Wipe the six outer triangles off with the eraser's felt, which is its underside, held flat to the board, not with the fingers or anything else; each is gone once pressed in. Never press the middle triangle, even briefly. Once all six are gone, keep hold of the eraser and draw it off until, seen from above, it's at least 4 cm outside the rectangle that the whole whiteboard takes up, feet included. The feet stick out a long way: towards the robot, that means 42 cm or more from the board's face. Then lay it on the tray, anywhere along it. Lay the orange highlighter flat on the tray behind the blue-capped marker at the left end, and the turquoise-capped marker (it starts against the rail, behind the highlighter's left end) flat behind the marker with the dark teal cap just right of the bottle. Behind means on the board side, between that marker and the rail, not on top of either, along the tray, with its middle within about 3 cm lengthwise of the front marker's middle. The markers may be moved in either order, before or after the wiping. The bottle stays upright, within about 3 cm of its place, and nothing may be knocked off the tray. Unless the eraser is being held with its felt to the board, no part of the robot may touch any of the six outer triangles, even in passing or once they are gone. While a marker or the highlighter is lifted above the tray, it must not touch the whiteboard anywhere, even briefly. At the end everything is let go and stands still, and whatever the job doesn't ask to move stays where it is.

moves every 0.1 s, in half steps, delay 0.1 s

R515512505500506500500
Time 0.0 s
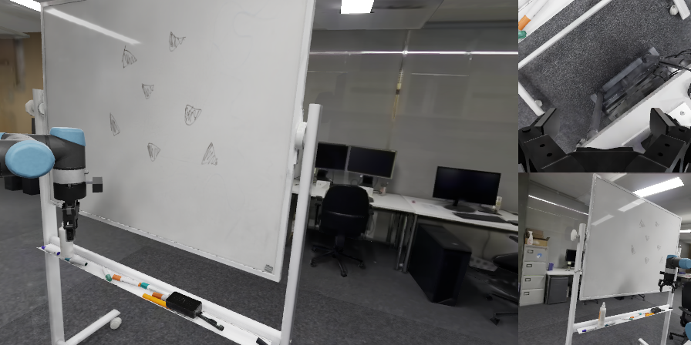C511 R370593426499600499552499415085

R529524511503512501500
R559550519504522500500
R577566522505530501500
R597584528505538501500
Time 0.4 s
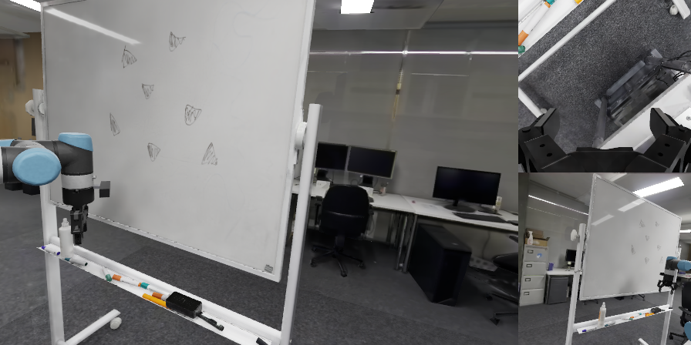C511 R377598429500600501544501410085

R600588530507540500500
R604594533507540500500
R604594533508540502500
R606594532508542502500
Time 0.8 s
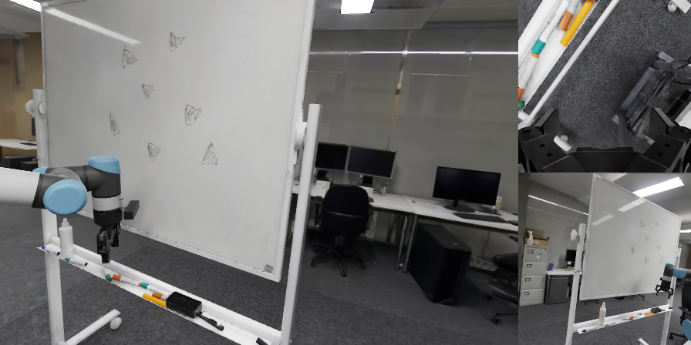C511 R396613435501600506521506402085

R605592530508542502500
R605594530507542500500
R603594531506542503500
R603594531508542502500
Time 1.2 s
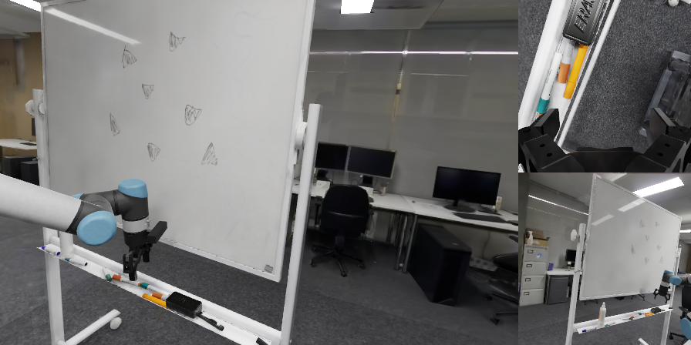C511 R416630441503599511494511401085

R604592533508542502500
R595584529507538500500
R587576526505534501500
R562554515504524502500
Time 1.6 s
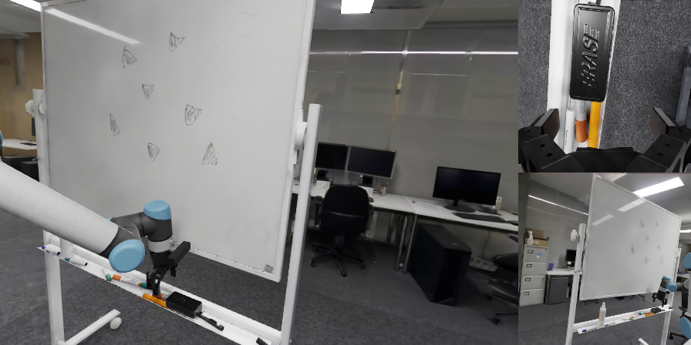C511 R435645447506599515470516406085

R544540512503516501500
R518518503500508500500
R507510500
hold
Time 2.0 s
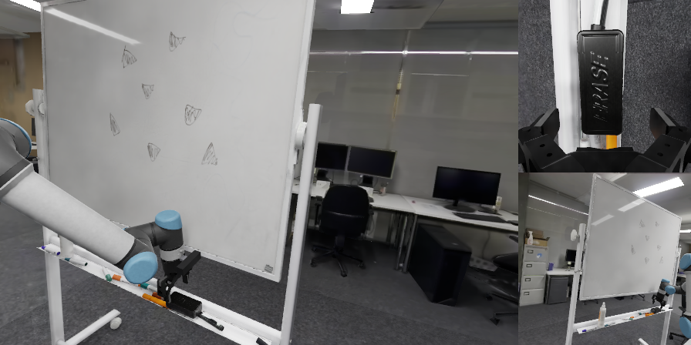C511 R442651449507598516461517410085

hold
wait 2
R505518501499500503495
R513532502496500505495
R523546503493502504488
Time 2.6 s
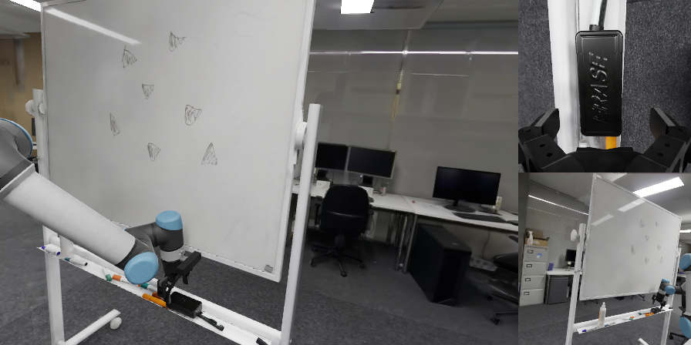C511 R443653449506599515460516410082

R524548502490502503492
R521544504492502502488
R516536504495500503495
R508522502498500501460
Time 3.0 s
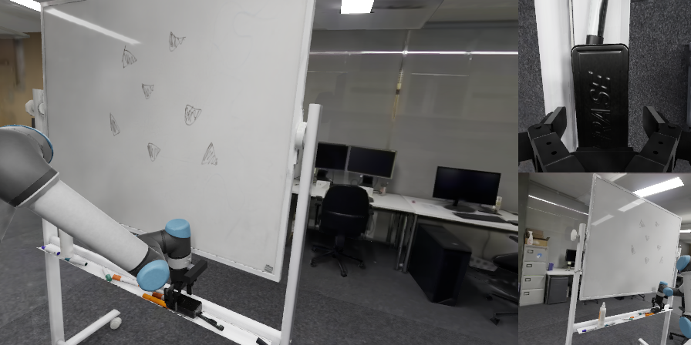C511 R447660450505599510459511409072

R503512501498500501460
R500502500500500500460
R500502500500500500460
R498502501500500500460
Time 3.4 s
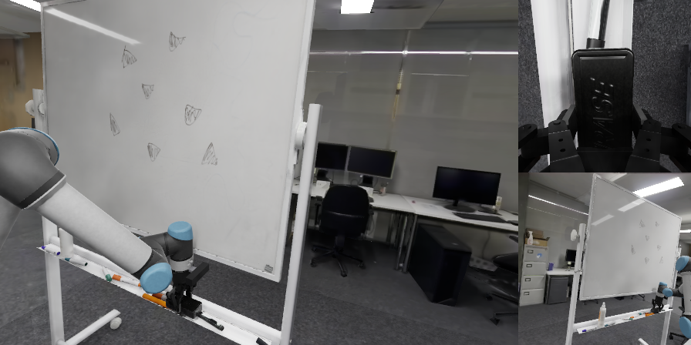C511 R448663450504599510459510409049

R498502501500500500460
R497502499500500500460
hold
hold
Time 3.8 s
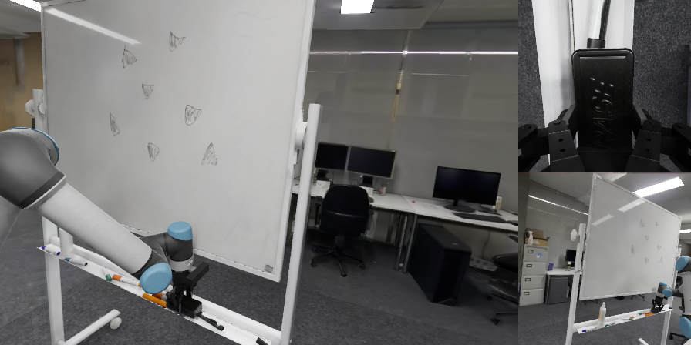C511 R448663450504599510459511409049

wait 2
R496480498504500500490
R494460494508500498490
R487424485524498486490
R479404475538498478490
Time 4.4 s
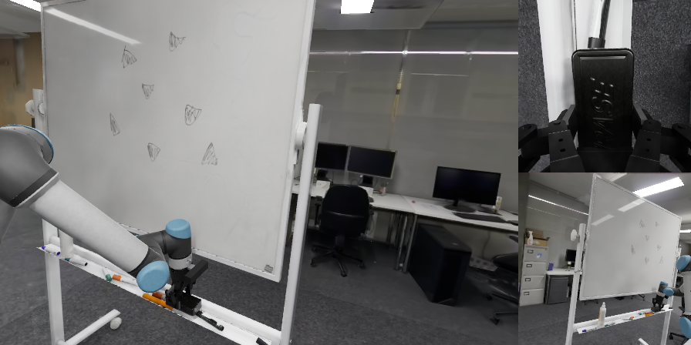C511 R447659449506599514459515410049

R473398469550494462490
R473406469551492452490
R471416470550492446490
R472416472548492447490
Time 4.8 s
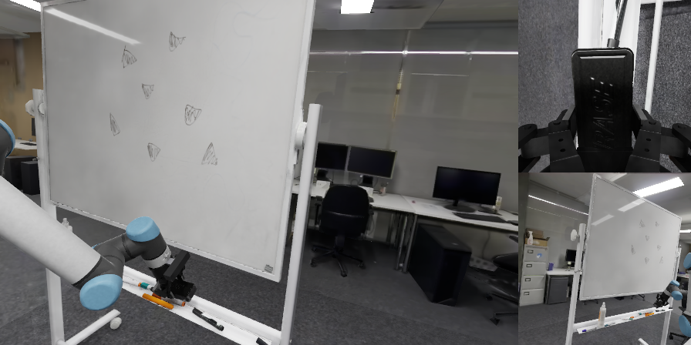C511 R442642444527587542470549418049

R475422473546492451490
R475426473543492455490
R476434474541494458490
R477438476537494460490
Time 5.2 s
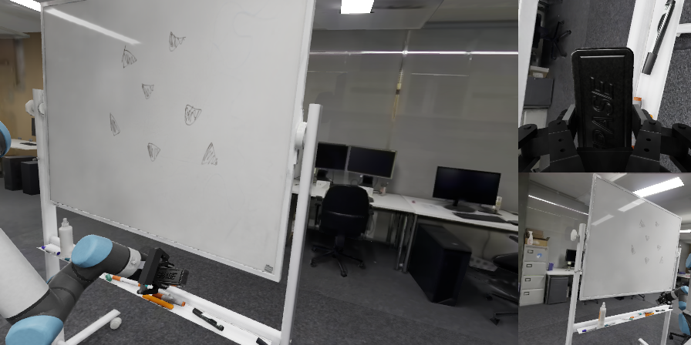C511 R437628440547559566494576436049

R480444477534496462490
R481446479531496466490
R481450479530496469490
R482452480529494470490
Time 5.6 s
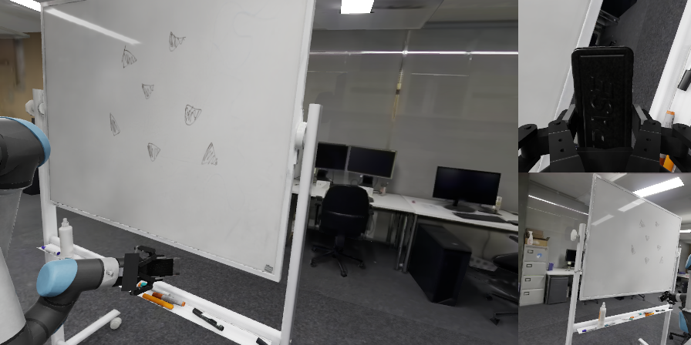C511 R433619436555534576513587452049

R482454480529494470490
R480456481529496470490
R479454480529496470490
R481452479529496470490
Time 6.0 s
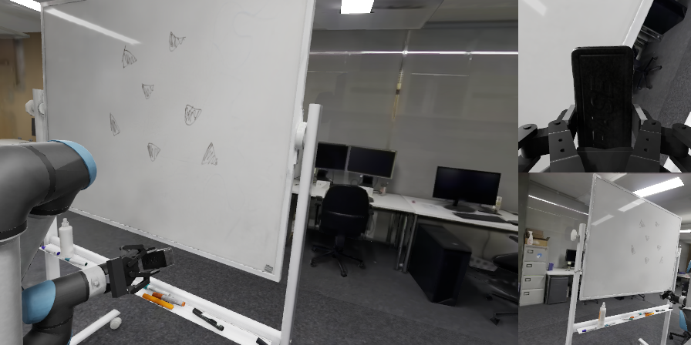C511 R429609432556505583534590471049

R480448477531494466490
R478446478535494464490
R473440474539492459490
R471432470542492457490
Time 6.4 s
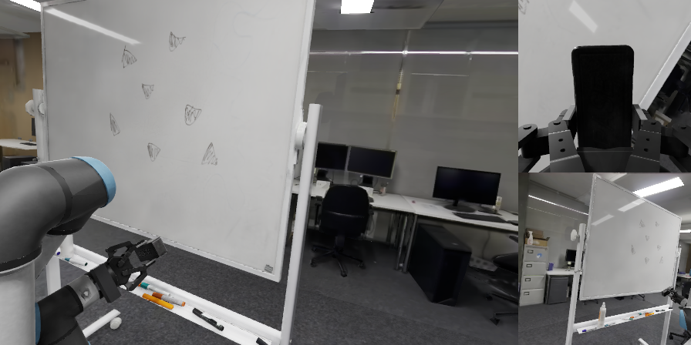C511 R425600428551476582554584491048

R478444473535494464490
R483458482526496473490
R491480492511498487490
R496490498504500495490
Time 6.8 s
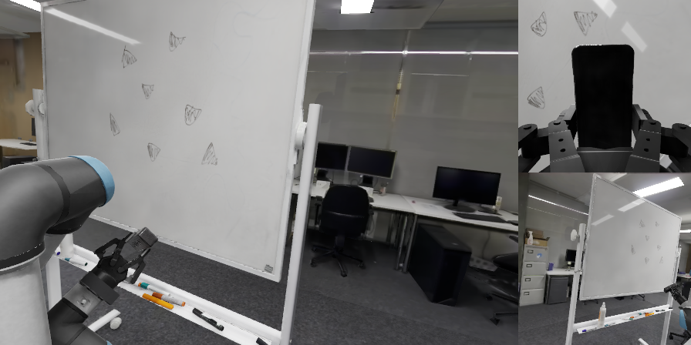C511 R421590424540450576570571509048

hold
hold
hold
hold
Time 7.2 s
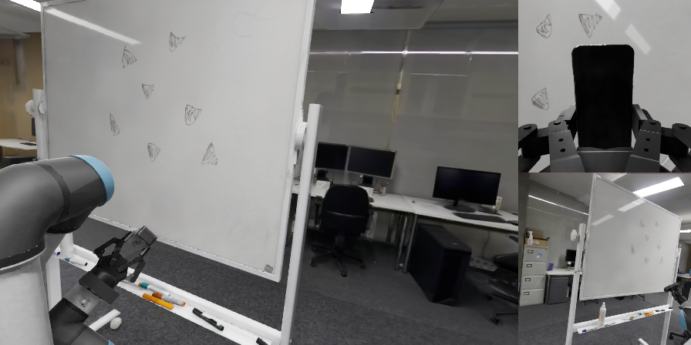C511 R421590424540449576571570510048

R503480505499498503490
R506462510498496508490
R512428521494494517490
R514410529492494523490
R516396532492492526490
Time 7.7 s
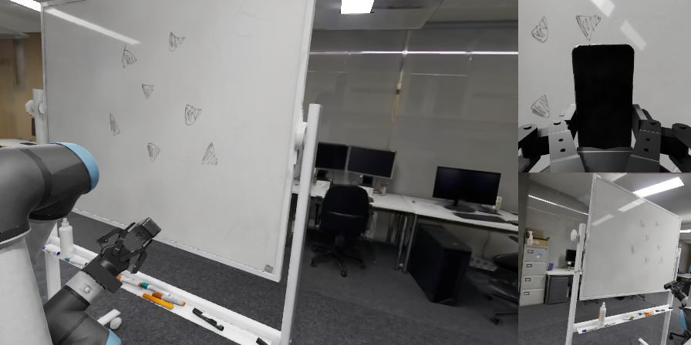C511 R423581426542454578565575510048

R516400532493492525490
R515400530493492525490
R513402531492494523490
R515400530492494523490
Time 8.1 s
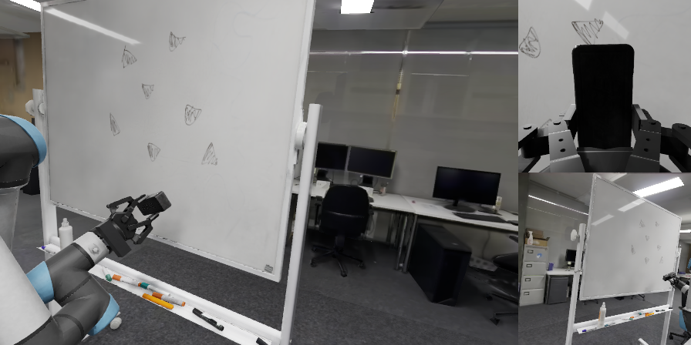C511 R426563432545465582551586509048

R515400530492494523490
R515400530493492525490
R513400531492492526490
R516396532492492526490
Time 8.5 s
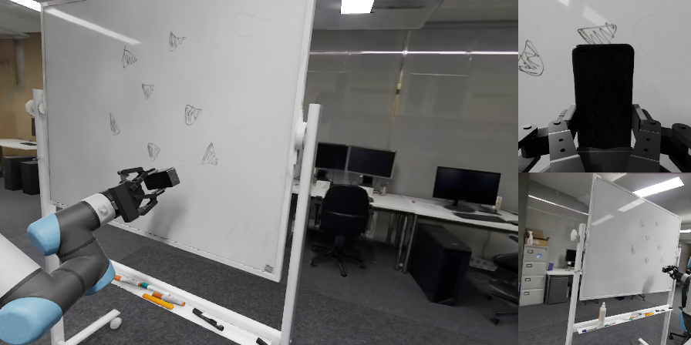C511 R430545437547476585536593507048

R516394532492492526490
R516390532492492526490
R515388535493492527490
R515384535493492527490
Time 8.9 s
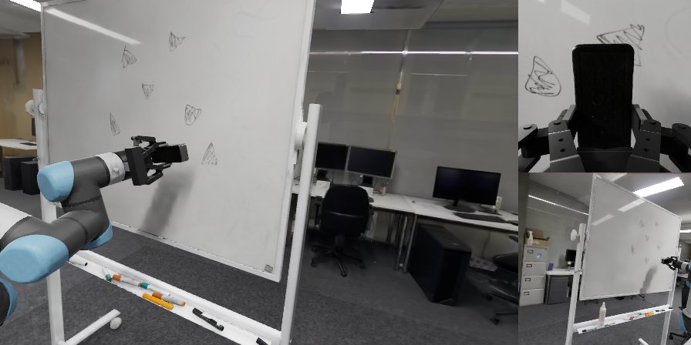C511 R433528442546487588521598503048

R516380537491492528490
R521394545492492523490
R525408555494494517490
R527442559498498508490
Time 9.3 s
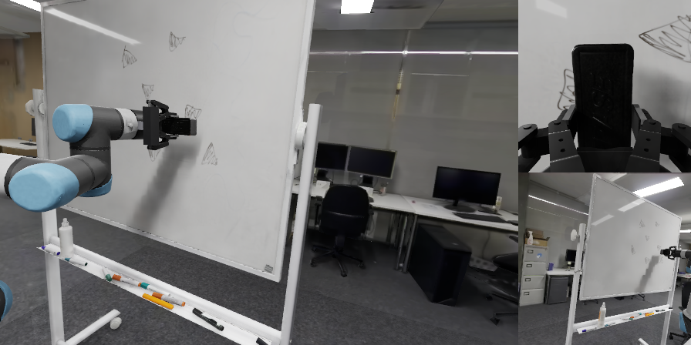C511 R437505450542501591502600498048

R523464556
R517488541
R511492528
R504498511
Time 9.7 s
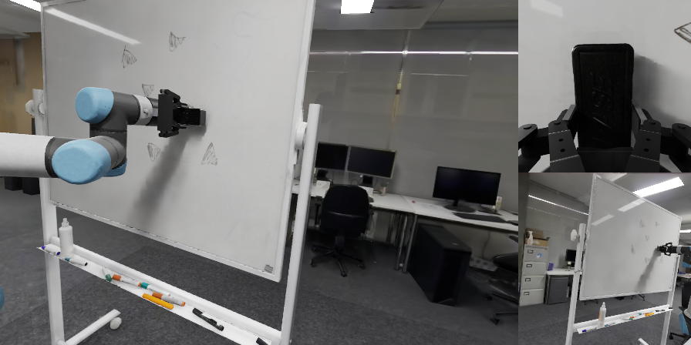C511 R441499459542502591499600498048

R501498506
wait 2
R501500502
R502500503
R503500505
R503500505
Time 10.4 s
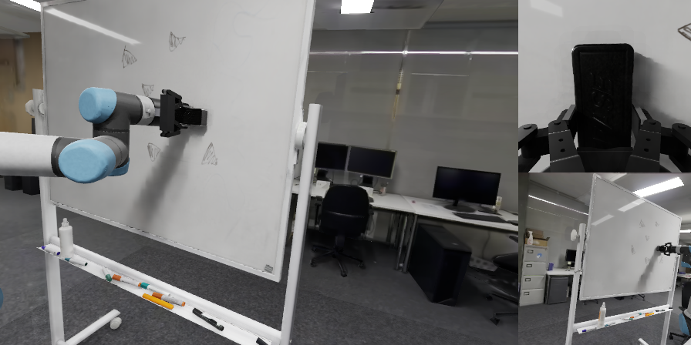C511 R442499461542502591499600498048

R502500503
R500500504
R501498506
R503498505
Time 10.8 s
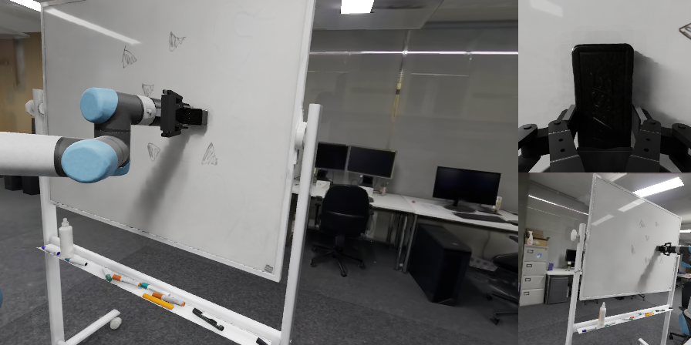C511 R442499461542502591499600498048

R502498503
R502500503
R503500505
R503500505
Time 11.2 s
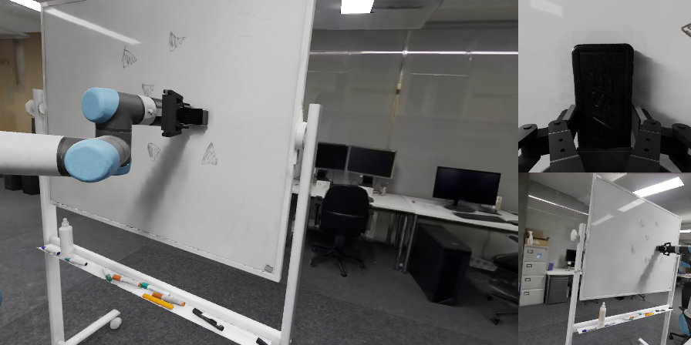C511 R442499462542502591499600498048

R502500503
R502500503
R503500505
R503500505
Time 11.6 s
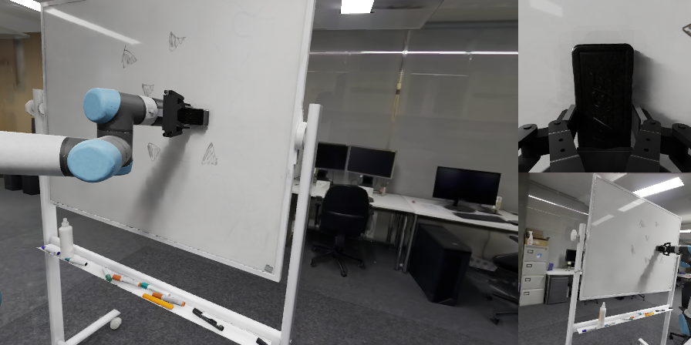C511 R443499463542502591499600498048

R502500503
R502500503
R501500506
R500500500
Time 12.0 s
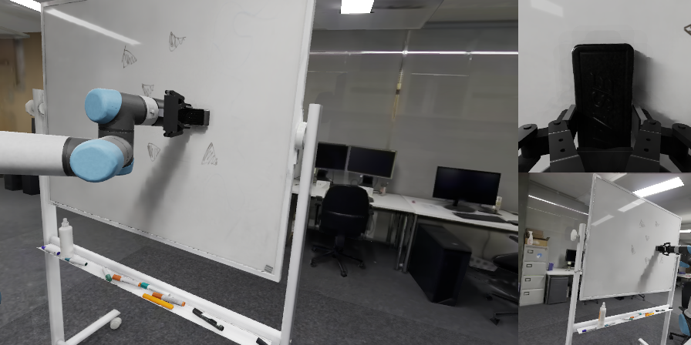C511 R443499463542502591500600498048

R500500500
R499500498
hold
hold
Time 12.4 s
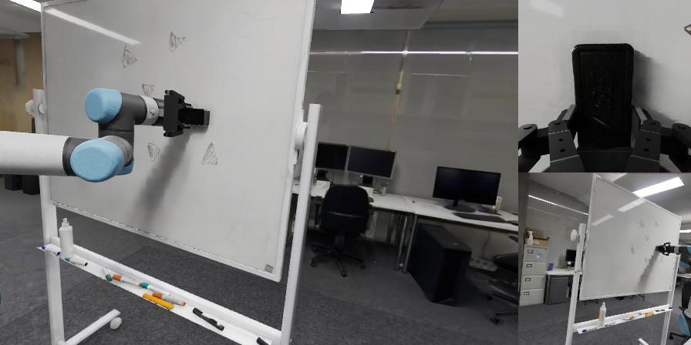C511 R443499463542502591500600498048

hold
R498492501
R495482503
R484462496
R474450487
R464424486
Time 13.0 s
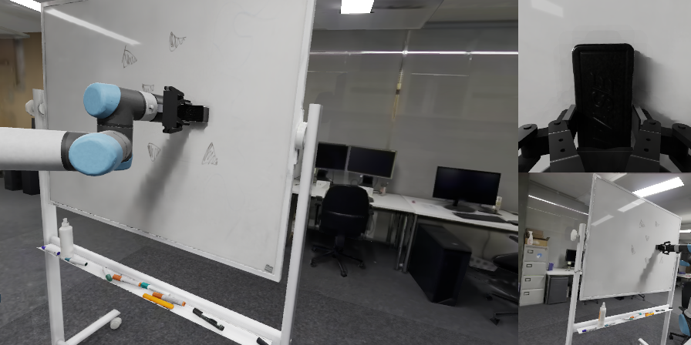C511 R442495463542503591499600498048

R460406491
R456378504
R455366514
R455354526
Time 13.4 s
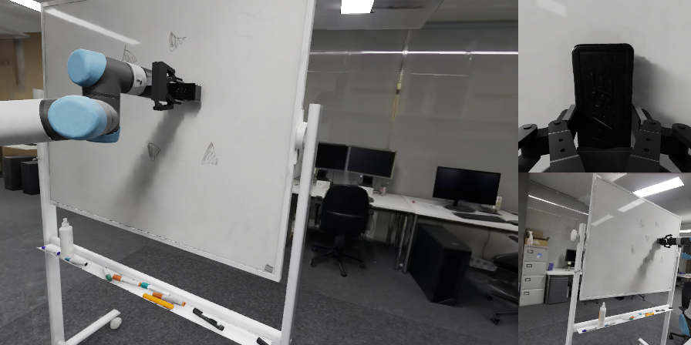C511 R436481462542503591499600498048

R460356530
R467372535
R475388537
R487424533
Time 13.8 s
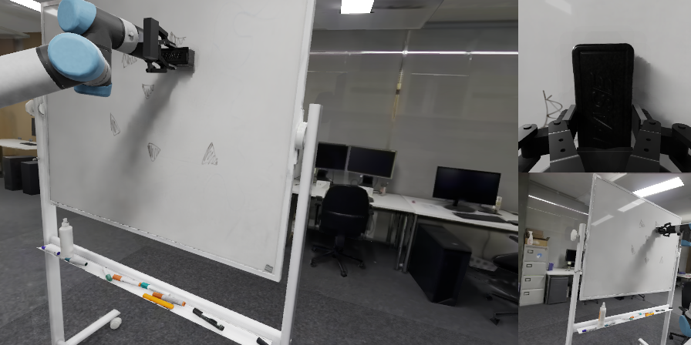C511 R428452468542502591499600498048

R493448527
R498470520
R497472518
R491488517
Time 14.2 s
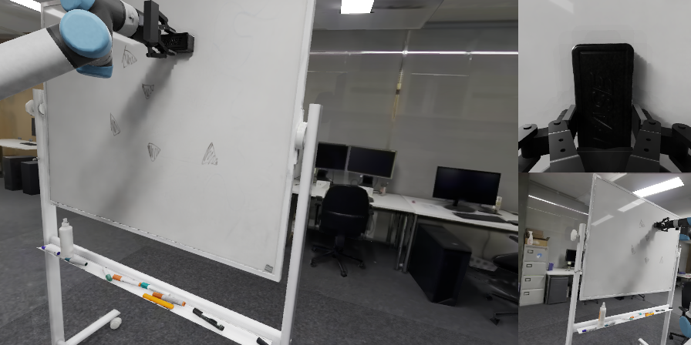C511 R426442473542502591500600498048

R485500518
R461510504
R440512493
R417516497
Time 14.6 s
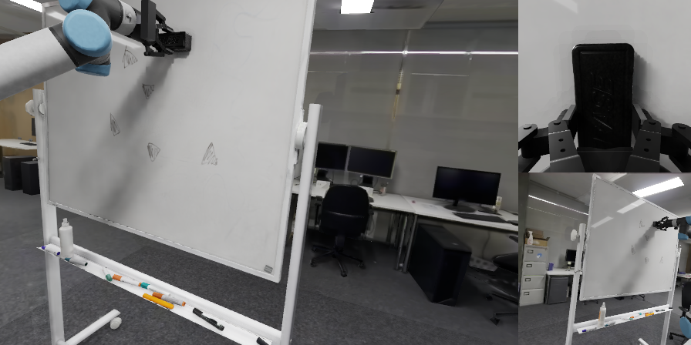C511 R422442474542502591500600498048

R410516508
R395522530
R386524542
R380528557
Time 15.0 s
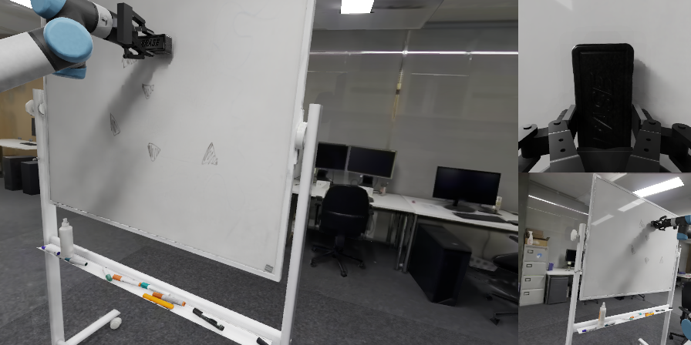C511 R407445476542502591499600498048

R384526559
R400524559
R415522560
R444518551
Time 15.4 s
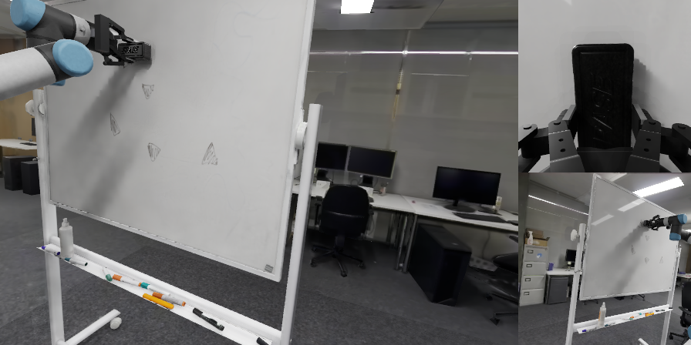C511 R385450488542502591500600498048

R461512541
R476508527
R478506522
R486512515
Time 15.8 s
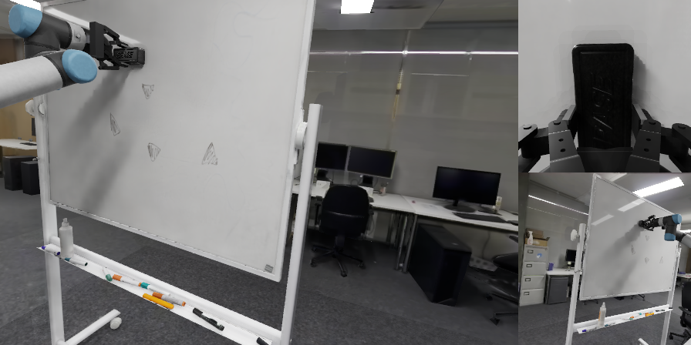C511 R377452495542502591499600498048

R491520512
R484538496
R475552480
R468572477
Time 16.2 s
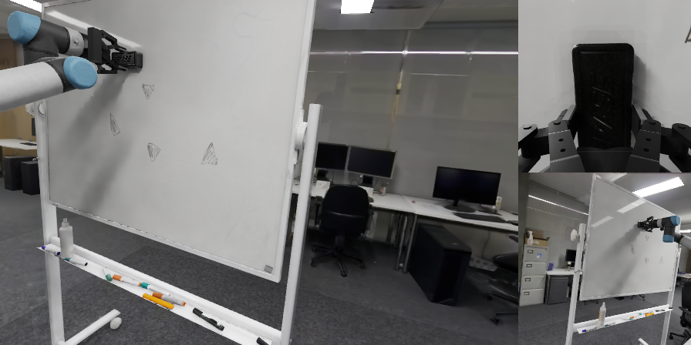C511 R375456495542502591500600498048

R467580482
R463600496
R463614503
R462628510
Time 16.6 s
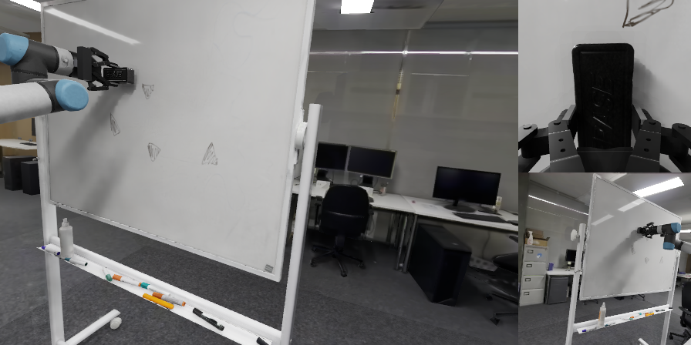C511 R369469493542502591499600498048

R462632510
R463632516
R467626519
R475612526
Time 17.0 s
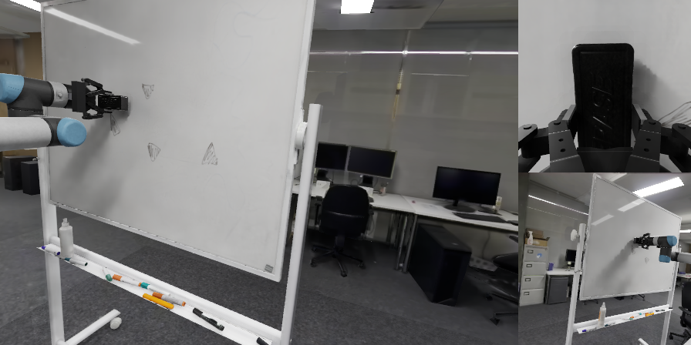C511 R362496496542502591500600498048

R481598527
R491566524
R494544517
R498520508
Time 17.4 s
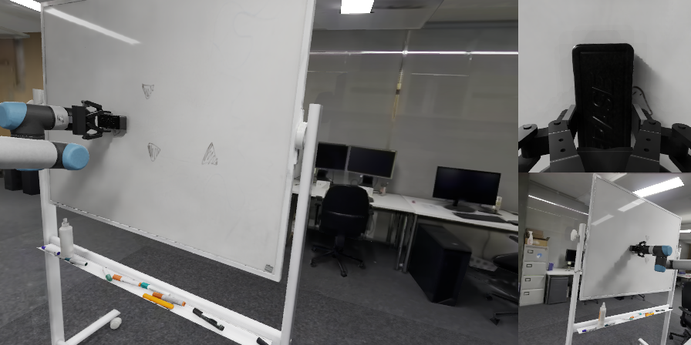C511 R359512500542502591500600498048

R498512504
R500504500
hold
hold
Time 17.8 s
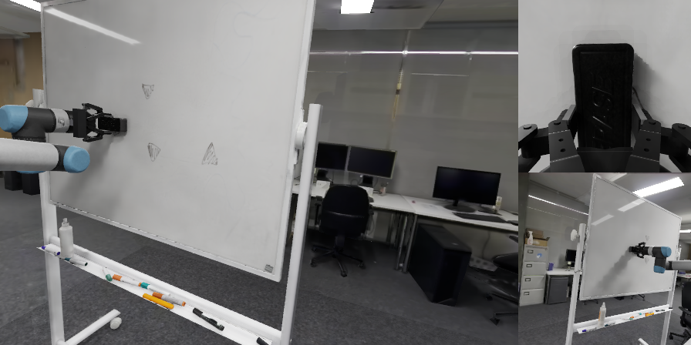C511 R359513501542502591500600498048

hold
R501502502
R502500503
R501500506
R502498503
R502498503
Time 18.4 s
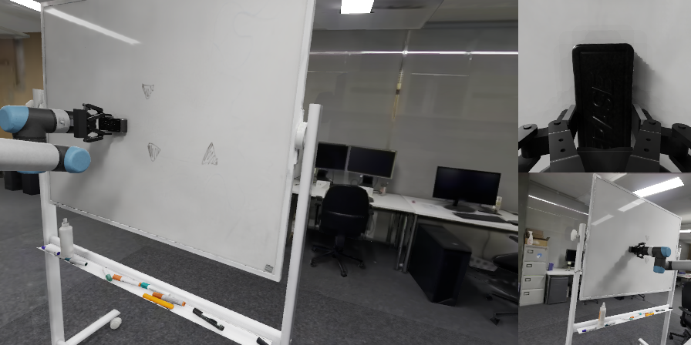C511 R359514501542502591499600498048

R502498503
R503498505
R500500500
hold
R499500498
hold
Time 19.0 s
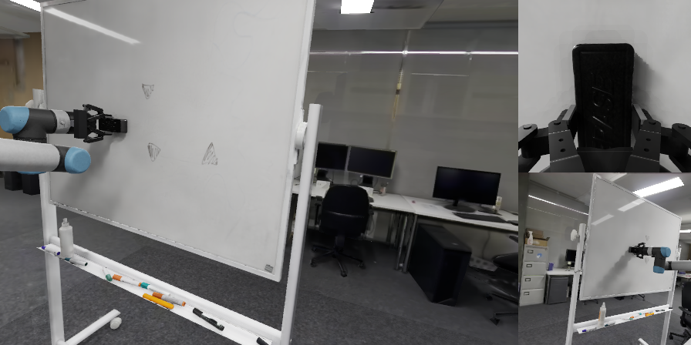C511 R359514501542502591499600498048

hold
R509502495
R518506492
R529514474
R534518460
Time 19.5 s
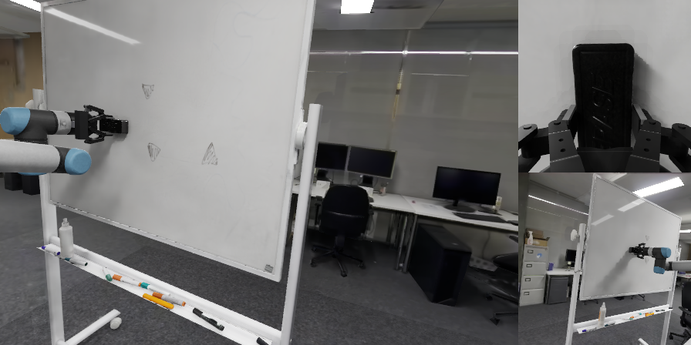C511 R360515501541502591499600498048

R551528443
R563532441
R588540440
R602546444
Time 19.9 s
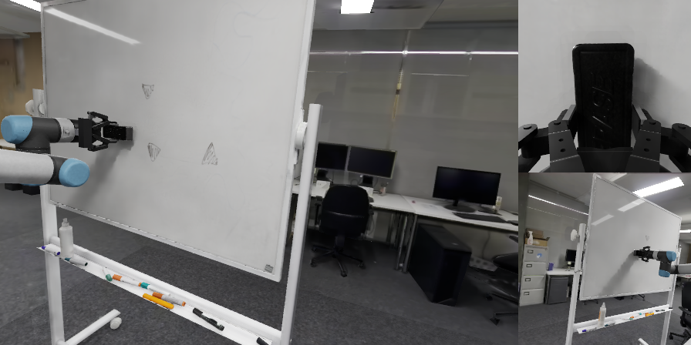C511 R370521491541503591499600497048

R616550450
R617552454
R607544466
R596540475
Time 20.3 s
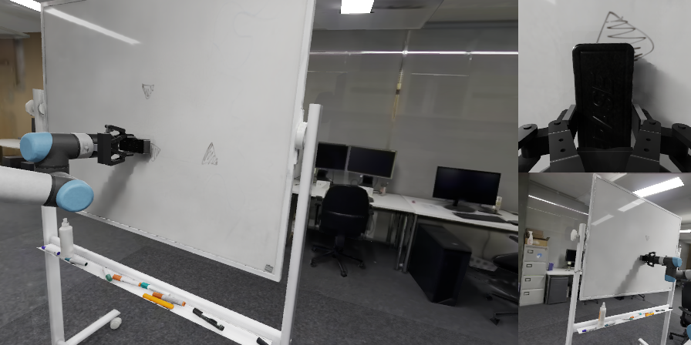C511 R390530483541503591499600498048

R571528487
R553522492
R535514496
R530514496
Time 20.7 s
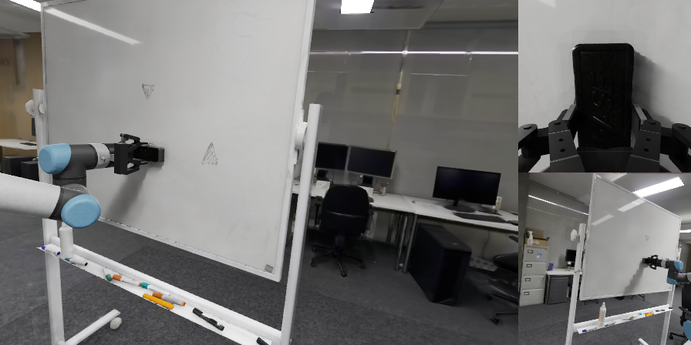C511 R402535480541502591499600498048

R528506493
R528502493
R535498473
R541496456
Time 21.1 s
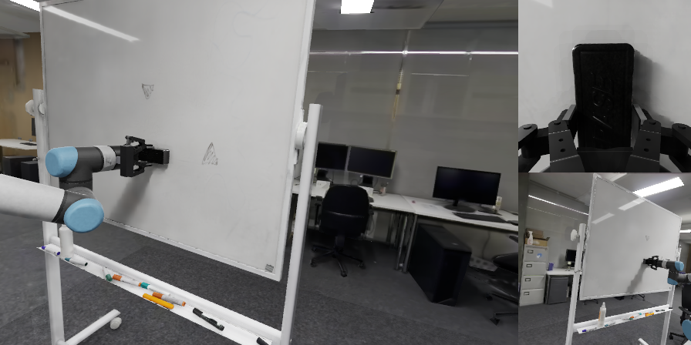C511 R407536479541502591499600498048

R565492437
R582490434
R611486432
R628482434
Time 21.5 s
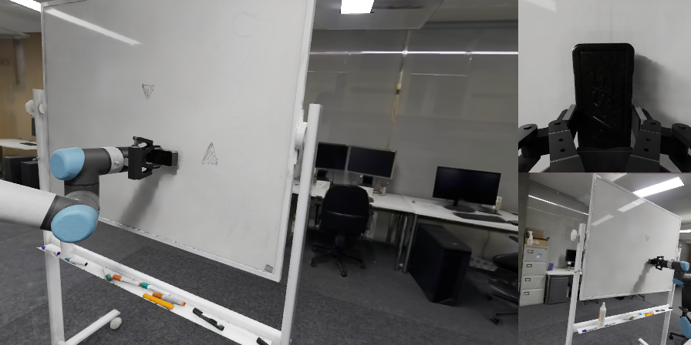C511 R419535469541503591499600498048

R644480438
R646482442
R635484455
R623486464
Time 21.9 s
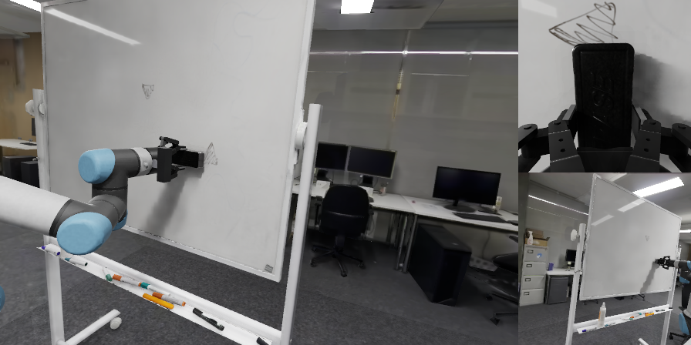C511 R441532459541502591499600498048

R585490484
R558492492
R530494499
R524496498
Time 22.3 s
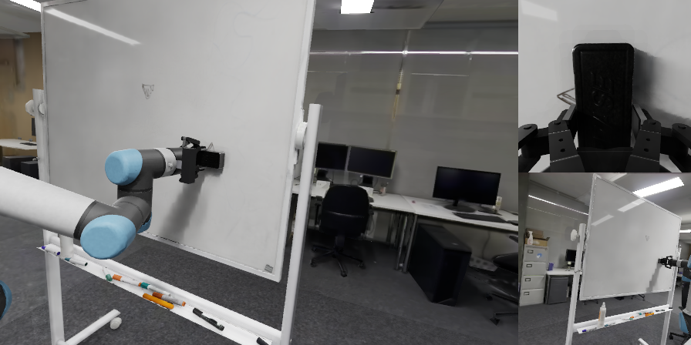C511 R459531455541502591499600498048

R513498499
R508498498
R506500499
R503500498
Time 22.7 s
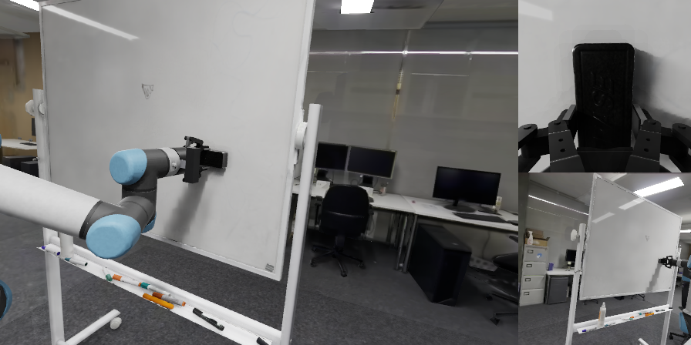C511 R460530455541502591499600498048

R504500500
R504500500
R504500500
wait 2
R499510478
R495518455
R485534421491500505490
R478544405482500508490
R474546407476500511490
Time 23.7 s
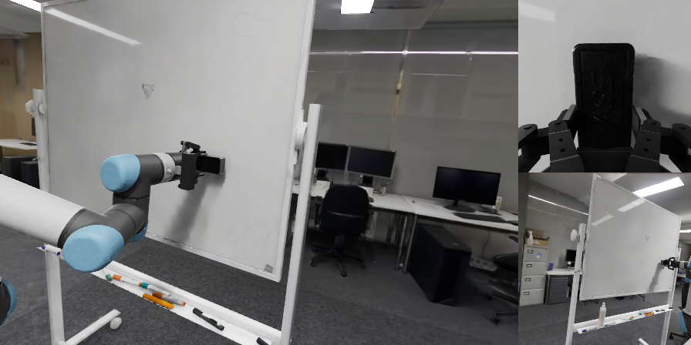C511 R459535446541506591497600495048

R475538420477500508490
R479532431479500507490
R479530436481500506490
R481530439481502506490
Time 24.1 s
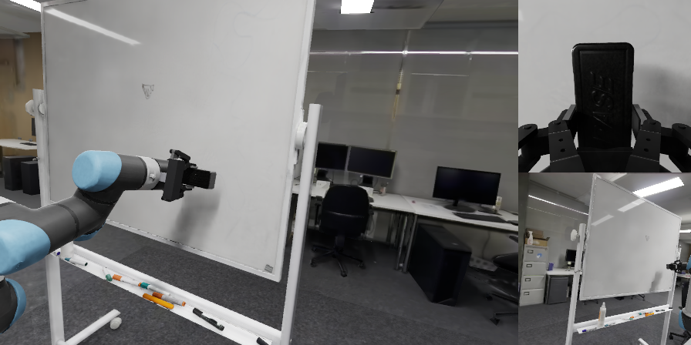C511 R455543431540522589490598480048

R480530440481502506490
R480530438481500506490
R481530435482500508490
R480534429477500508490
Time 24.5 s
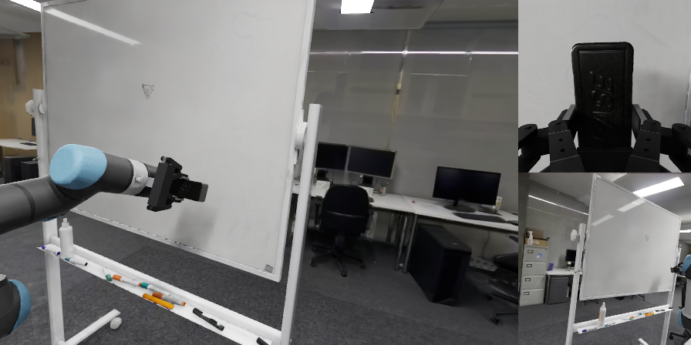C511 R451549420539535586485594469048

R478538421474500510490
R471548401468500512490
R467554385464500514490
R460562371459500517490
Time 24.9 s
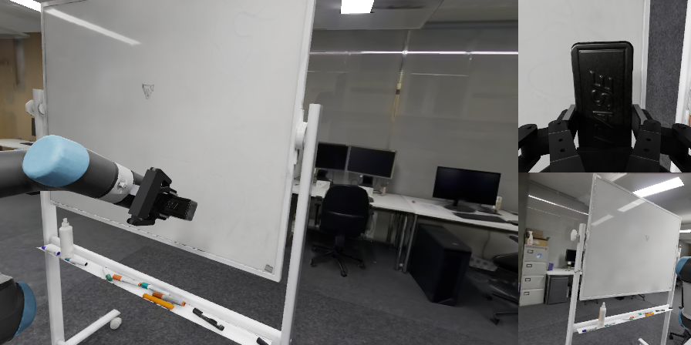C511 R447556407535549580478587456048

R458564367457500518490
R459568364457500518490
R459566364457500518490
R459566364457500518490
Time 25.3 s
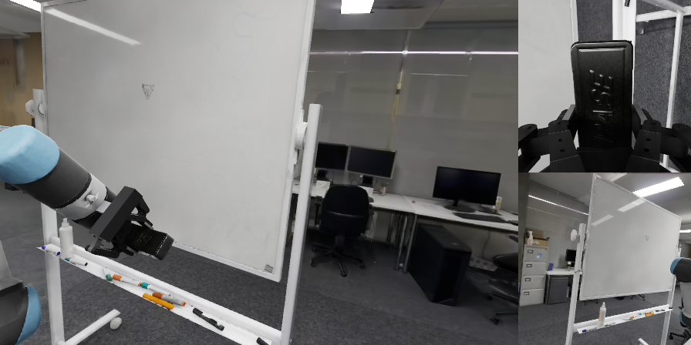C511 R439570380527574561468567433048

R459566364457500518490
R459568364457500518490
R459568364457500518490
R463568371458500519490
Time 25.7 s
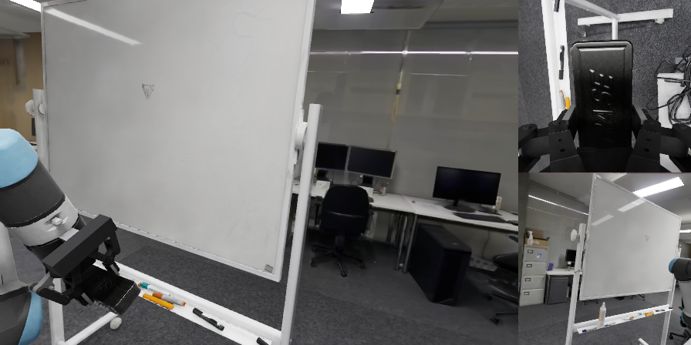C511 R431583356517591538462542417048

R466568381460500518490
R488568422468500516490
R506566458475500512490
R539564519487500510490
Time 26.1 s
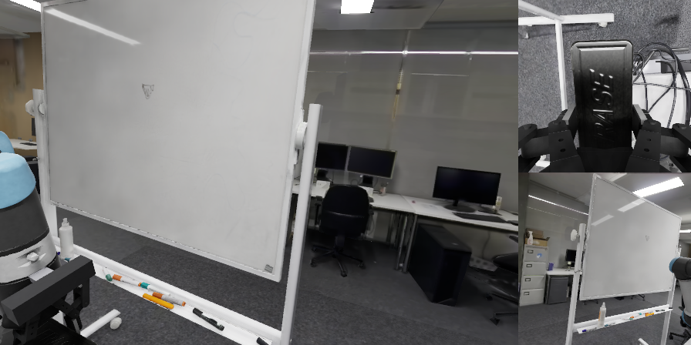C511 R426594337507598517459518411048

R557562555492500507490
R577562594500500504490
R581562606500500504490
R585562613503500505490
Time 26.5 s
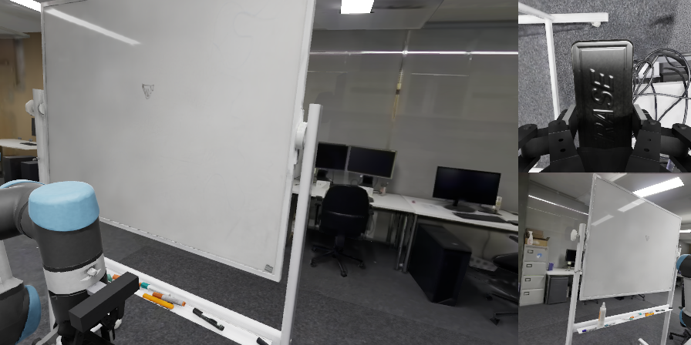C511 R437607348502599511458511410048

R585562613
R587560612504500502490
R587560612
R587558612502500503490
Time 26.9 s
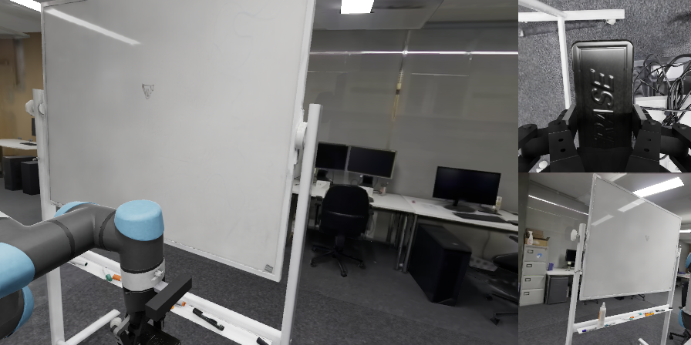C511 R453619368500599512458511410048

R588558613502500503490
R588558613
R588560613504500502490
R585560613
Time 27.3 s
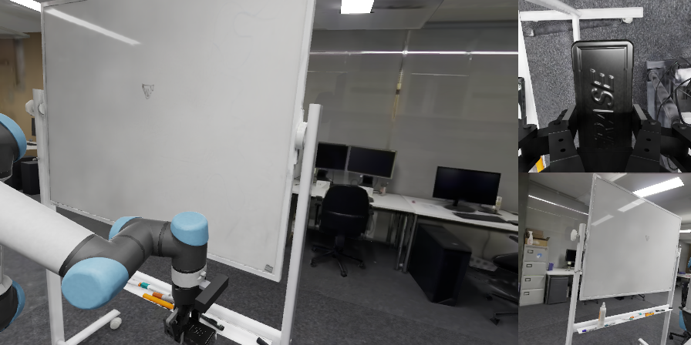C511 R467628386498599514458511410048

R585560613503500505490
R582564615
R579570614503500505490
R570572610505500504490
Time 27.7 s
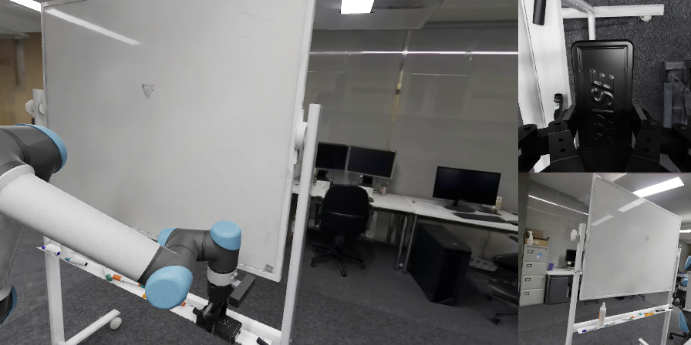C511 R484641409495599515457512410048

R564570604506500506490
R546554580
R533540557
R515518526
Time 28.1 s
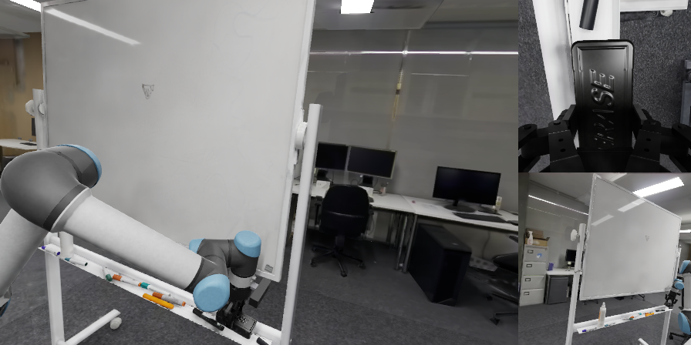C511 R494652426492598518457513411048

R507506512
R501498502
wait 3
R503514505
R504528507499498503490
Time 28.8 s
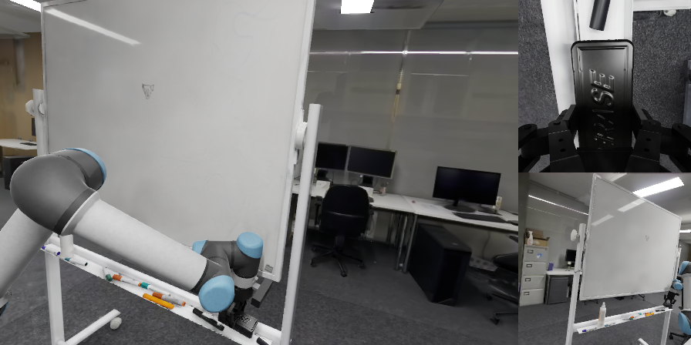C511 R496655429492598518457513411048

R504538507
R503536505
R501526502
R500520500
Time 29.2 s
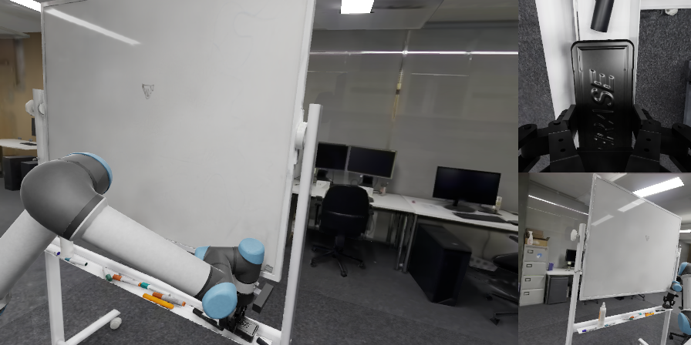C511 R496660430491598517457512410048

R497510499498500501514
R497508499498500501509
R497504499498500501509
R500504500
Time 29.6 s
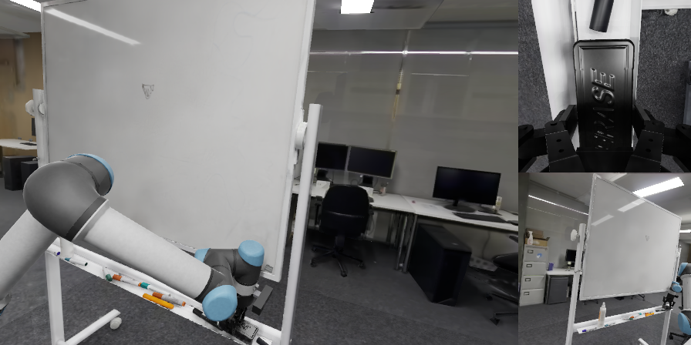C511 R496662430491598517457511410056

R499504498
R499504498
hold
hold
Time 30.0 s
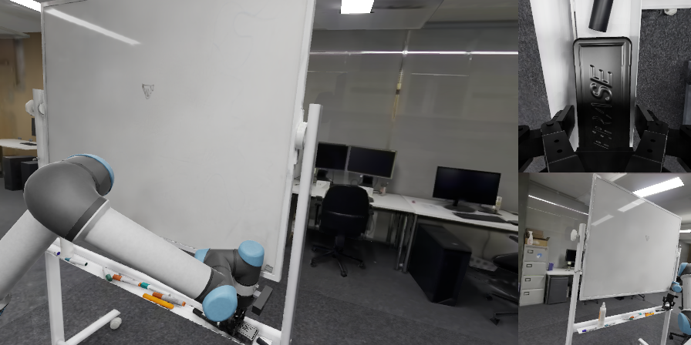C511 R496662430491598517457511410057

hold
R502480496
R503460494
R488446500501500497500
R472448507
R433462527502498492495
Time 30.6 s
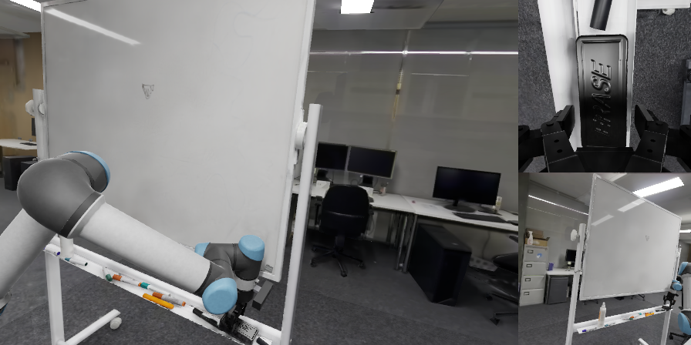C511 R496658429491598516457511410057

R405474543503498489495
R376482557501498486491
R371480560501498486500
R366484563502498487492
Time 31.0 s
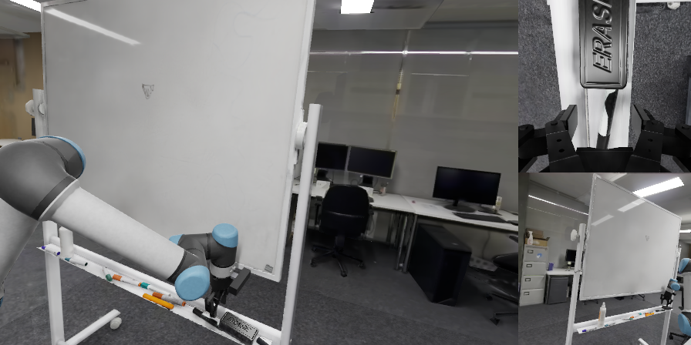C511 R477653437497598517459514410050

R367486562505498488500
R368492564505498488492
R369496566503498489500
R369504568504498491490
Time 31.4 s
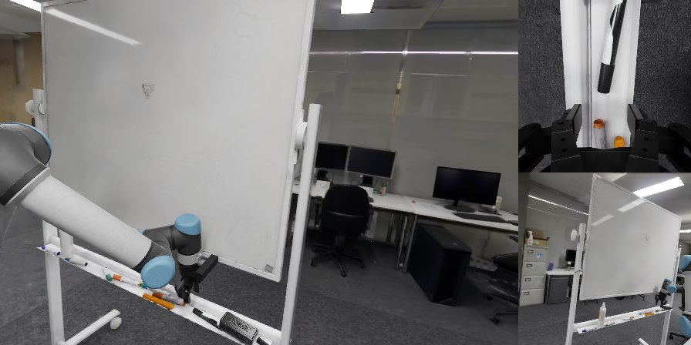C511 R452651449504598519462519410042

R370508567505498493494
R371514569506496494489
R372516571504496495494
R381520566505496497488
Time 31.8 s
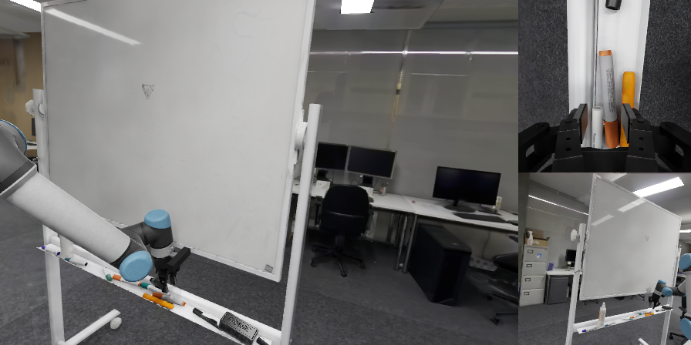C511 R429654462508597522464523410031

R391522560505498497493
R423518542503498498494
R444512532
R476506514
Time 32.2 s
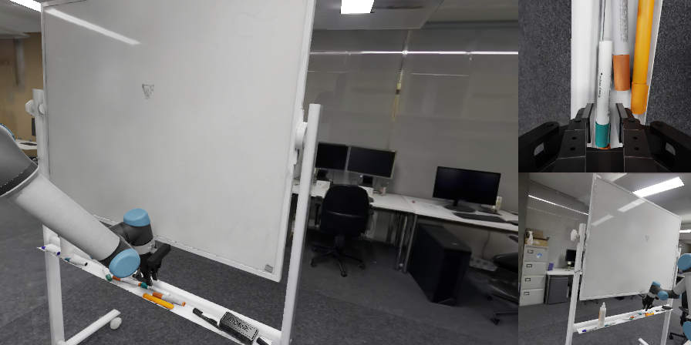C511 R411657472509597524466526410022

R488502507
hold
hold
R499510505
R494522510
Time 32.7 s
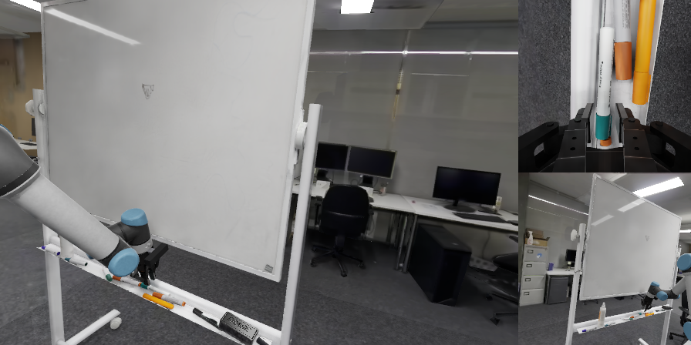C511 R409658473509597524466526409022

R494532513498500501500
R495534512497500502500
R498532508492500502500
R500528504490500503500
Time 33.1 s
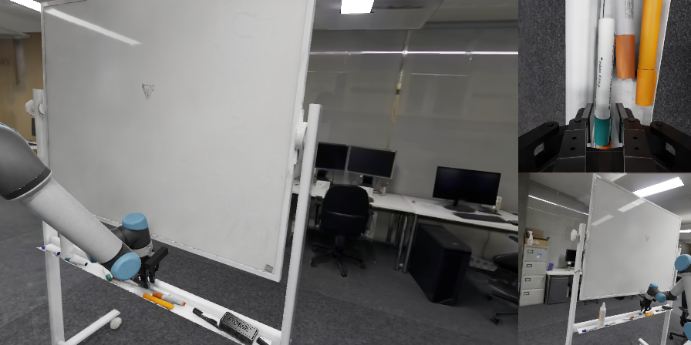C511 R408664475508597523466524409022

R499514498492500502500
R496504493
R492500486
R491500484497500502500
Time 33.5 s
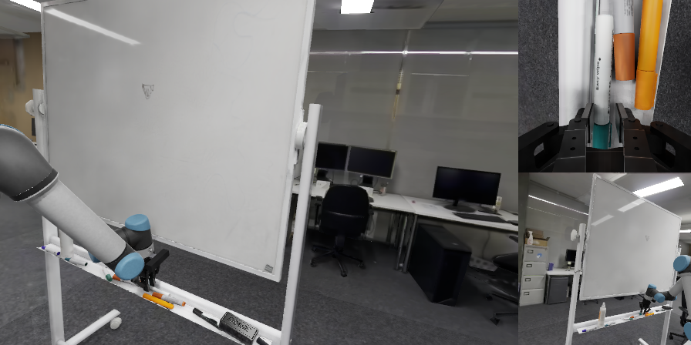C511 R408666474507598519466520408022

R498502497
R505502509
R506508510
R502512503
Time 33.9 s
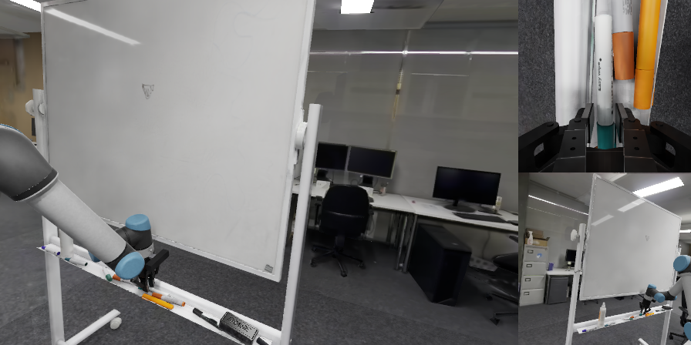C511 R407667474506598518466519408022

R500510500
R500502500
R500498500500500500478
R500496500500500500478
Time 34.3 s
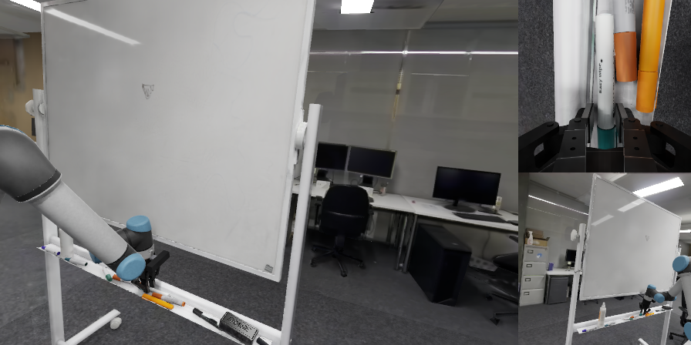C511 R408668475506598518466519408022

R500496500502500499479
R500498500502500499484
R500498500502500499484
R501496502500500500484
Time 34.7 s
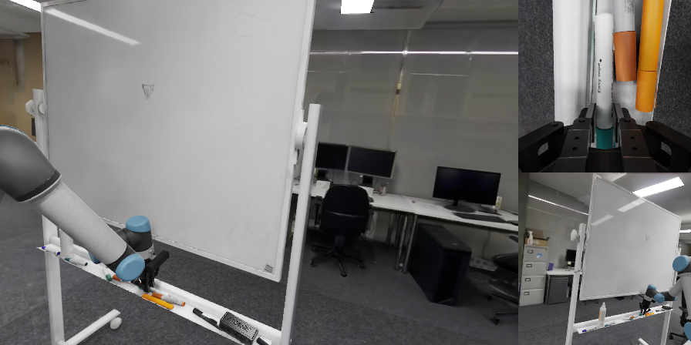C511 R408668474506598518466519408016

hold
hold
hold
hold
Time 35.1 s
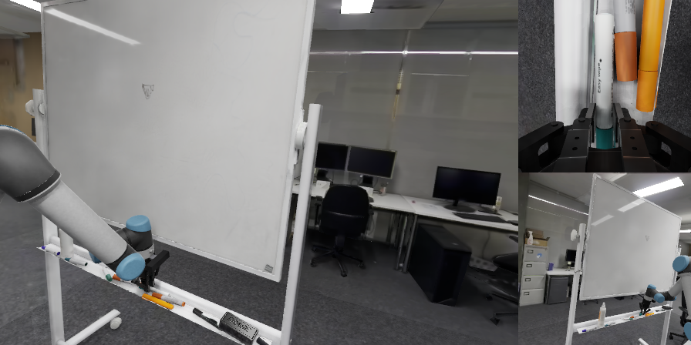C511 R408668475506598518466519408016

R498482497505500497490
R496462493511500496490
R486444492511500496490
R477438492508500498490
R442450508
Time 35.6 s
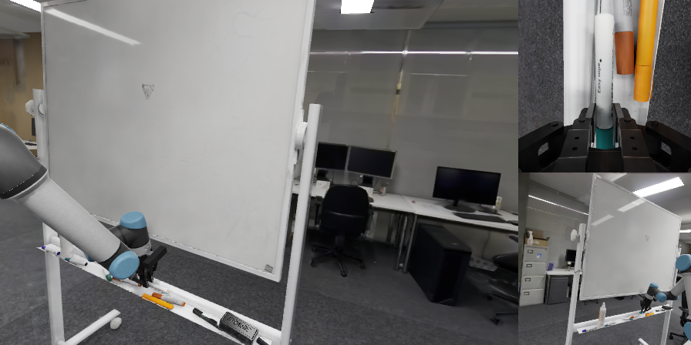C511 R406660474509597523466525409016

R412462523
R379474542
R367476549
R361486559
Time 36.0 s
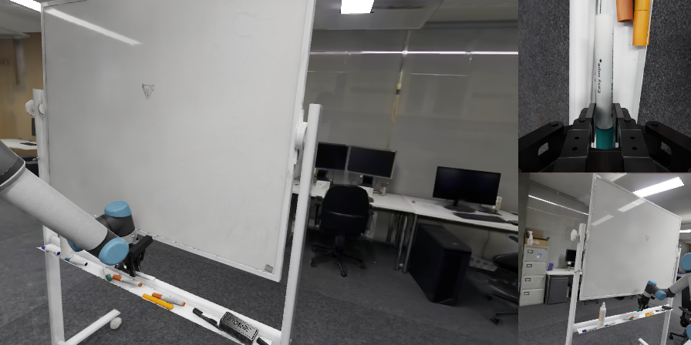C511 R390653478509597524466526410016

R361494563
R360500566500502500490
R360504566
R360506566
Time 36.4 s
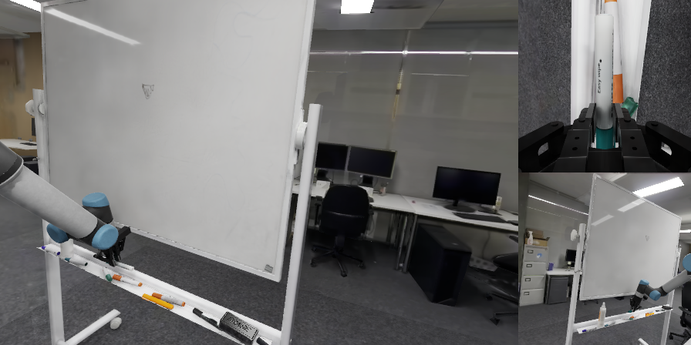C511 R364652490509597525466526410016

R360508566
R361512568498502501490
R364516569
R376524564
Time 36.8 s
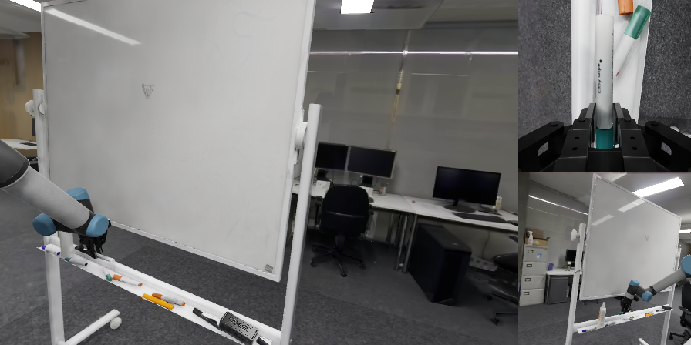C511 R339653502509597524465526410016

R386528558499502498490
R416526543
R442522531
R473514513
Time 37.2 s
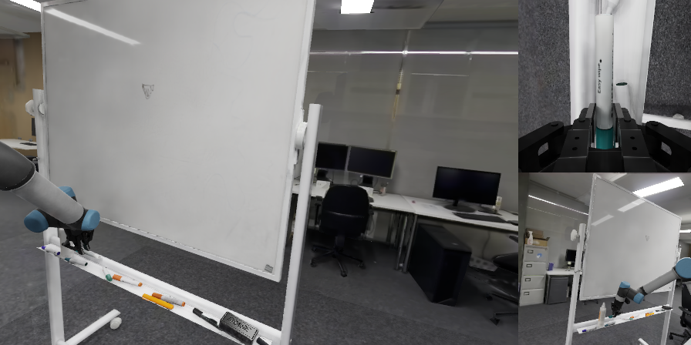C511 R320656512510597524464526410016

R488508507
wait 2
R500504500
R500504500
hold
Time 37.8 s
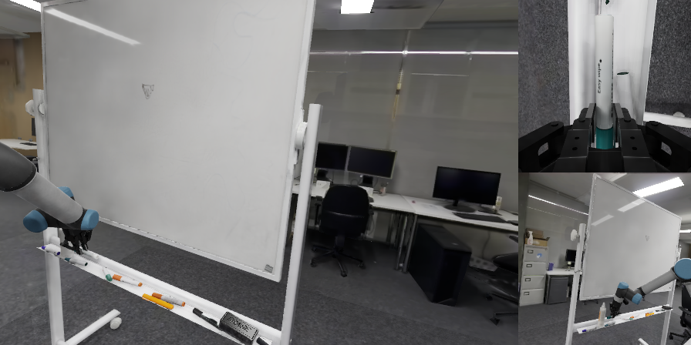C511 R318657513510597524464526410016

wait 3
R488508507
R478516515
R469524522
R470528524
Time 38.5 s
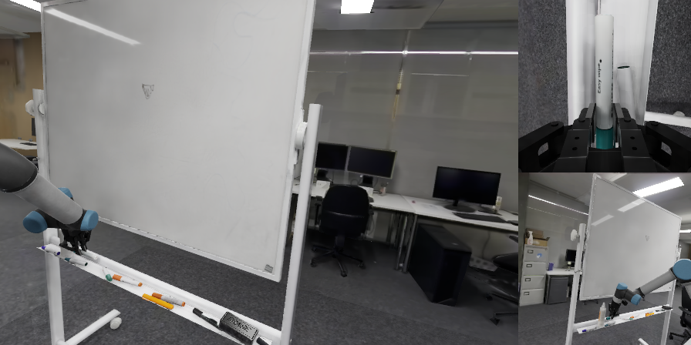C511 R315659515510597524464526410016

R479528519497502502490
R490528515493502504490
R500524507493500504490
R502522503495500503490
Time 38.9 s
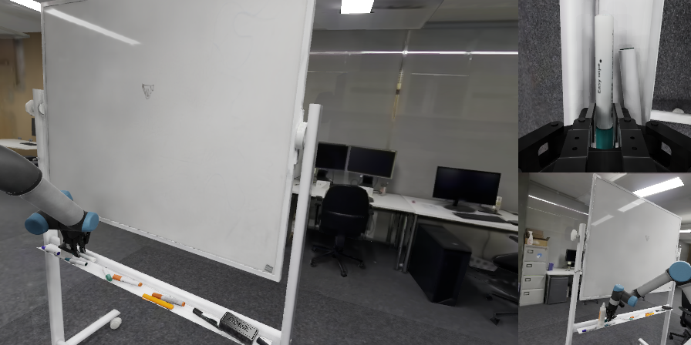C511 R312665518509597521463523410016

R503512501497500502514
R503504501498502501505
R503498501500500500505
hold
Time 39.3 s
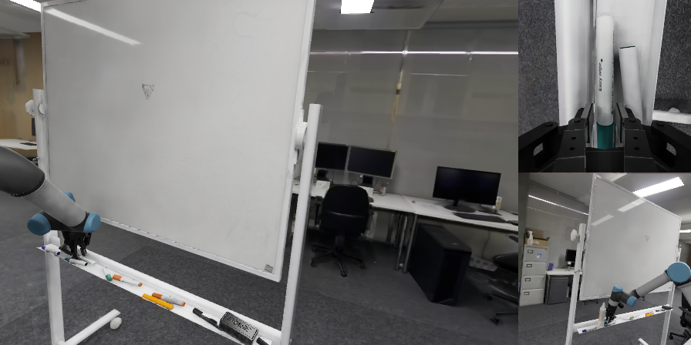C511 R311667519508598519463520409022

hold
hold
hold
R501482497505500497500
R499462494511500496500
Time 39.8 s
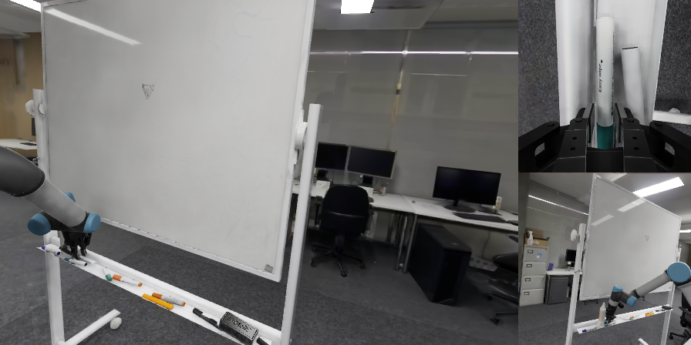C511 R312667519508598519463521409021

R502444483511500496500
R504440475508500498500
R536454459502502499500
R567472448
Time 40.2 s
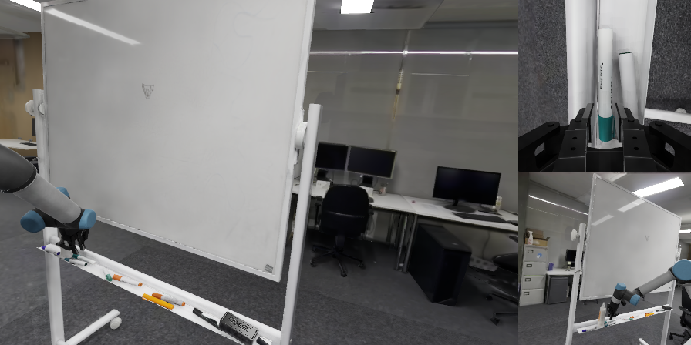C511 R312659516510596524463526411021

R606484432496504500512
R620484424497502502512
R631486423495504503512
R632490424495504503500
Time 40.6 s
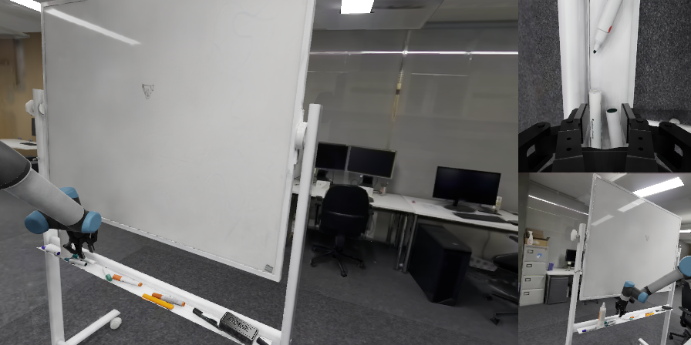C511 R331655503510597522461524411033

R635494430493506504500
R638496430493504504500
R637498433493504504500
R637498433492504502500
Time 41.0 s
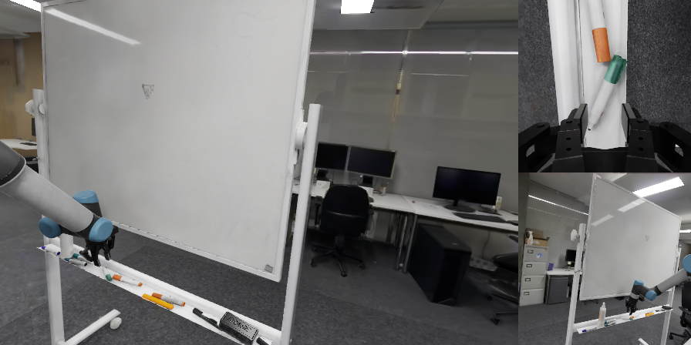C511 R356654490508598518458519411033

R637500433492504502500
R636500431493504504500
R636506431493504504500
R636512431493504504500
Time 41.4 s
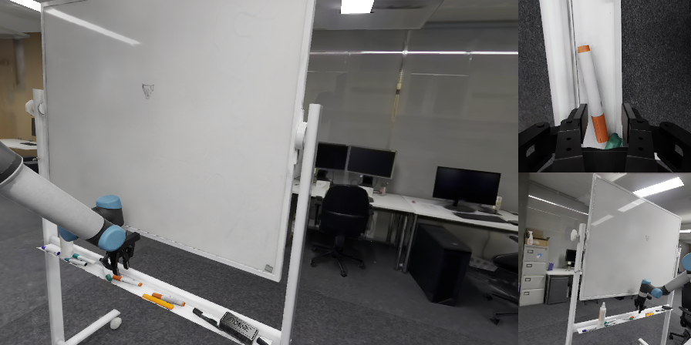C511 R381654478507599513455514412033

R625520437493502504491
R614524442493500504491
R580522459495500503491
R558516472
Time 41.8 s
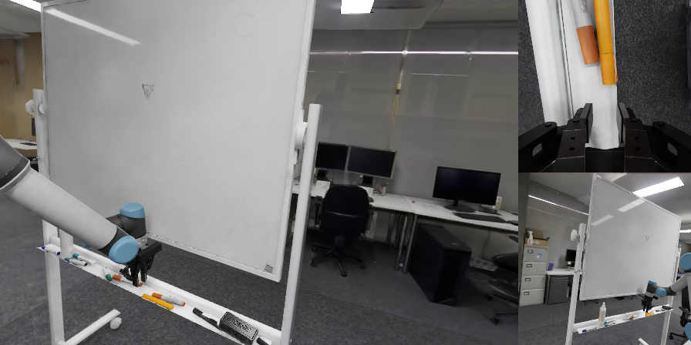C511 R402657468505599509454510412024

R525508488
R511504496
hold
hold
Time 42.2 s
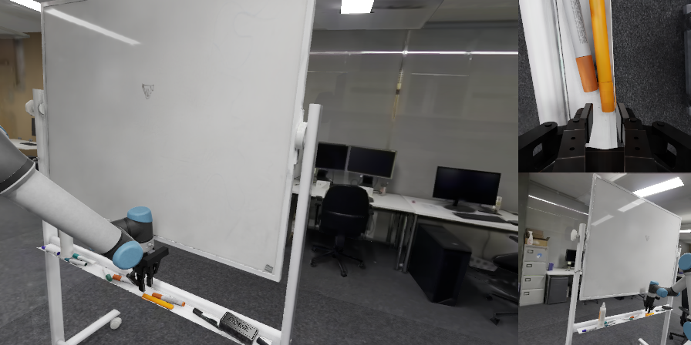C511 R409659464504600508454509412024

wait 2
R502516499
R501534497498500501500
R500542496
R501540497497500502500
R501524502
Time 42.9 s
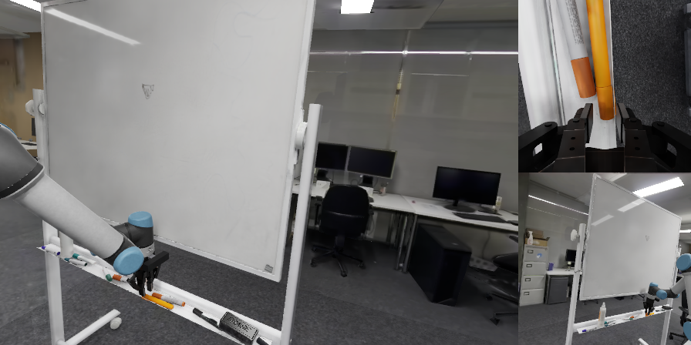C511 R409664464504600507454508412024

R503512505
R504502511
R506502515
R508500518
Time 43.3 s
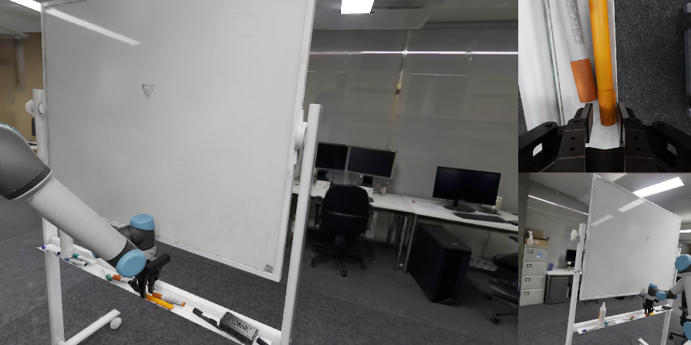C511 R410666465503600506454507412024

R508500518
R502502508
R496504498
R494508494
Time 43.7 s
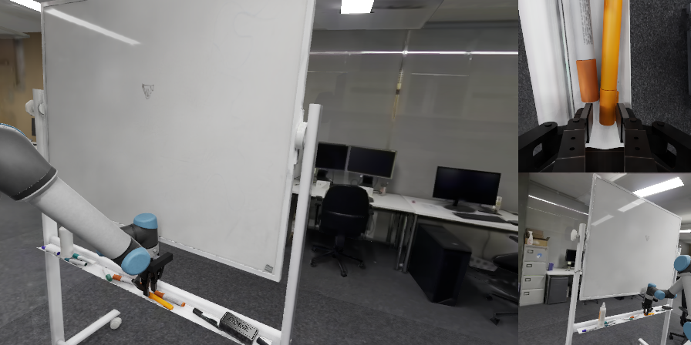C511 R411666468503600507454507412024

R498512497
R499510498
R499504498
R499500498498500501476
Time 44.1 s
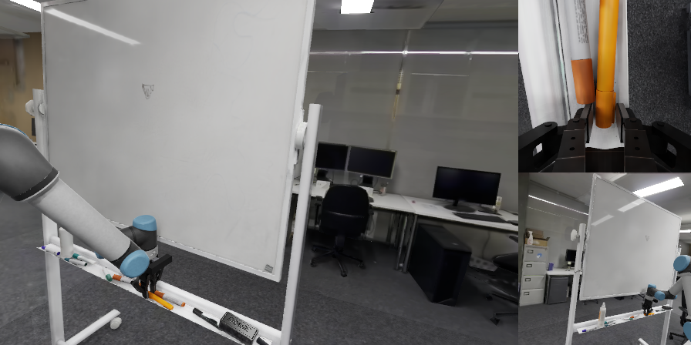C511 R411668467503600507454507412024

R499498498498500501476
R499498498500500500477
R499498498500500500484
R499498498500500500484
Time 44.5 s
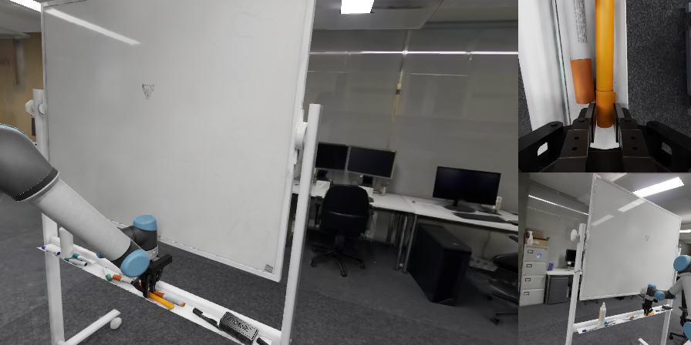C511 R410668467503600506454507412017

R499498498500500500484
hold
hold
hold
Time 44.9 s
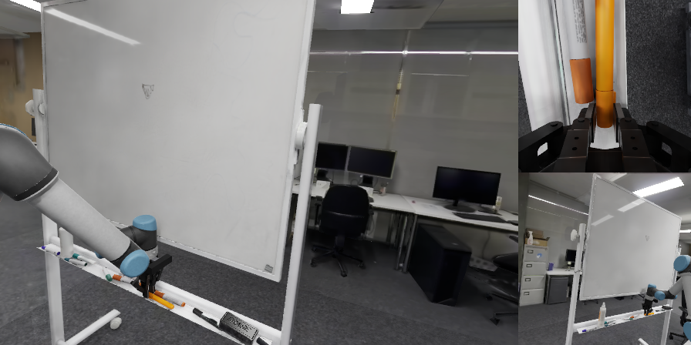C511 R410668467503600506454507412017

hold
R499482498505500497490
R498464497510500494490
R490446494510500494490
R481442495507498496490
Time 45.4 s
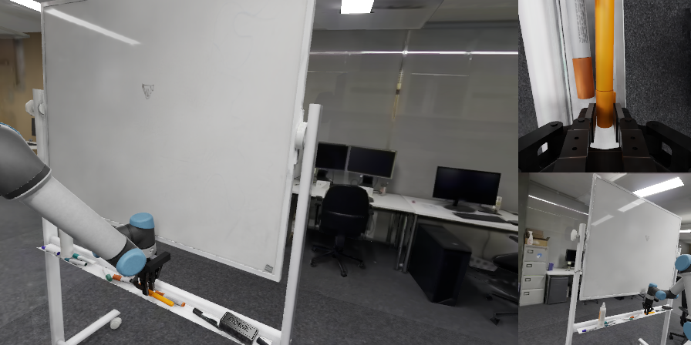C511 R410664466505599510454511412017

R448458507
R419476519503498498490
R380490532503498498490
R364488536503496498490
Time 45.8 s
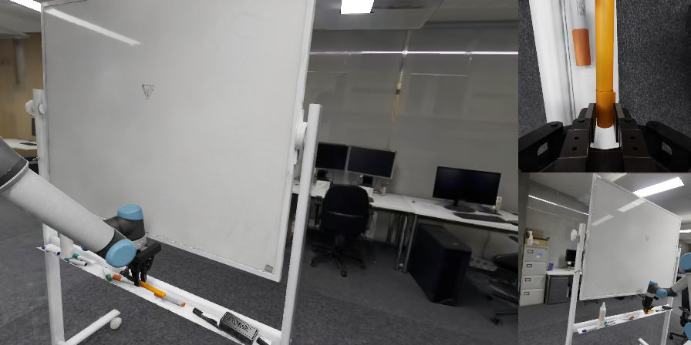C511 R400657468507599513455514412017

R352486539
R353486538502496499490
R353488538
R353490538502496499490
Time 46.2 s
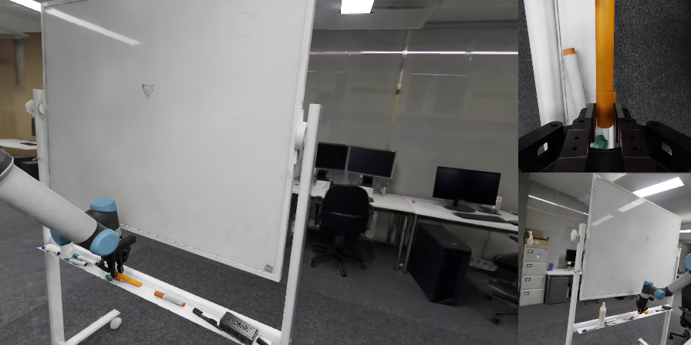C511 R373654475507599514457516411017

R353492538
R352494536503496498490
R352496536
R352498536
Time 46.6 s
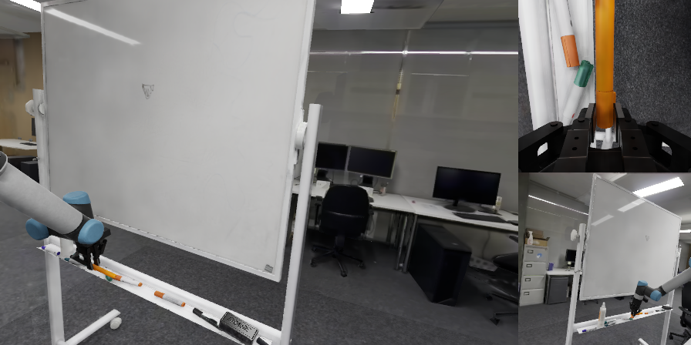C511 R347653482508598516459518411017

R352500536
R352502536502500499490
R352504536
R352504536503500498490
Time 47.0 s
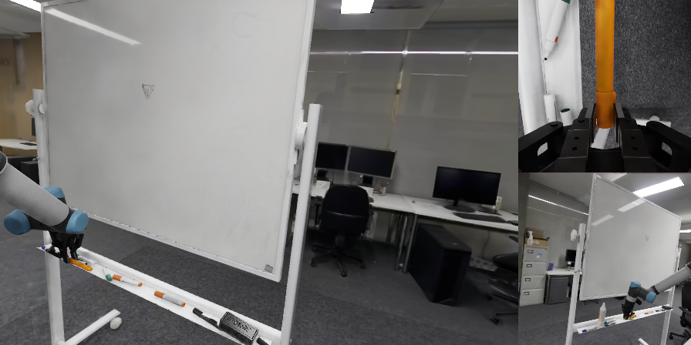C511 R323652487508598517459519411017

R354506540
R356506543
R357508552
R358508554502500499490
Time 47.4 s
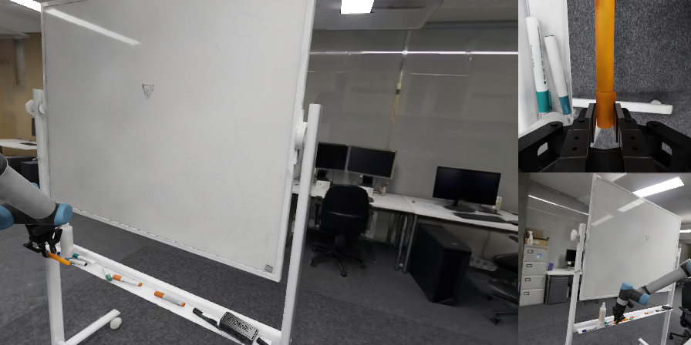C511 R293652496509598519459521411017

R362508561
R363510562
R370510570
R373512573502500499490
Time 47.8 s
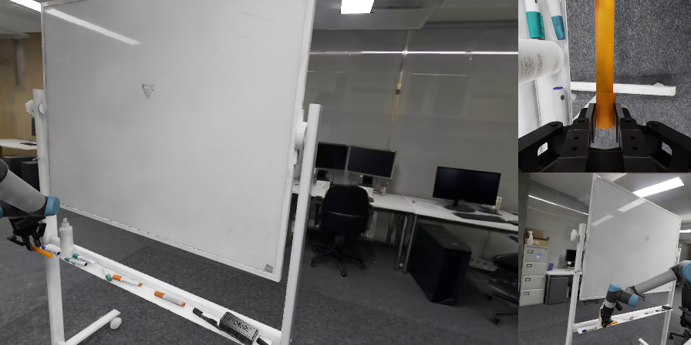C511 R268653507509598520459522411017

R406516586
R436522597503500498490
R481524608503500498490
R506526607504500495490
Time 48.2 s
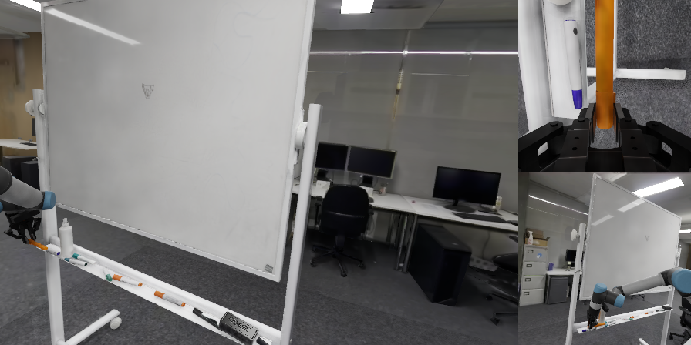C511 R253655524510597522460524412017

R520522583
R516518560
R509512527
R504510511
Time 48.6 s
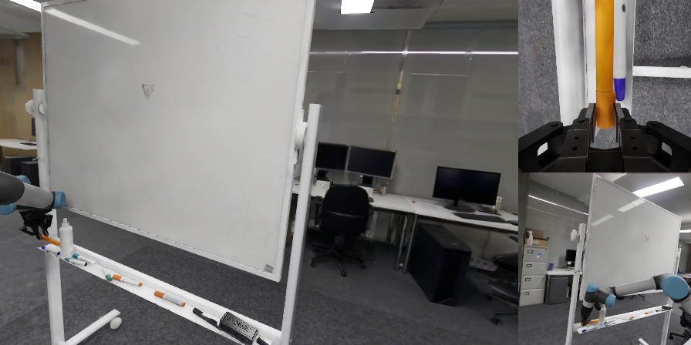C511 R255657538511597523460526412017

R500508500
R500508500
R500508500
R500508500
R500506500
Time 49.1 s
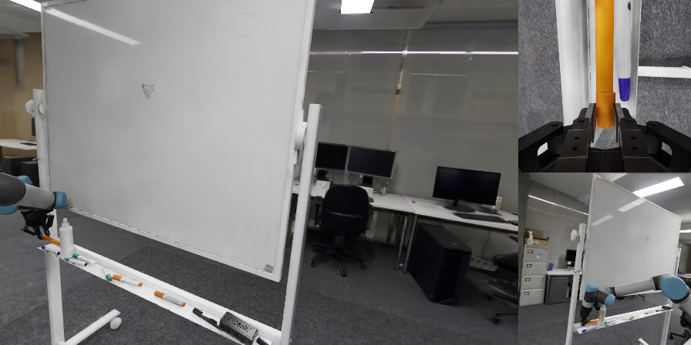C511 R255658539511597523460526412017

hold
hold
hold
R508514509504498500490
R517528518508494498490
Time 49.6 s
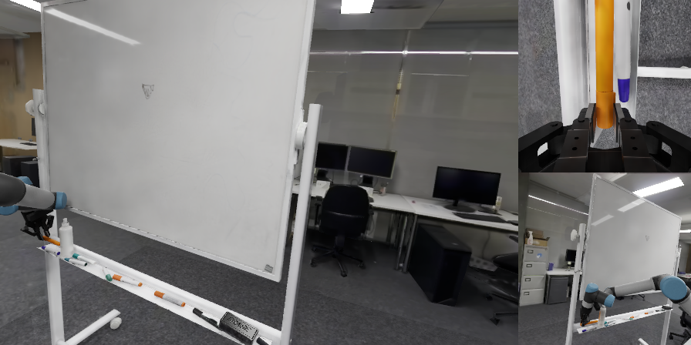C511 R255658539511597523460526412017

R518538520504494500490
R512538514497496502490
R504534507492500502490
R502528503492500502490
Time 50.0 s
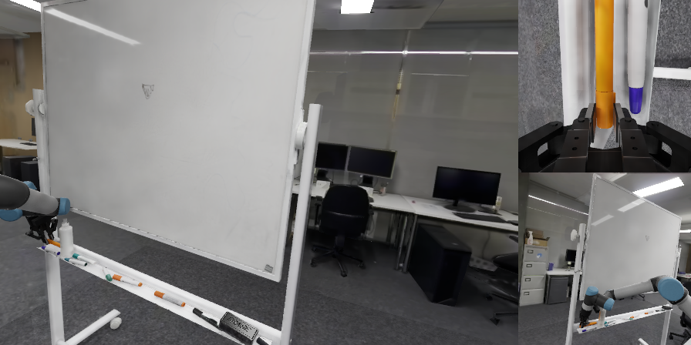C511 R258665542510596525463527411017

R501516502497500502514
R501506502
hold
R502498499499500498496
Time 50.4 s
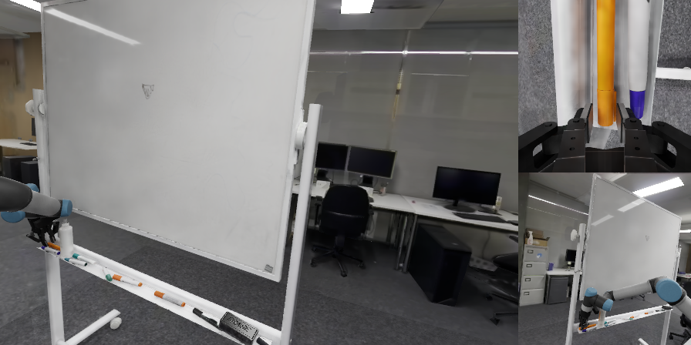C511 R258667543509597523462524411024

R502500499499500498490
R502500499500500500491
hold
hold
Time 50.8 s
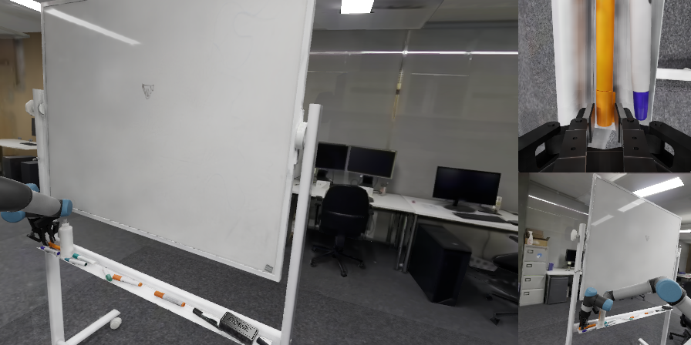C511 R258668542509597522462524411020

hold
hold
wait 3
R499482498505500497500
R497466495511500496500
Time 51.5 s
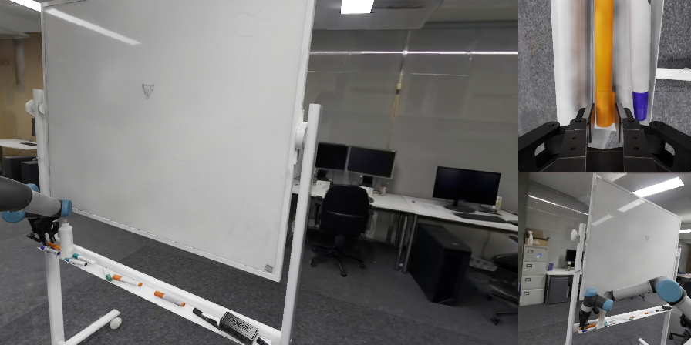C511 R258667542510597523462525411021

R492444482511500496500
R488434470508500498500
R481426439503502498516
R476426414503502498516
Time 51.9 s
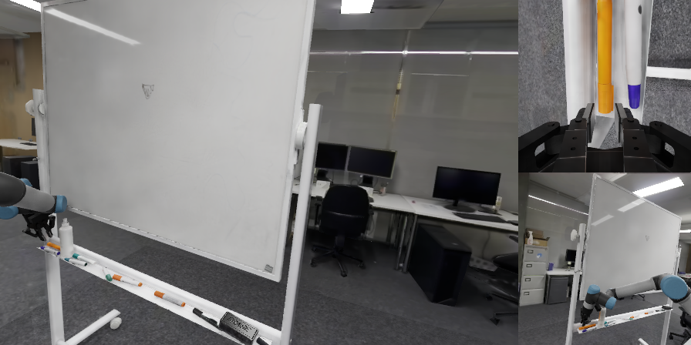C511 R257658539512595528463531412021

R476426394502504499532
R479424390502502499518
R498422393503502498528
R517422396503502498515
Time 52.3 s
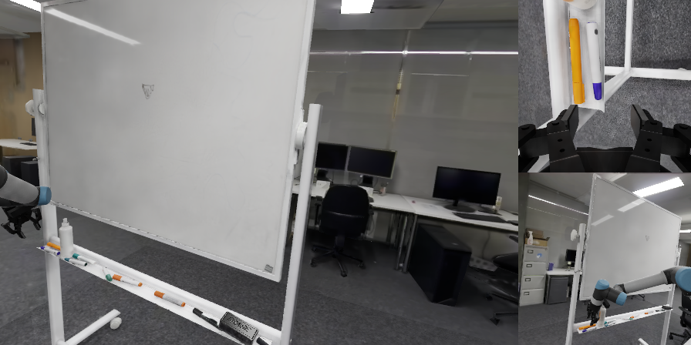C511 R254644521513595529462532413052

R545424405505502497522
R561424410506502499510
R568432422506500499519
R565440433504500500510
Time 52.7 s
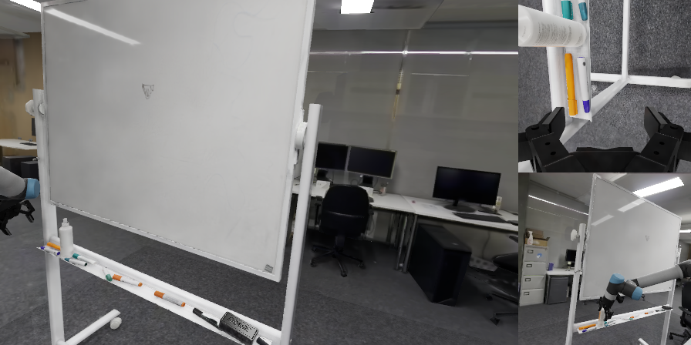C511 R262630503515593532461536415075

R547458453503500498510
R534470467
R516488484
R508496493
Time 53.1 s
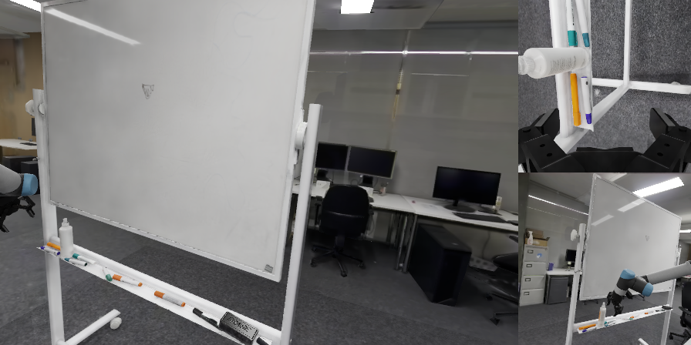C511 R269623495515593534462538416085

hold
hold
hold
hold
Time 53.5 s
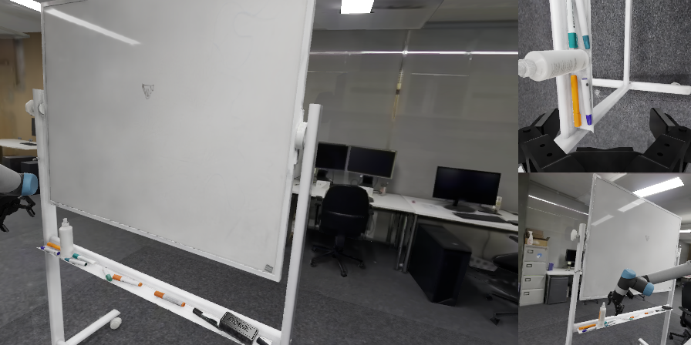C511 R270622494515593535462538416085

hold
hold
hold
hold
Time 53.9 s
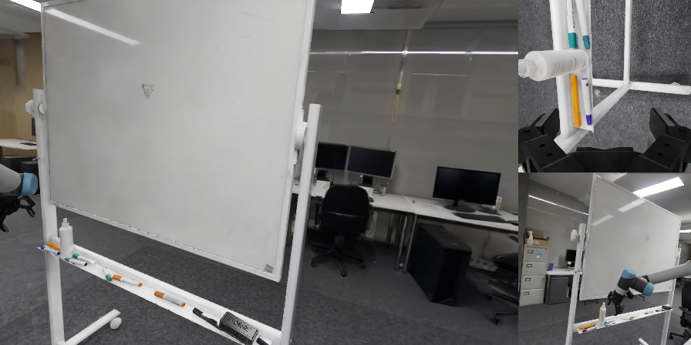C511 R270622494515593535462538416085

hold
hold
hold
hold
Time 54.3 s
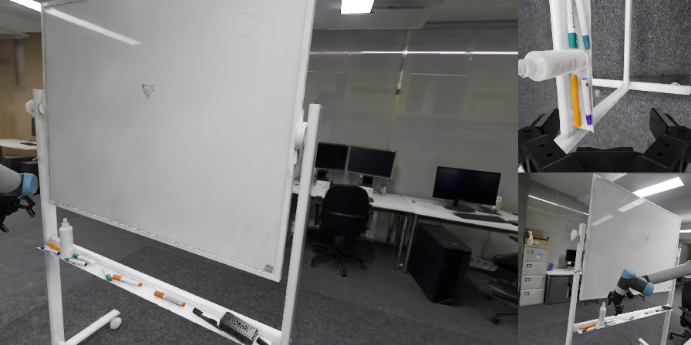C511 R270622494515593534461538416085

done
